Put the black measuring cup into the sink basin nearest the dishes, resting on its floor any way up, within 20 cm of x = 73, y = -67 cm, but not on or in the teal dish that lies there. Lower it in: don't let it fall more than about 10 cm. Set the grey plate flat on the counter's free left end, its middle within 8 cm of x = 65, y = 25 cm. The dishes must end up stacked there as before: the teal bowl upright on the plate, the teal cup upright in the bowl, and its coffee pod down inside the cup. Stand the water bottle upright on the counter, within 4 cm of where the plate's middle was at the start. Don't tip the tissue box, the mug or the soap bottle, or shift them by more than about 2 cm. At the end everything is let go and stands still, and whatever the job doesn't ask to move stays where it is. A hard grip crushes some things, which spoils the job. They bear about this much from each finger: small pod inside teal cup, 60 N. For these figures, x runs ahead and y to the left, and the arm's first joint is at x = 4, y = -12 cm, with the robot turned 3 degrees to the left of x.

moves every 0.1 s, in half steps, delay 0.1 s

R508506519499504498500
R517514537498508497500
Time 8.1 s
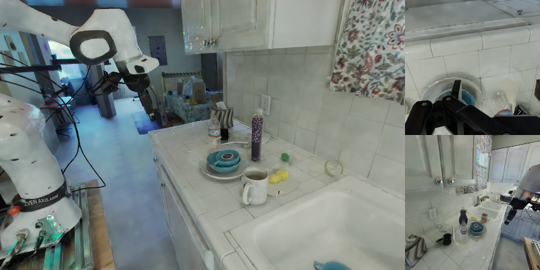C523 R450554428516596523466483592088e339466354

R527522564497512495500
R534530583496516493500
R539530589497516495500
R542530594497518495500
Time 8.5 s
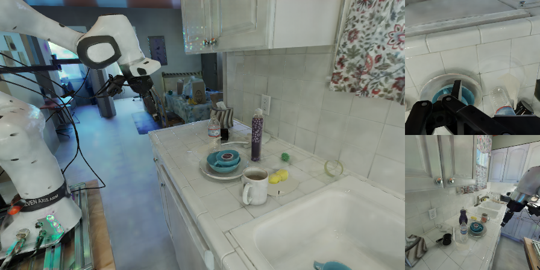C523 R453557436521596520471486595088e344463359

R548530595497518495500
R551530593496520493500
R544522567495516496500
R545522566495516496500
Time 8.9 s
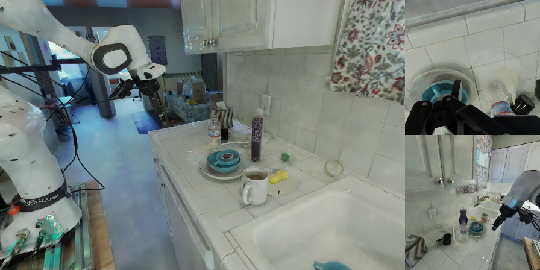C523 R457562449525595518478488597088e353459369

R548520571496516493500
R553522582495518492500
R541518567496514493500
R542522573497514495500
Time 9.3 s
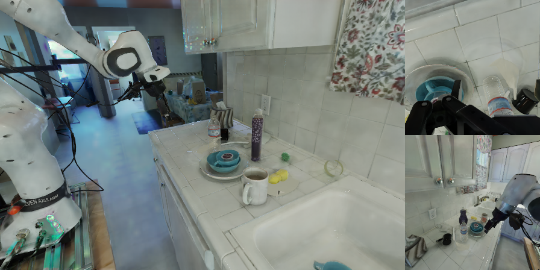C523 R462565458530595513484491598088e362458377

R548524574498516494500
R554526584497518492500
R544522567500514496500
R547524572500514496500
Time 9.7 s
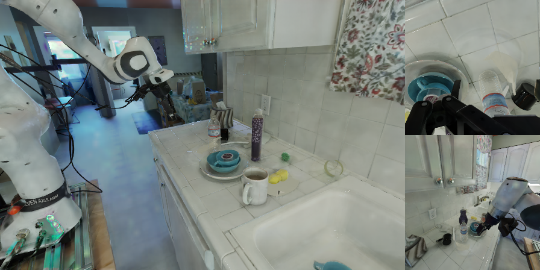C523 R466569468534594509491494599088e372458384

R552524576498514494500
R557528585497516492500
R544522567500514496500
R548526567499516498500
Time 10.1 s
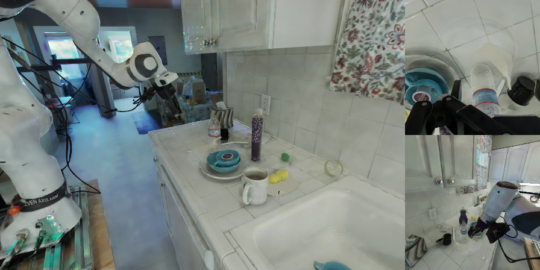C523 R472572478538592507496495600088e384459389

R557526566498518497500
R562528574496518493500
R549522561495514496500
R550528566495514496500
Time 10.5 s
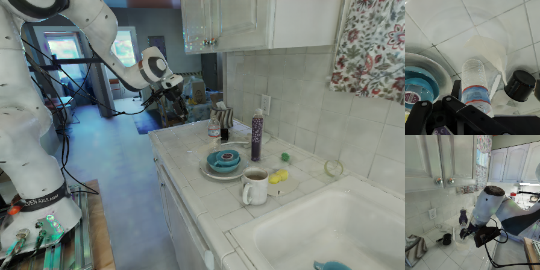C523 R478576486540591503503495600088e397463394

R558528567495516496500
R567532574495518492500
R554526558496514493500
R560530559496516493500
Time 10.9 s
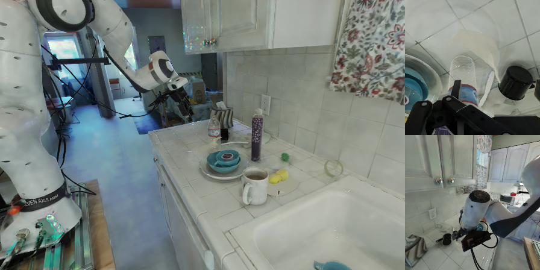C523 R484580494542591500508496600088e407470400

R567532559496516493500
R576532565495518492500
R560526552496514493500
R564530554495514492500
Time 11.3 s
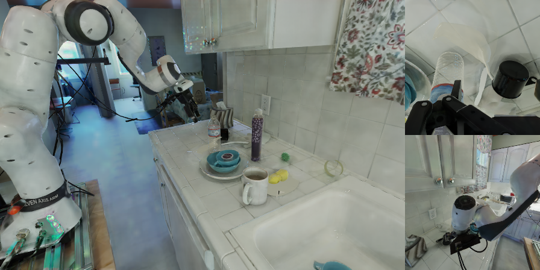C523 R492585502544590496515497599088e414477407

R565528553495514492500
R570526552495514492500
R563524550495514492500
R559522543495512492500
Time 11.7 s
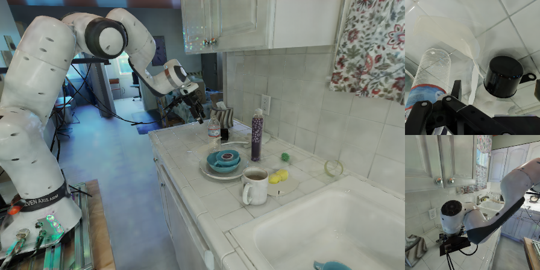C523 R499589508545589492520498598088e419485413

R552518536495512492500
R546514530496510493500
R540510524496508493500
R535506520496508493500
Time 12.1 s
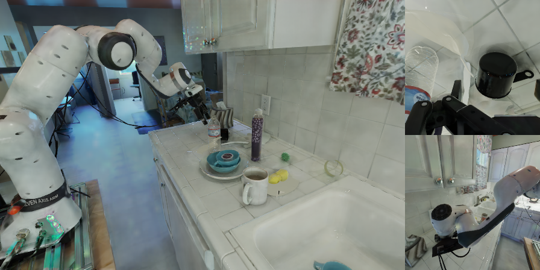C523 R504592513546588490523499597088e422492419

R530504516496506493500
R529504515496506493500
R528504513496506493500
R526502511496506493500
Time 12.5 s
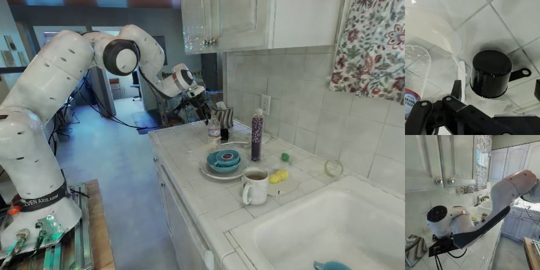C523 R507593515547588489525499597088e423496421

R522500507497504495500
R515498505497504495500
R513496501495504496500
R512496500495504496500
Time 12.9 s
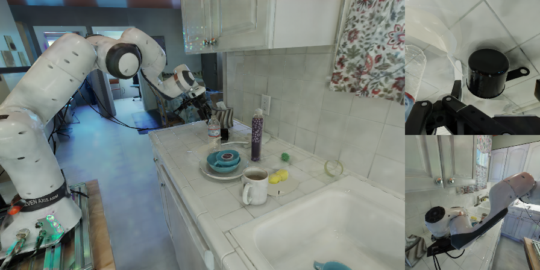C523 R508594516547588489526498597088e424498423

R509494499495502496500
R507496500
R504498500
hold
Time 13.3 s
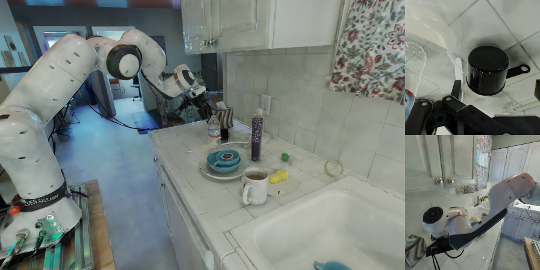C523 R509593516548587487527500596088e423499423

hold
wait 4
R505514497
R511530495500500504500
R517546494503500508500
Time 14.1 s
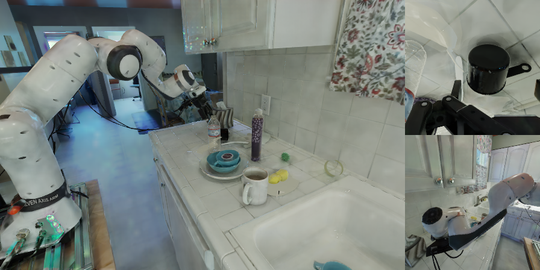C523 R510594515548586486527501596088e424500424

R521554496504500509500
R523552499505498511500
R518540505507496510500
R515532509508496509493
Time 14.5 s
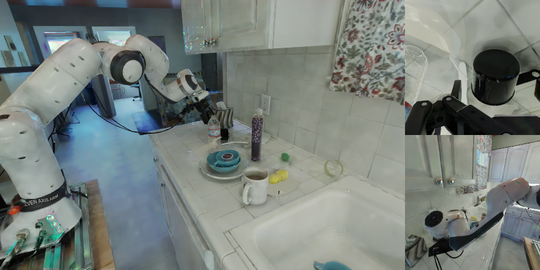C523 R513601513546587484529502596088e426504424

R511526510508494509493
R508522509507494510500
R508522509507494510500
R507522507507496510500
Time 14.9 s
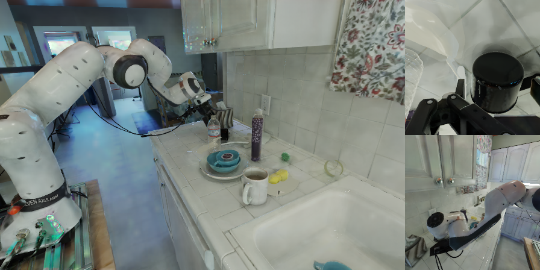C523 R514604513545588485529502596080e427507425

R507524507507496510500
R507524507507494510500
R504518509507494510500
R502512511508494509500
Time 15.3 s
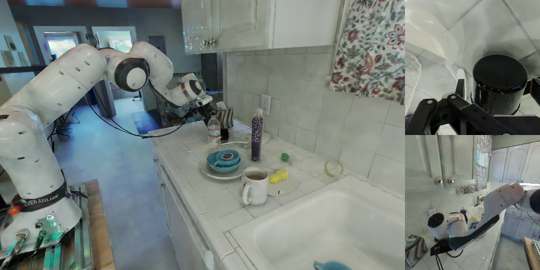C523 R516607512544588485529502596080e428509425

R500506512507496507500
R499504510507496507500
R499504510507496507500
R497504509507496507500
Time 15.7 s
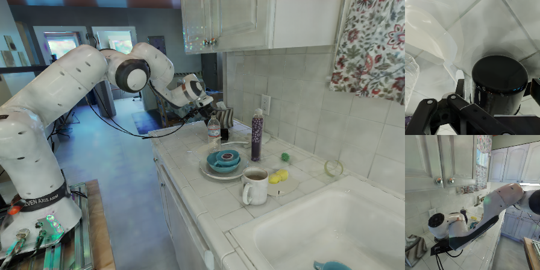C523 R516607513543589486528501596080e429509425

R500504507504496507500
R499502503
hold
hold
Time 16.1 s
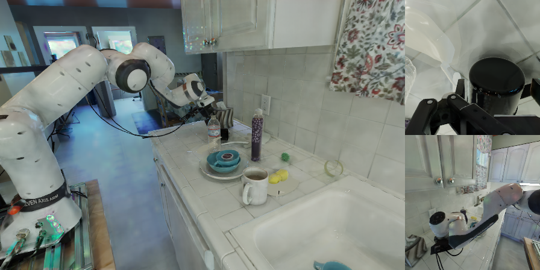C523 R516608513541590488527500596080e429510424

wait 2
R503510501
R506520501
R506520501
R509522499
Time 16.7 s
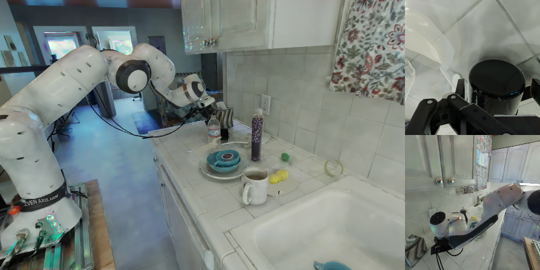C523 R516610514541591489527500596080e429511425

R512520500
R513518499
R513512499
R512512497
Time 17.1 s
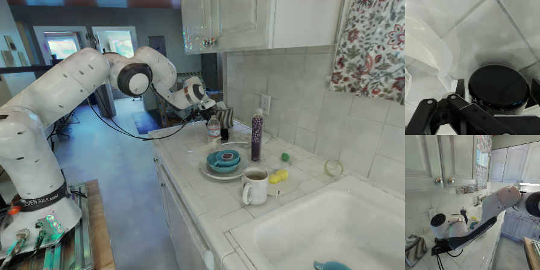C523 R517613513540591489527500596080e430513425

R512512497
R511510498
R509508499
R509506499
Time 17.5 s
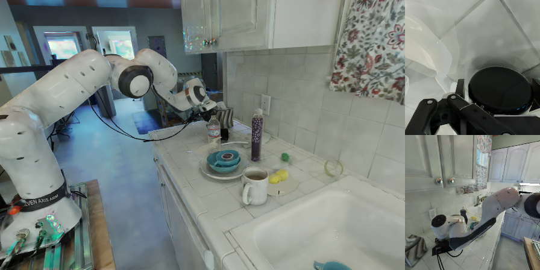C523 R518615513540591489527500596080e430514425

R507504500
R507500500
R507500500500498496460
R504498500500498496460
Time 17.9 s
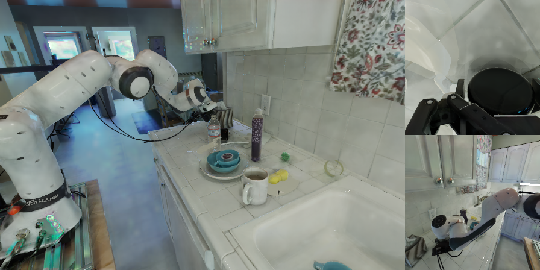C523 R518615513540591489527500596077e431515425

R504498500498500497460
R502500496498500497460
R501498497498500497460
R501500497499500498460
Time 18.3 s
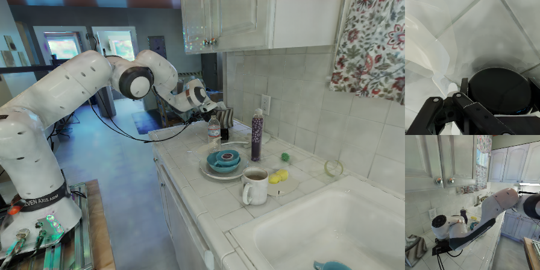C523 R518615513541591489526500596072e431515425

hold
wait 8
R489478505
R482456512
R464420518
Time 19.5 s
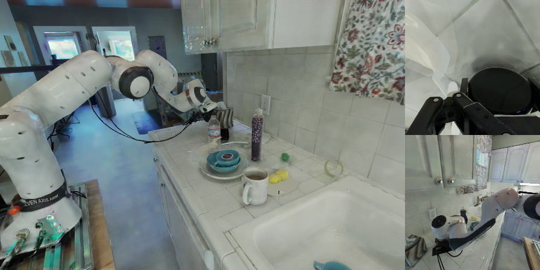C523 R519615514541590489526500597072e430514426

R452386522500498500490
R435360502498494501490
R419346478497492502490
R410344449495486503490
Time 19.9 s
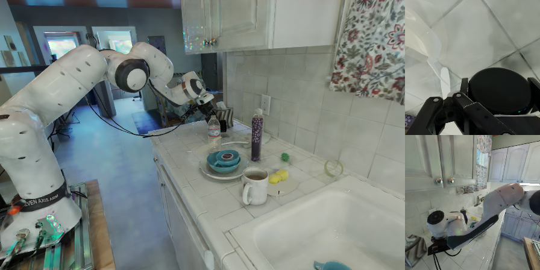C523 R514599519545589493522497598072e426505424

R425388444494490506490
R423392429494486506490
R421390422495482508490
R413376421497476507490
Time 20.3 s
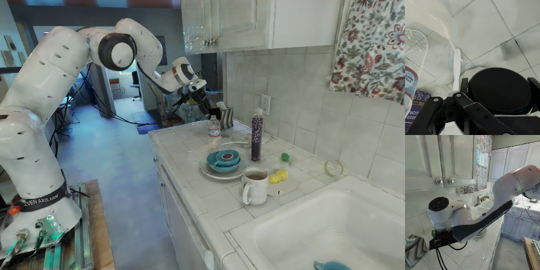C523 R506582513546588494517499599072e419488416

R416364407499472506490
R430396421498478504490
R434400409498478504490
R447424408498480504490
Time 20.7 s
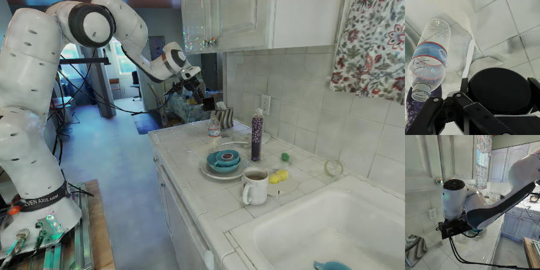C523 R499565503546589498507499600072e410474405

R461434404498480504490
R471440400498480504490
R476454423498484504490
R485464422498484504490
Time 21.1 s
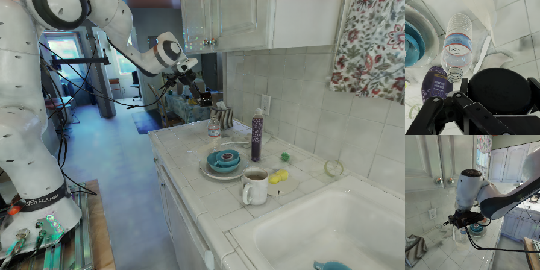C523 R497558490546589500499501600072e402466397

R492474422499484506490
R501480413499484506490
R502482430499488503490
R508486428499488503490
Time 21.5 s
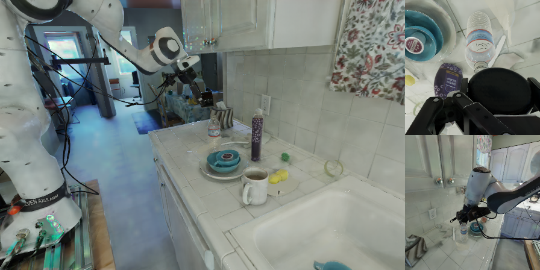C523 R499556478544590501494502600072e396463392

R511490429499488503490
R518494421499488503490
R515492435501490502490
R519494433501490502490
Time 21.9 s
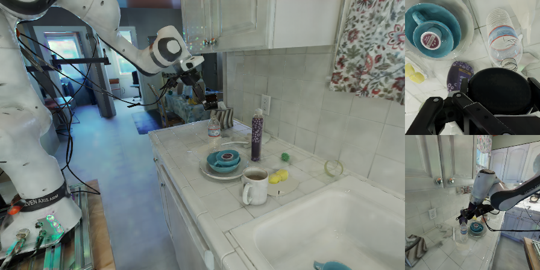C523 R503557466543590501491503600072e393461388

R519494433499490503490
R523496425499490503490
R517492439499490503490
R519492438501490502490
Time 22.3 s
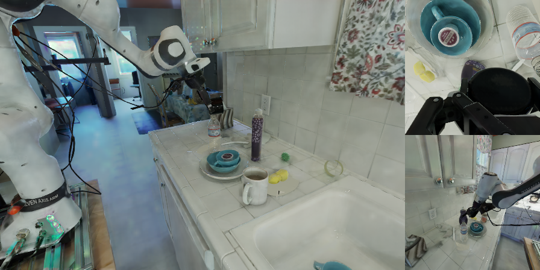C523 R508559455542591501489504599072e392460386

R521494436501490502490
R525496429499488503490
R520494442499490503490
R523494440501490502490
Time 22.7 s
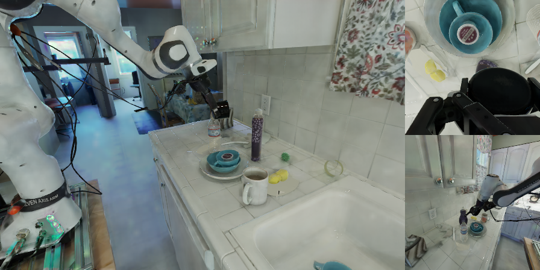C523 R512561443541591501486505599072e392460384

R525494439501490502490
R526496430501488502490
R522494443501490502490
R524494442501490502490
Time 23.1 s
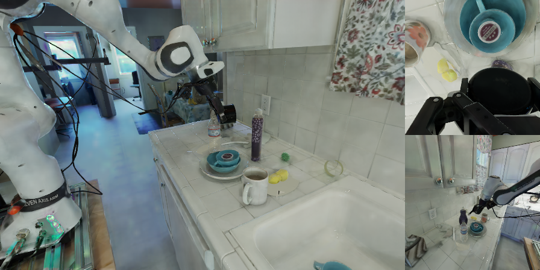C523 R517562432539592502483505598072e393460382

R526496440501488502490
R531498434499488503490
R527498447500490500490
R532500446501490502490
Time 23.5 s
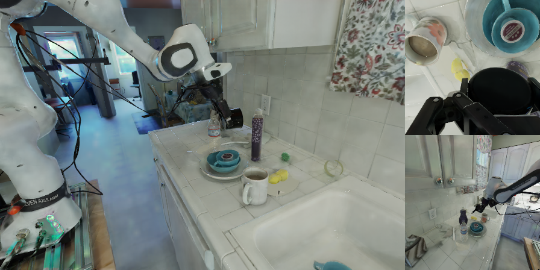C523 R521563420538592501481507598072e394460381

R535504447501488502490
R541506438501488502490
R539504451501490502490
R544506450501490502490
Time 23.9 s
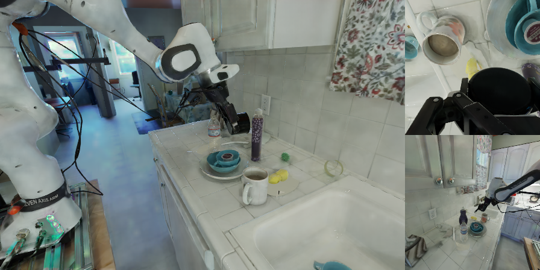C523 R524565409537593501478508597072e395460379

R548504450501488502490
R555504441501488502490
R551502453503488501490
R553504449503490501490
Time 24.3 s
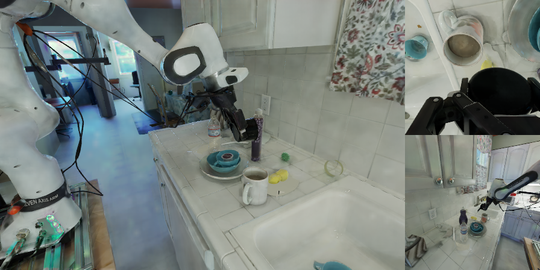C523 R528567398536593501476508597072e398461377

R554506448503488501490
R559506440501488502490
R553504454501490502490
R555510452501490502490
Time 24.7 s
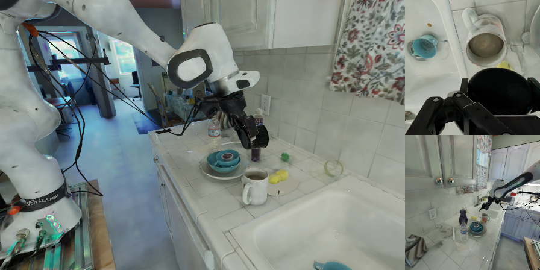C523 R533568387536593501473509596072e403463375

R556514450502488503490
R558518443502488503490
R552514452502490503490
R554518451502490503490
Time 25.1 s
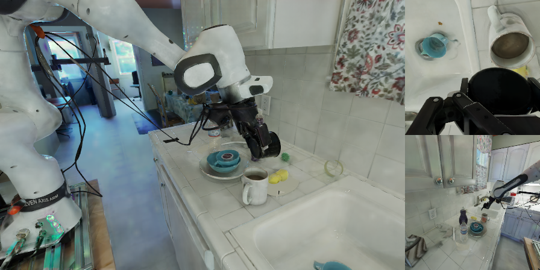C523 R538571377535594501471510595072e408465373

R555522452502490503490
R558526446503490505490
R551522457503490505490
R554528455503490505490
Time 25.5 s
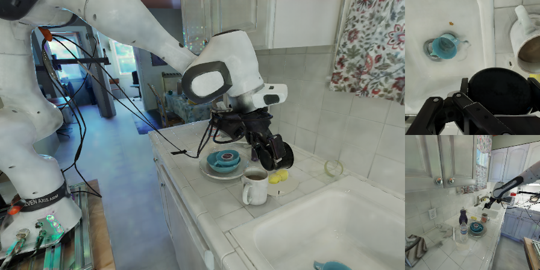C523 R543576367534594500469511594072e414468371

R556532454503490505490
R560538449503490505490
R553532461503492505490
R555538460505492504490
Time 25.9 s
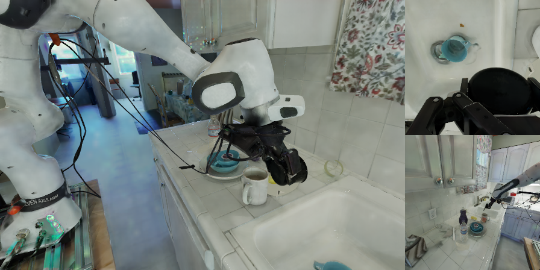C523 R548581357533595500467512594072e420473367

R555542460504492502490
R559548455504490502490
R553540464504492502490
R555544464504492502490
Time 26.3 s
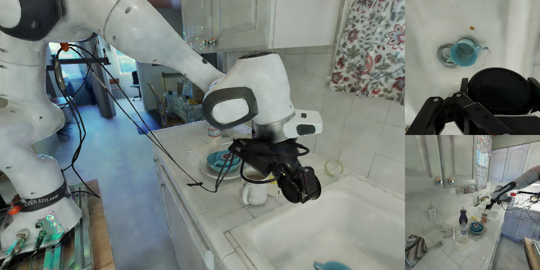C523 R553588349532595499465512593072e427479364

R558548465504492502490
R558550465505492504490
R555546467505494504490
R550542475504494502490
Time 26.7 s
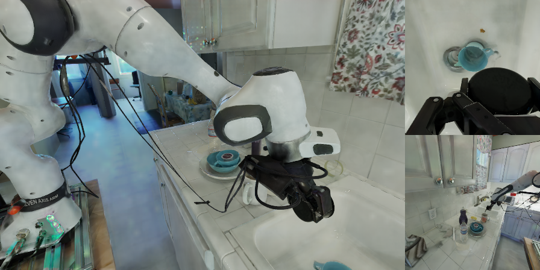C523 R558596342530595499464513592072e432485361

R546534482506494501490
R540526488506494501490
R536520493506494501490
R533514495506494501490
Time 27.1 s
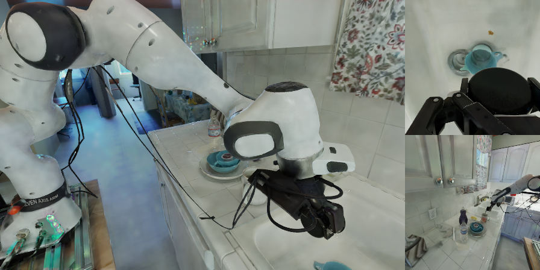C523 R561601337530595498464513592072e437491359

R529510498506494501490
R526510500506494501490
R525510498507494503490
R523510499507494503490
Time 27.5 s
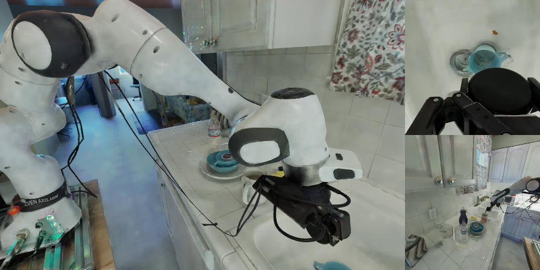C523 R563603336530595498463513592072e438494358

R523508502506496501490
R520504506506496501490
R518500510506496501490
R517496511506496501490
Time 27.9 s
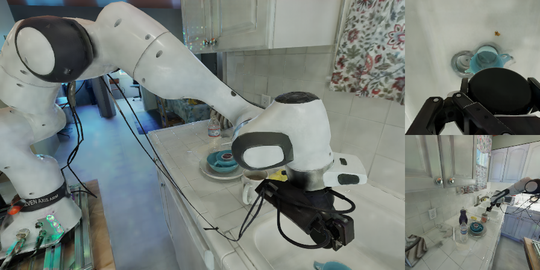C523 R564605334530595498463513592072e439495358

R515496512506496501490
R515496512506496501490
R512498511506496501490
R511500510504496500490
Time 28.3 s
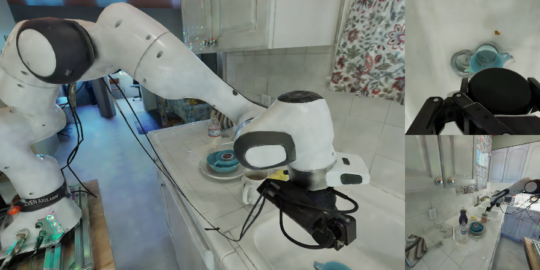C523 R565604335529596499462512592072e440496357

R508500509
R503502505
hold
hold
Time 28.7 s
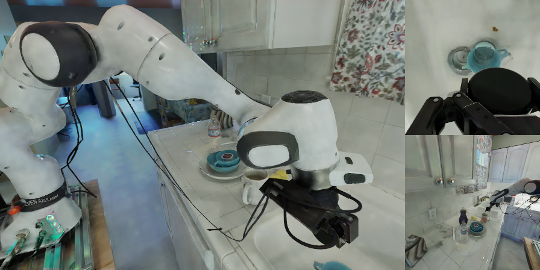C523 R566605336529596501461511591072e440497357

R496498498
R496498498
hold
hold
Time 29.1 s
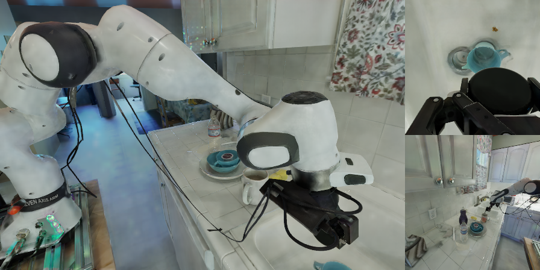C523 R566605336529596501461511591072e441497357

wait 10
R498518489494500506490
R497538481490500511490
R498566468483502518490
R504588459478502521490
R514602452474504522490
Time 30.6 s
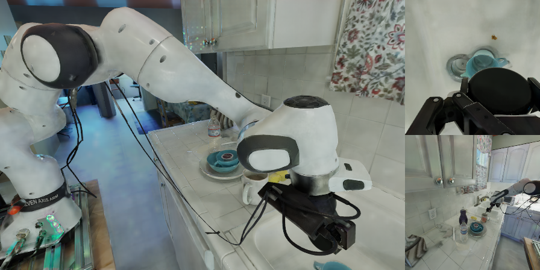C523 R563610333523597498459511591072e442501358

R523608454474504522490
R527608457474504519490
R528606455474504519490
R529582464477506512490
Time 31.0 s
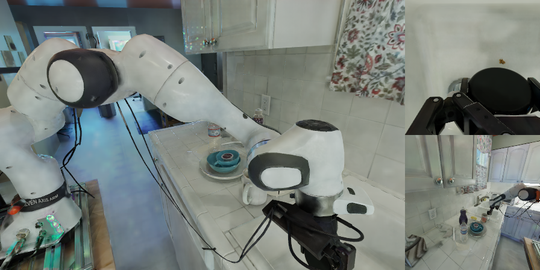C523 R562625328512599490457514589072e447512359

R528582470481506508490
R527586475484504505490
R522590479486504504490
R520578480488504503490
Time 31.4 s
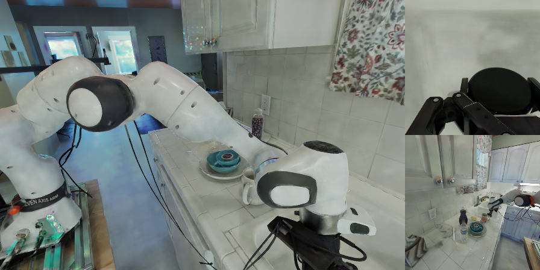C523 R563637326508599486457516589072e451524359

R518572484487504501490
R517562486488504500490
R516554487488504500490
R517548489490504499490
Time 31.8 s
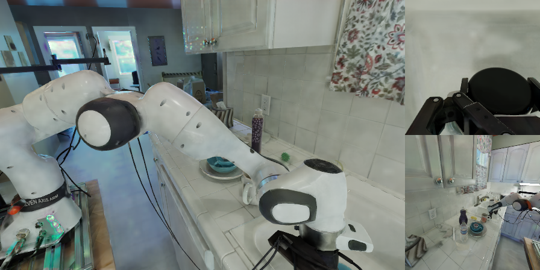C523 R563646325507599485457517589072e452533359

R515540490490504499490
R512536490490504499490
R512532490491504501490
R512528490491504501490
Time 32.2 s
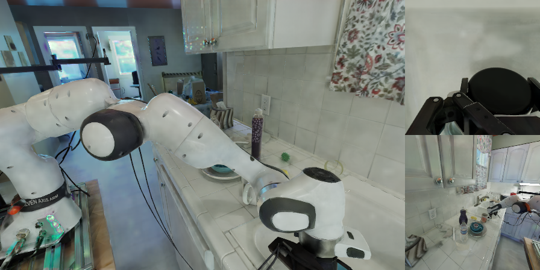C523 R563651325507599485457517589072e452538359

R511528491491504501490
R510530489492504498490
R508524490492504498490
R508518490492504498516
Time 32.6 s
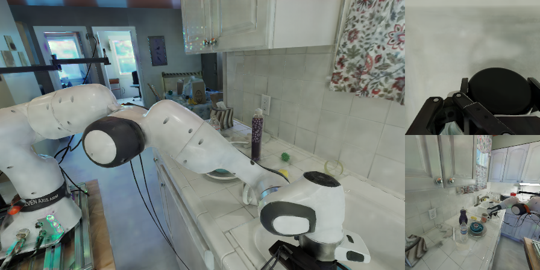C523 R563653325507599484457517588072e452541359

R511512491492504498516
R512510490492504498516
R511510491492504498510
R509510492493504500500
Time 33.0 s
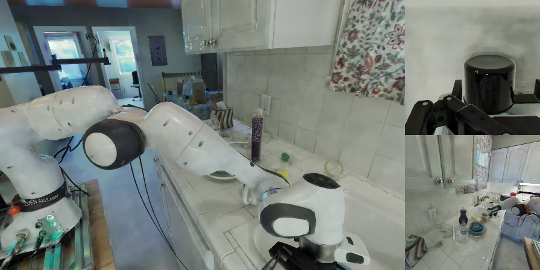C523 R564654324507598483458518589088e452543358

R507506496494502499500
R507498500
R506494501
R504492502
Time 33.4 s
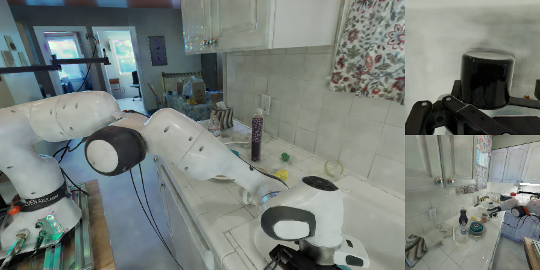C523 R565656323508598481459521589088e452546359

R501494502
hold
R496500500
R496500500
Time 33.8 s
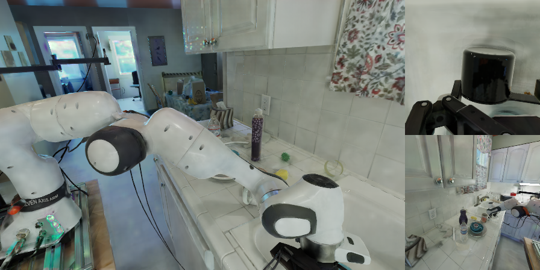C523 R565655323508598480458521588088e452546359

R496500500
R496500500
R496500500
R496500500
R496500500
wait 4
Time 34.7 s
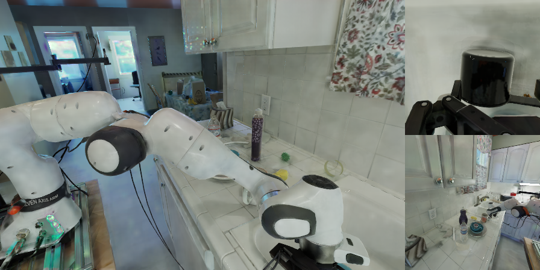C523 R565655323507598480458521589088e452546359

R500496500
R500496500
hold
hold
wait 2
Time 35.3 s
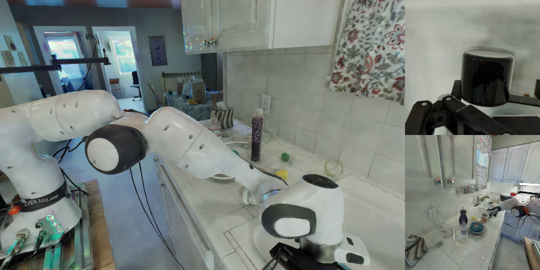C523 R564655323507598480459521589088e452546359

hold
hold
hold
R504478502
R503454505
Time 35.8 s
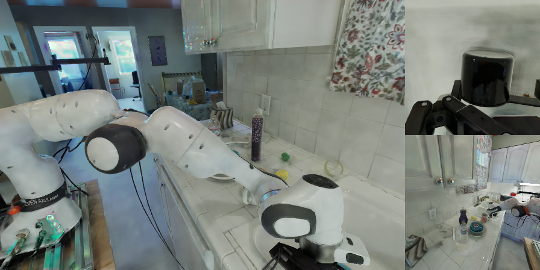C523 R565655323507598480459521589088e452544359

R502412506
R499376510
R490350514
R479338519
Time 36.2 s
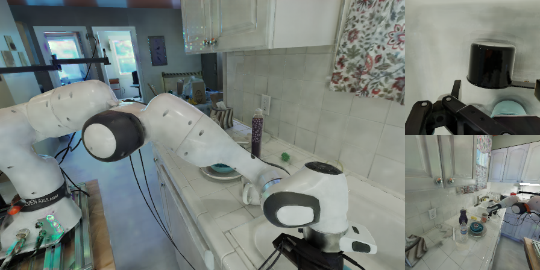C523 R568641323510598480459522589088e452533360

R456338521500500507500
R437344524501500509500
R419350529502500511500
R408354531504500509500
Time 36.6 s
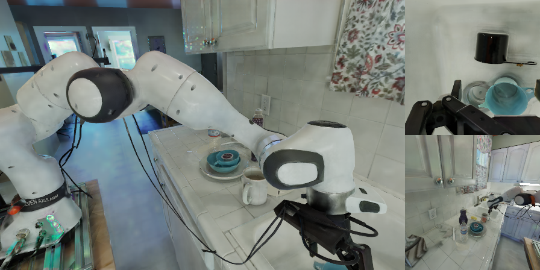C523 R565617326511598481460522589088e448513362

R392368546511506510493
R382380560520512509493
R382414572527516509487
R389442582533520507492
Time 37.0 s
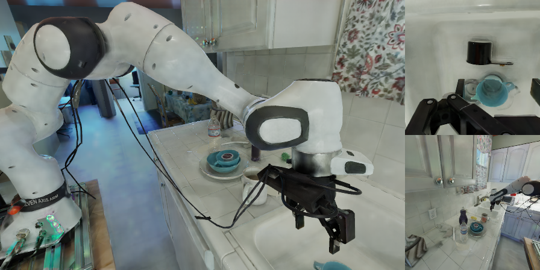C523 R553598332508599487463515592078e439493364

R401464579535522506494
R410476578535522506491
R415480574537524505491
R426478569534522504494
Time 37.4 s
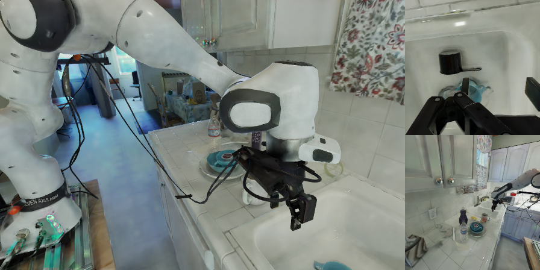C523 R540595343505600502472500596063e429481365

R429474570535524503492
R430472572534524502492
R435470569534522502492
R436472570533522500491
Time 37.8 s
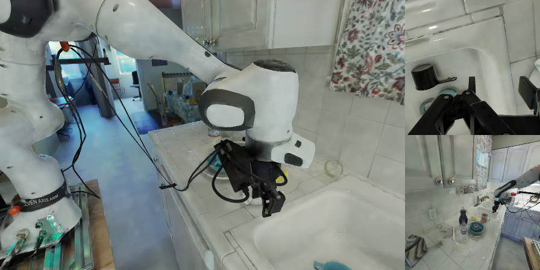C523 R529593352504598517483483597055e422475365

R439476575533522500492
R446478571533520500495
R454484575532520498493
R459488577534520497493
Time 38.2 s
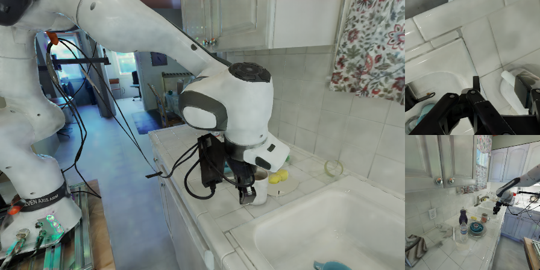C523 R518592363504595532495468595047e415470365

R464490576533520495493
R470496579530518495494
R476500580529518493494
R481502584529520493494
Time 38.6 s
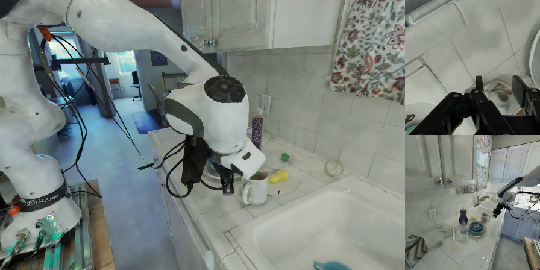C523 R510594376507588546506453588034e411467366

R493496559522514493500
R498500559522514493495
R503500560522514493495
R505504566523514492500
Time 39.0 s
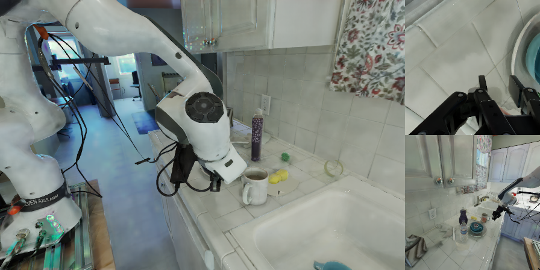C523 R506597386511583555513444582029e410466368

R507504562522512493500
R513502553519510492500
R518500543515510493500
R523498535512508492500
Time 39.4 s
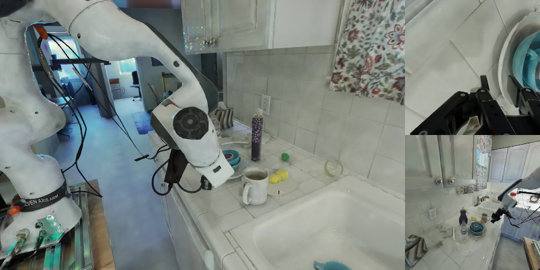C523 R502600395514577562518437575029e410466368

R527498530512508492500
R529496526509506492500
R531496523509506492500
R533498522509504492500
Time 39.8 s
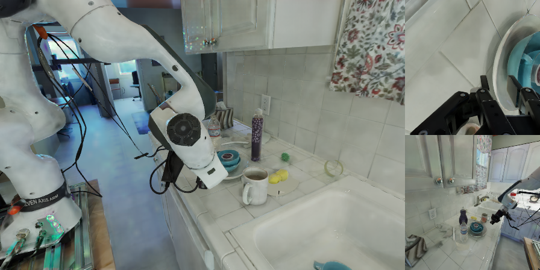C523 R500601399516575564521434572029e410466369

R533498522509504492500
R533500522509504492500
R535498518507502493500
R536498512505502492500
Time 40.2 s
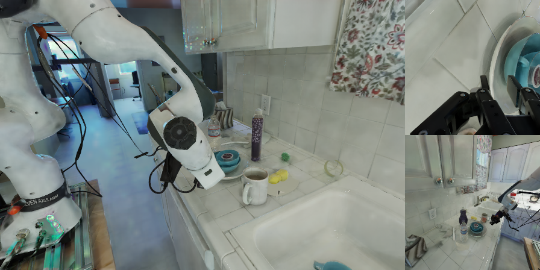C523 R499601401517573566522432570029e410466369

R539496508505502492500
R540494507505502492500
R539494505505502492500
R539494505503500491500
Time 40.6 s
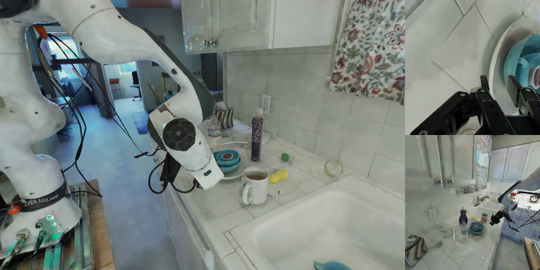C523 R500601402518573566522432570029e410466369

R537496505503500493500
R531498504
R522500500
R512502500
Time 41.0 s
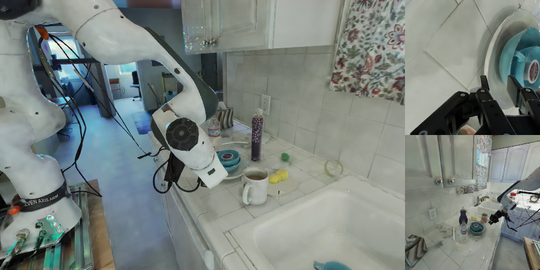C523 R504600402520572567520430569029e412467369

hold
hold
R496496500
R496496500
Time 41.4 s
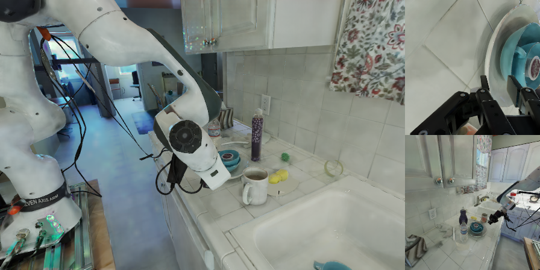C523 R505601402520572567520430569029e413468368

R496496500
R496496500
R496496500
R496496500
R496496500
R496496500
R496496500
R496496500
R496496500
R496496500
R496496500
R496498500
R496498500
hold
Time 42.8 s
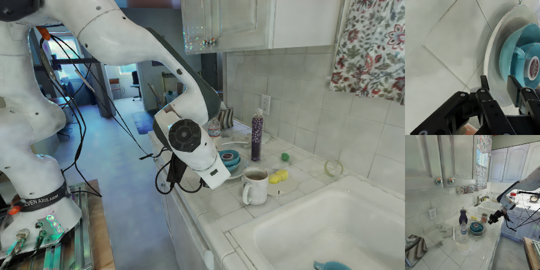C523 R505601402520572567520430569029e412468369

hold
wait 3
R505514511
R511528521
R517548534
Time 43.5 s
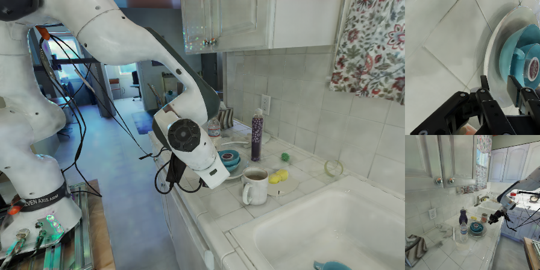C523 R504600403520571567520430569029e413468369

R526566543
R533576543497500499495
R537578543498500497495
R537570535498500497495
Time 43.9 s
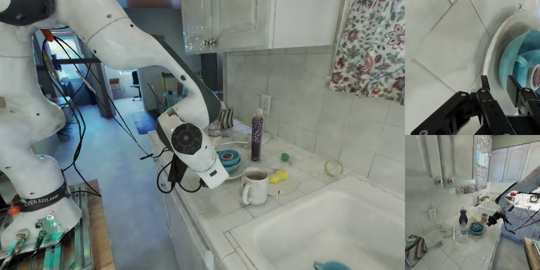C523 R504606409519571567521430568024e417470370

R536562529
R533552522
R531544515
R528536510
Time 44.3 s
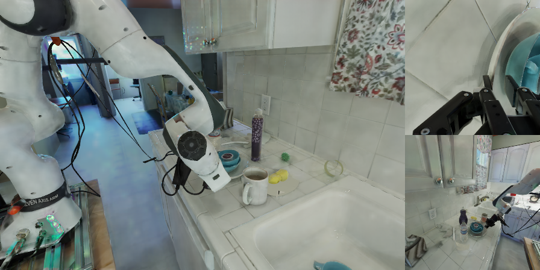C523 R506612413518571568521430568023e421474370

R525530505
R523526502
R522524500
R520524501
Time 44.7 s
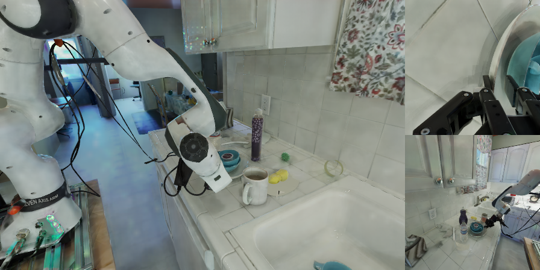C523 R507613414519571568521430568023e423475370

R516522502
R511516502
R507510500
R504502500500500500478
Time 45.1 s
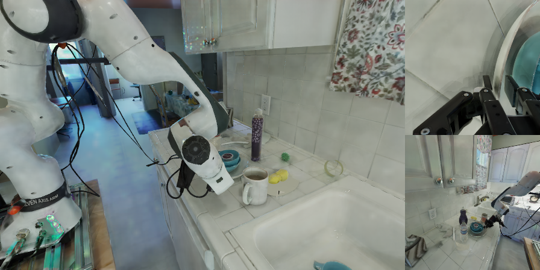C523 R509616414520572567520430569023e425477370

R502496499500500500478
R497496499500500500481
R496496498500500500490
R496496500500500500495
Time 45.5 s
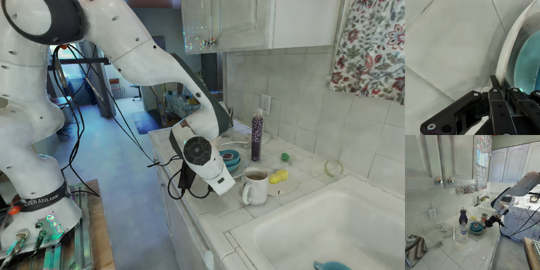C523 R510616414520572567520430569006e426477370

R496496500500502500495
R496496500500502500495
R496496500
R494496499
R496496498
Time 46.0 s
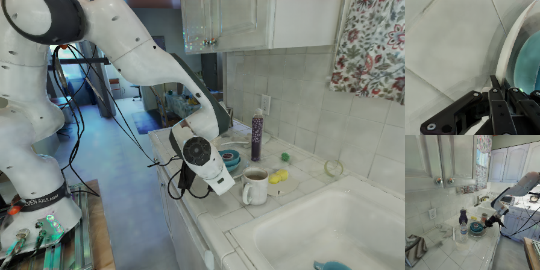C523 R510616414520571567520430569006e426477370

R496496498
R496496498
R496496498
R496482498
R497468495
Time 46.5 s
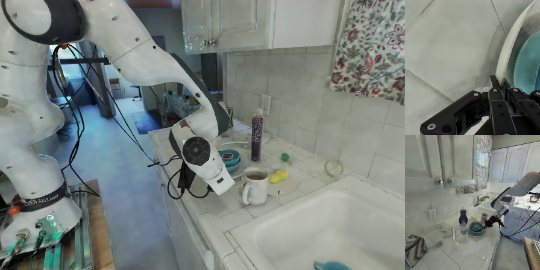C523 R510616414521572567520430569005e425477370

R497448492
R499432491
R500440493
R501448497
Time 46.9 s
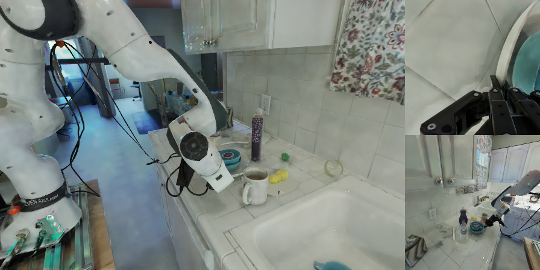C523 R509612413522572565520431570005e423475371

R500458500
R499468503505496504495
R499472503505496504495
R502474503505496504495
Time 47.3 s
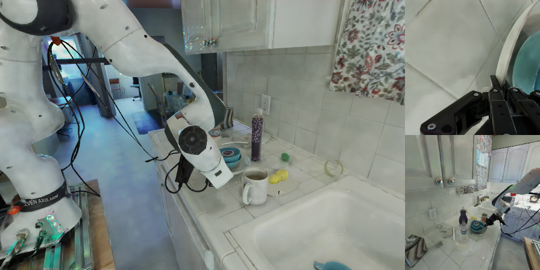C523 R509610413521573565521432570005e421473371

R503478505
R505484504
R505492504
R504500502
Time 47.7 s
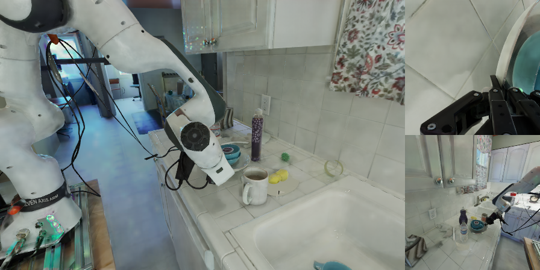C523 R509606413520572567520431569005e419472371

R504504502
R503506501
R503506501
R486502500
R467496500502498499495
R438490500
R412482497501496497495
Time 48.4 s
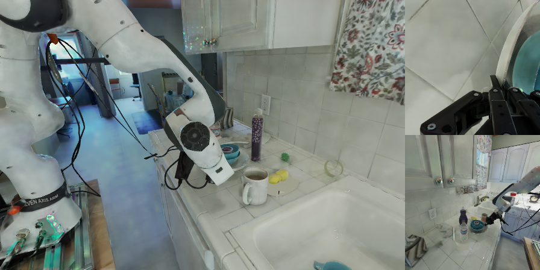C523 R507607414518572567521430569005e418471371

R413474494501496494495
R406466494503496493495
R401462495503496493495
R396462494502496492495
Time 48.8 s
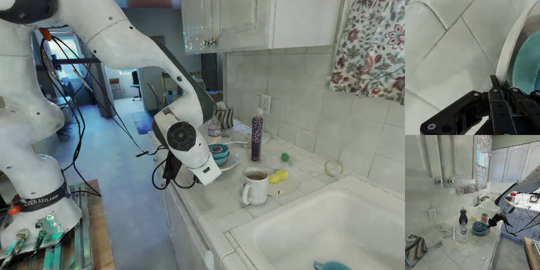C523 R495605414515572568520430569005e411467372

R417468494502498492495
R418468503502498492495
R415468512503498491495
R409470521503496491495
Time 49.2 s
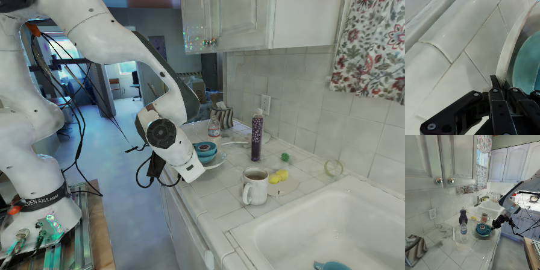C523 R483602414514571569519430569005e402463374

R427474519502496492495
R429478534499496491495
R434478550499496491495
R430480565499496491495
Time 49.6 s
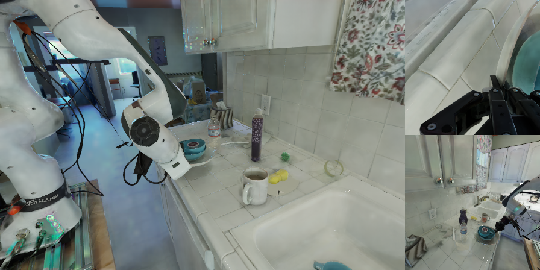C523 R472600419512570570517429568005e394460376

R444484550499496491495
R451488553496496491495
R458492556496498491495
R457494566496500491495
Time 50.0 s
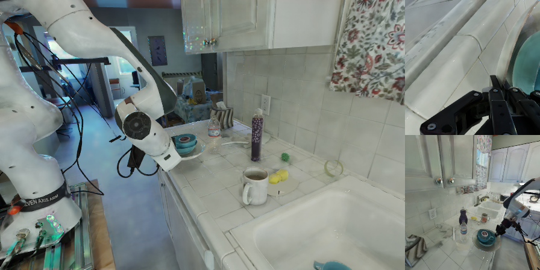C523 R464598429510569572515428567005e389459379

R466498551495500489495
R468500554493498490495
R473500558493498490495
R474500570493500490495
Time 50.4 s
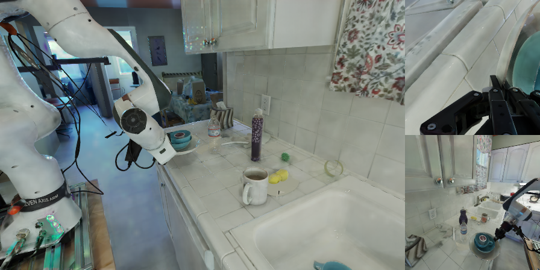C523 R458598439509568572514427567005e386458382

R480500554493500490495
R484500560493500490495
R492500565495500492495
R496502579496500491495
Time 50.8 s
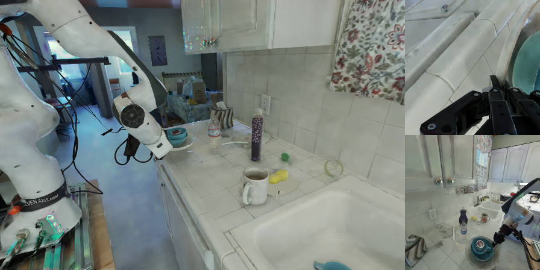C523 R453598450508569572513428568005e385458384

R501504564495500492495
R502510570496502493495
R506516575494502494495
R509518587494502494495
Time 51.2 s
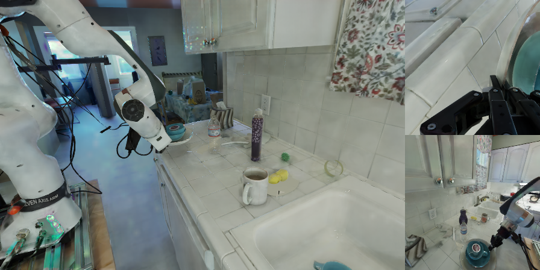C523 R451596461509568572511427568005e386459386

R510520570494502494495
R511522576495502496495
R515522578495502496495
R519522588495502496495
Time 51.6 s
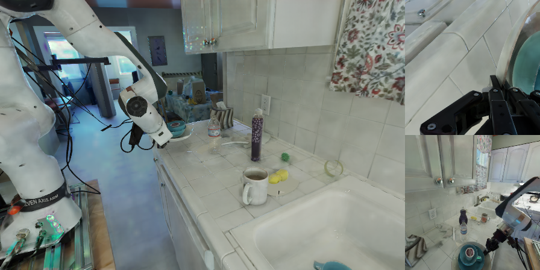C523 R451597472509569572511427568005e391461389

R516522573494502494495
R514524577494502494495
R514524581494502494495
R514524591495502496495
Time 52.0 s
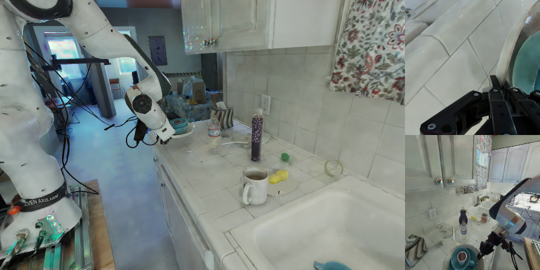C523 R453597484509568572511427567005e398463393

R512522573495502496495
R512536573493502497495
R511548569493502497495
R511552564492502495495
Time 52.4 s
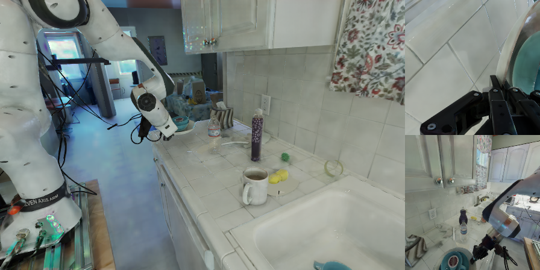C523 R454598495509568573511426567005e404467397

R510564548492502495495
R508570531491502497495
R508570516491500497495
R506560506491500497495
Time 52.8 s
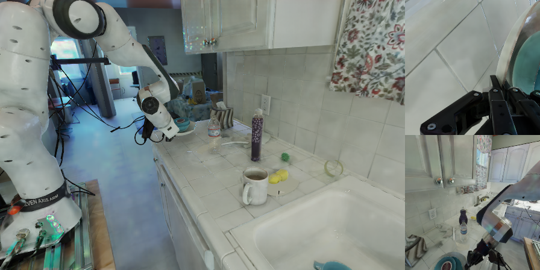C523 R454604502509567573511426567005e410472402

R506552501491502497495
R502544499492502495495
R497540499492500495495
R494538499493500497495
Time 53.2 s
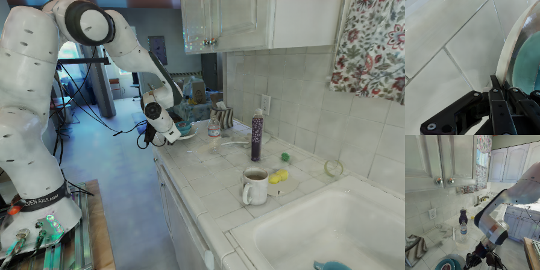C523 R456609502510568573511427567005e414476405

R493536500493500497495
R494536499493500497495
R494534499495500496495
R492528498
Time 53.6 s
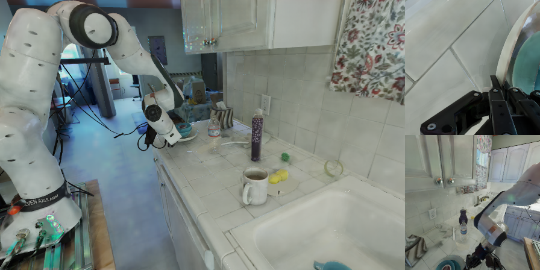C523 R456612502510569572511427568005e415477406

R492524498
R492520498496498498515
R492516498496498498515
R492516498494498499514
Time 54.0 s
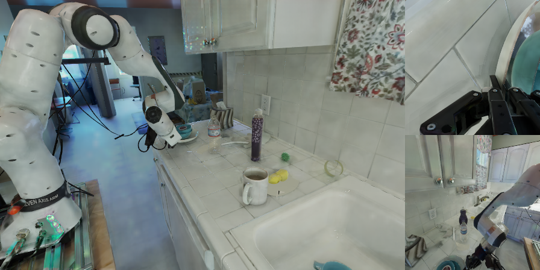C523 R456612503511567573511426567015e416478407

R489522490492498498505
R485524488492498498500
R485524488491500501500
R488522489493500500500
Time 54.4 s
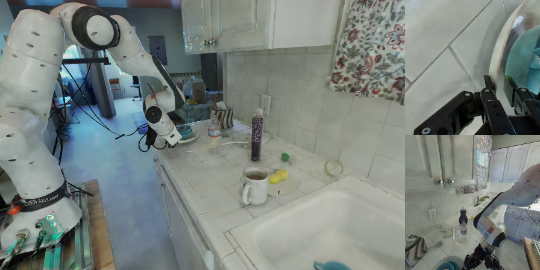C523 R456613503511568572510427567020e416478407

R493514493
R496510493
R500508496
R501506497
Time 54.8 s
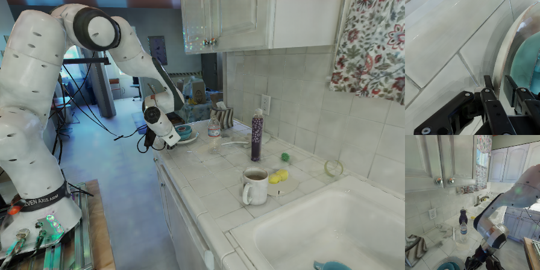C523 R455615502511570571510428569020e416479408

R502504499
hold
hold
hold
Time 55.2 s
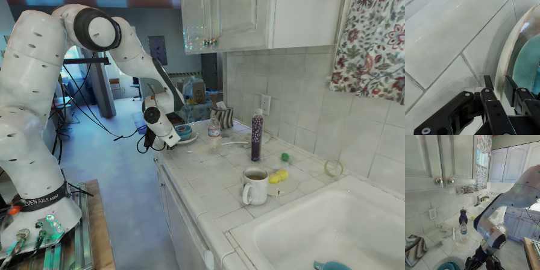C523 R455615502511570571510428569020e416479407

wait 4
R499482484
R496466472
R501438450498496497500
R503410431497492492500
R519396426492484484508
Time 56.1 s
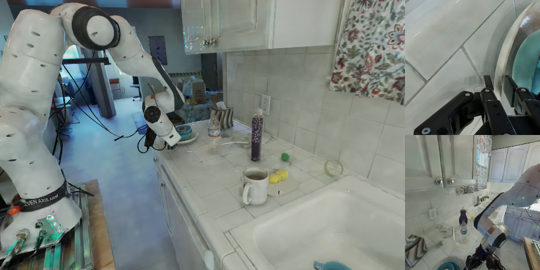C523 R457612499512570570508429570020e414476405

R530392428488478474508
R537398433484472468511
R538408437483470466506
R537416440480468465510
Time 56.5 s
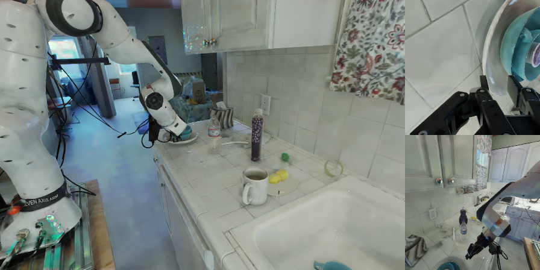C523 R466598492515573567487434574034e407469399

R538422442480468465506
R540428441480468465511
R540430441480468465507
R542436440480468465513
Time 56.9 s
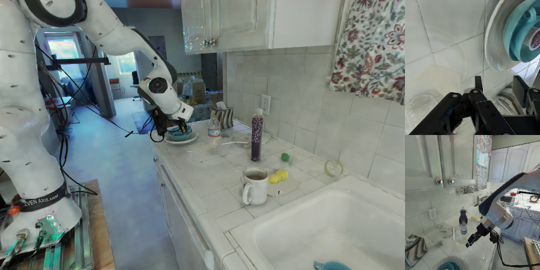C523 R476588486520575563462447576047e401465395

R544440438480468465507
R542444440480468465513
R542448440479466464507
R542452440479464464515
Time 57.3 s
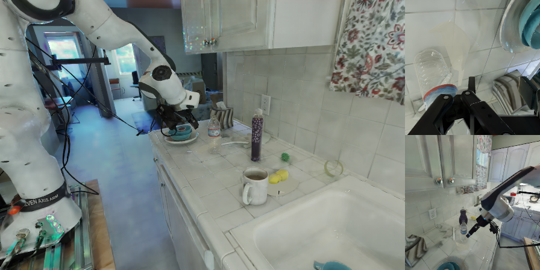C523 R486579480526576559442463573063e397463392

R540458441477466465509
R523472451484474475507
R519476459485476477508
R515480464484476479509
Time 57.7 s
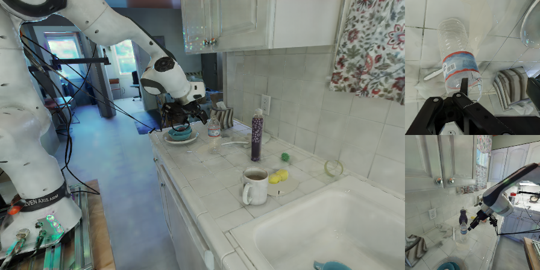C523 R493573474531576557429479567074e395462390

R516480466484476479506
R514482470486480483500
R511482474490482485507
R509486477491484489507
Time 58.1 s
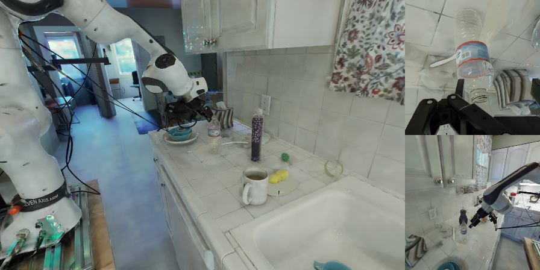C523 R497571471534576555422490562082e395462389

R507486478492486491505
R506488480492488491500
R502488482492488491500
R502488482492486491500
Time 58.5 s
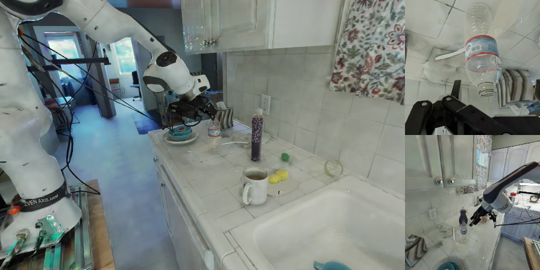C523 R500569469536576555419495559088e395462389

R499490484493488493500
R496494483495490496500
R491496487496494498500
R490496488497494499500
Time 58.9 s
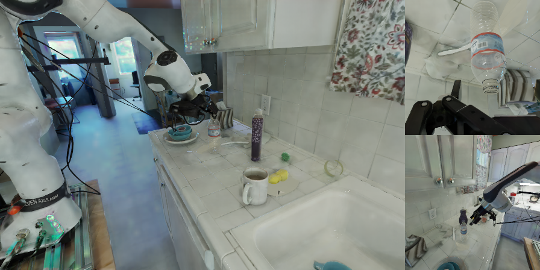C523 R501569469536575555417499556088e395462389

R489496490
R487498492
R487498492
R486500493
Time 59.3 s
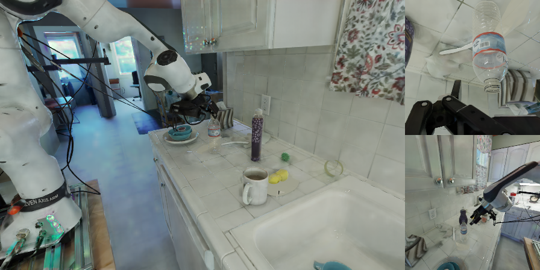C523 R502568468537575554417500556088e395461388

R485502495
R486502497
R490500499
R494500502
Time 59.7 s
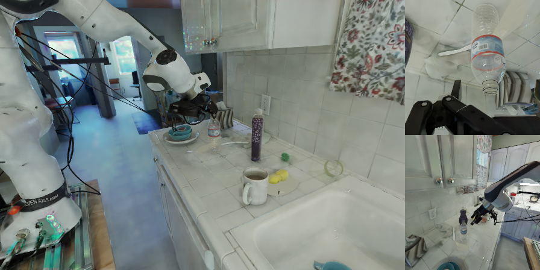C523 R500568467535576555416500554088e393461388

hold
hold
hold
hold
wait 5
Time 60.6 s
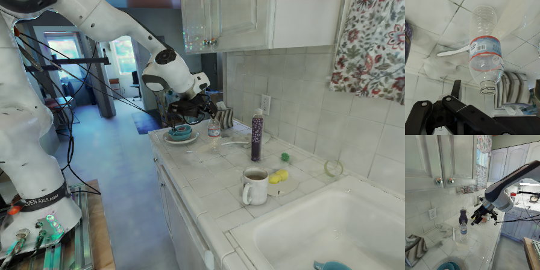C523 R499568467535576555416500554088e393461388

hold
hold
hold
hold
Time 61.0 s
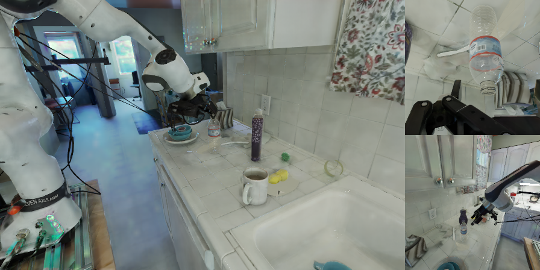C523 R499568467535576555416500554088e394461388

hold
R511516514
R521534525
R532556539
R547574551
R545564540
R545562540
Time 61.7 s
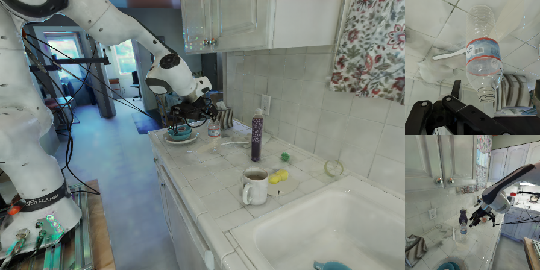C523 R501575472533577555416498554088e400464390

R543556537
R541552538498502494500
R539552539498502494500
R536552537498502494500
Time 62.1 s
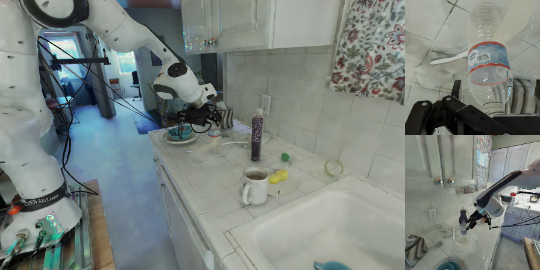C523 R505581476533577555416497554088e408468393

R534550535498502494500
R528540525498502494500
R523528516498502494500
R518518510498502494500
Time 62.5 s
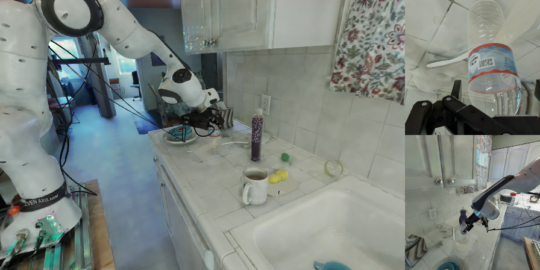C523 R508586480532577555416497554088e413471395

R513512506498502494460
R512510504498502494460
R509510503498502494460
R507512503497500495460
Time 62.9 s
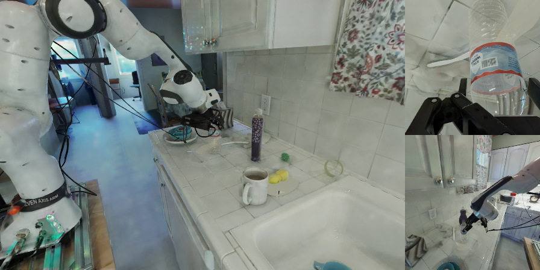C523 R509586480534576555416498555065e415472396

R506510501498500497460
R504508500498500497460
R502508496497500499460
R501510494498500501460
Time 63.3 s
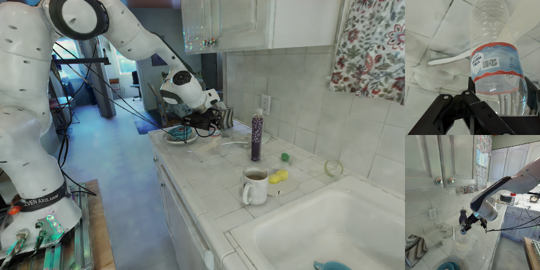C523 R509587481535576555416499555057e415473397

R501510494
R501510494
R501510494
R501510494
R500500493
R501490490
R501474490
R500460488
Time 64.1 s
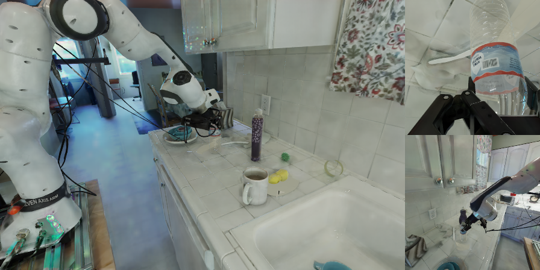C523 R510586481536576554416500555057e415473397

R495460489
R488462493
R483466496
R482470498
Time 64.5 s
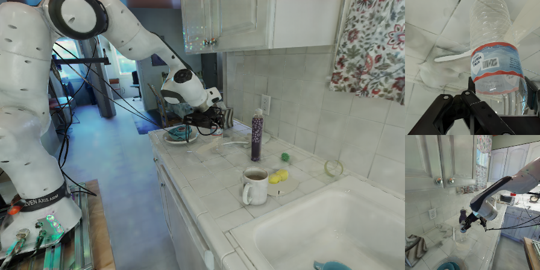C523 R512585480537576553417502555057e414473397

R481472496
R481474496
R481476493
R483480492
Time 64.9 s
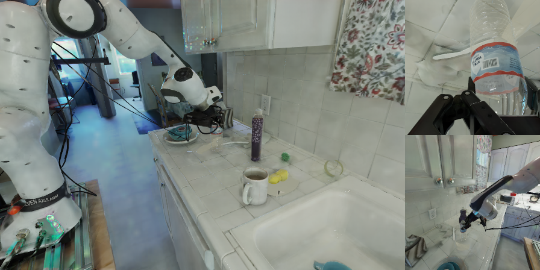C523 R511583481536576554416500554057e413472397

R488488493
R493496497
hold
R503506501
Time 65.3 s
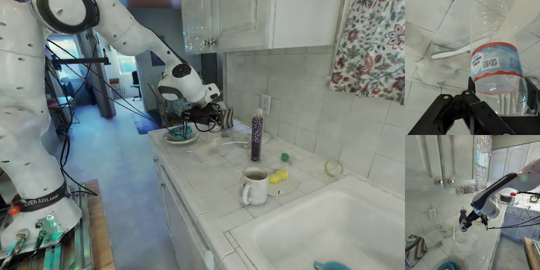C523 R509581480535577554416499555057e410470396

R504506502
R507504503
R507504503
R507504503
R507504503
R507504503
R507504503
R507502503
R508502505
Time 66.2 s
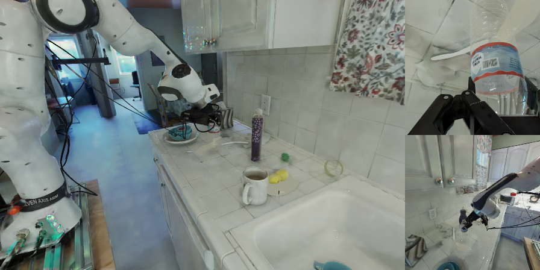C523 R509581479534577554416499555057e411470396

R508500505
R507500503
hold
hold
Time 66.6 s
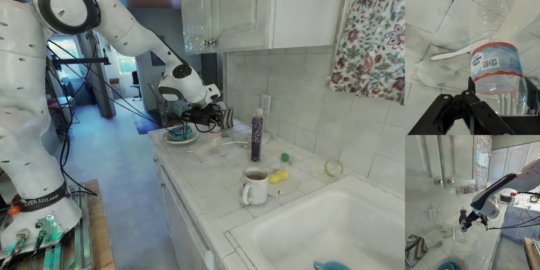C523 R510582480535577554417499555057e411470396

hold
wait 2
R501498480
R505498461
R509496432
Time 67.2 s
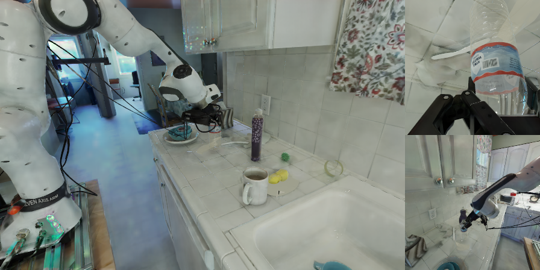C523 R511582479535577554416500555057e412470395

R507496412
R497494418
R489488417
R483482415
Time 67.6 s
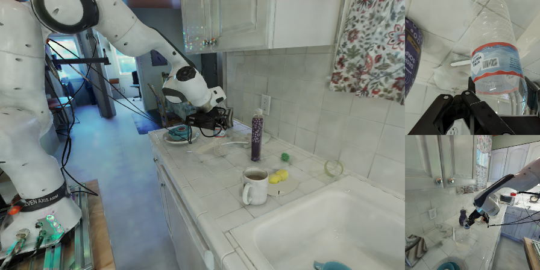C523 R516583467536577553417501556057e412470392

R482478409
R478478429
R480480425
R480482422
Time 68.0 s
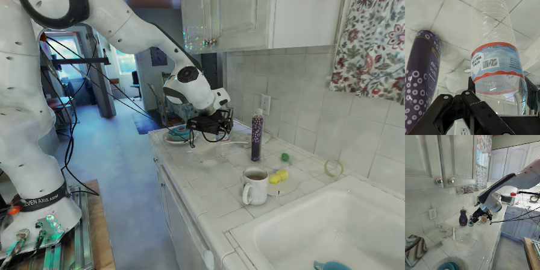C523 R518582455536577553417501556057e410468388

R482482414
R484498413
R484514420
R480524446
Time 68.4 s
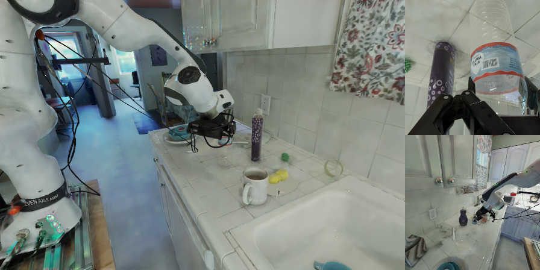C523 R519583442536577553417501556057e409467385

R477530472
R478520495
R482512505504498500490
R485504507
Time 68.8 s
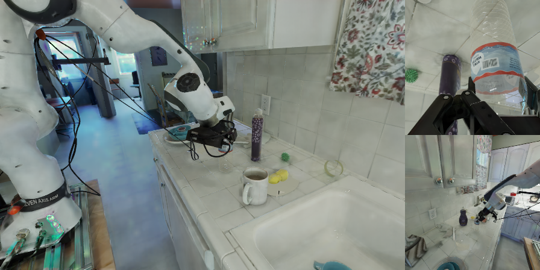C523 R518586438536577553417501555057e410467383

R485504507
R485504507
R484504505
R484504505503498501531
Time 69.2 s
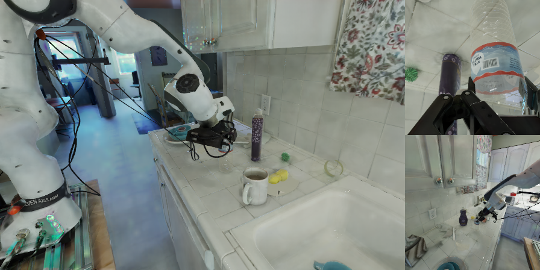C523 R518586438536576553417501555057e410467383

R484504505502498503531
R484504505502498503531
R484502505502498503523
R489500505501500502514
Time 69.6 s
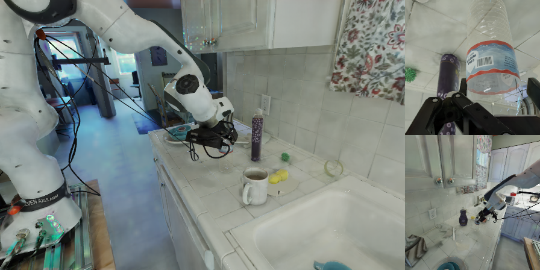C523 R517587439535576554416500554082e410467383

R492498503501500502505
R496496500
R499494498
R499494498
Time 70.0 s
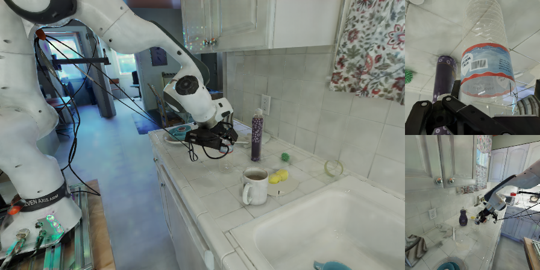C523 R516587439535576554416500554088e409467383

R499494498
R499494498
R499494498
R499494498
R491480487
R485466477
R472438456
R459416441
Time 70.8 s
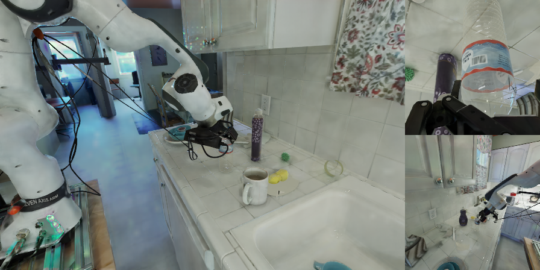C523 R516584437535576555416499555088e405465382

R450394430
R443380427
R445382433
R446392439
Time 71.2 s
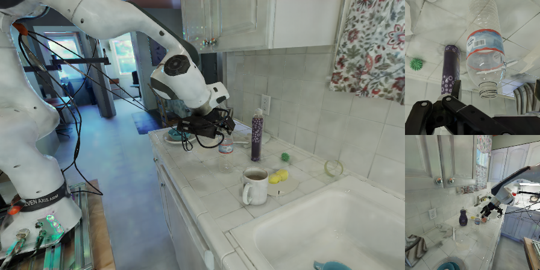C523 R511568428535575556416499554088e391460380

R458430458
R472466475
R484494486
R496508493
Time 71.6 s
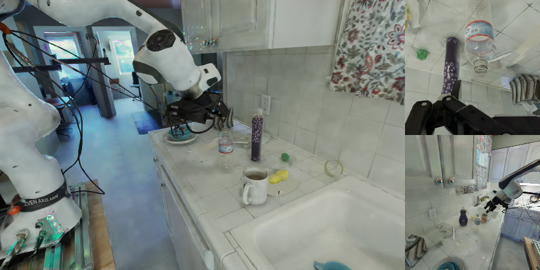C523 R505558423536575556416500555088e379457379

R501510494
R504508495
R507504496
R508504497
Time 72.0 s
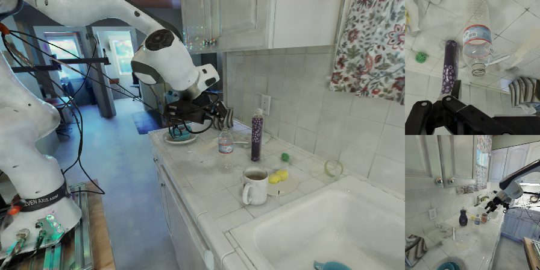C523 R505559423535576555416500554088e378457378

R507502500
R507502503
R508502505
R508500505
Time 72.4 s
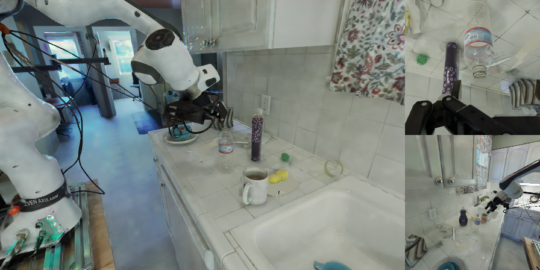C523 R505559422535577554416500555088e379457378

R508498505
R505498504
R502498503
hold
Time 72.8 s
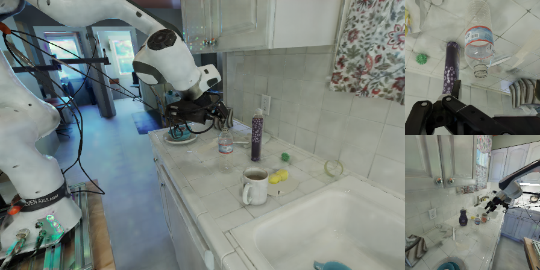C523 R506559423535576554416499554088e380457378

hold
hold
hold
hold
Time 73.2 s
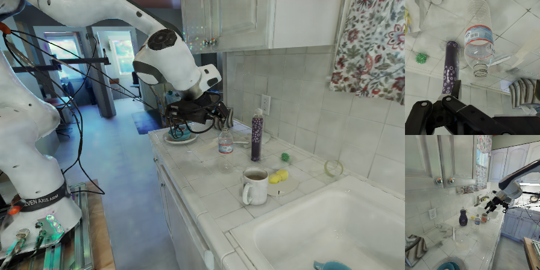C523 R506559423535576554416499554088e380457378

hold
hold
hold
hold
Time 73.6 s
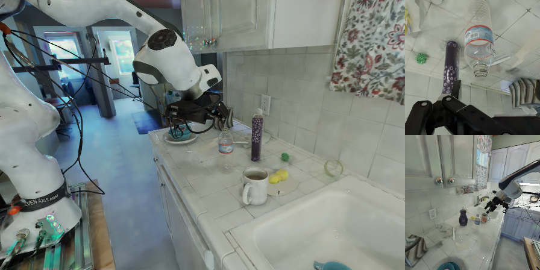C523 R506559423535576554416499554088e380457378

hold
hold
hold
hold
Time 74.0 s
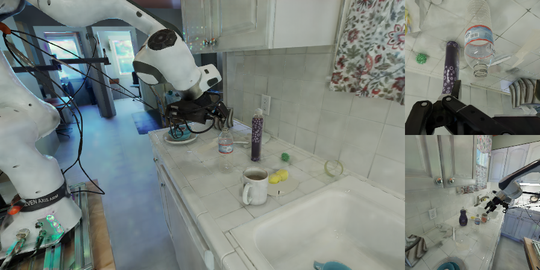C523 R506559423535576554416499554088e380457378

done
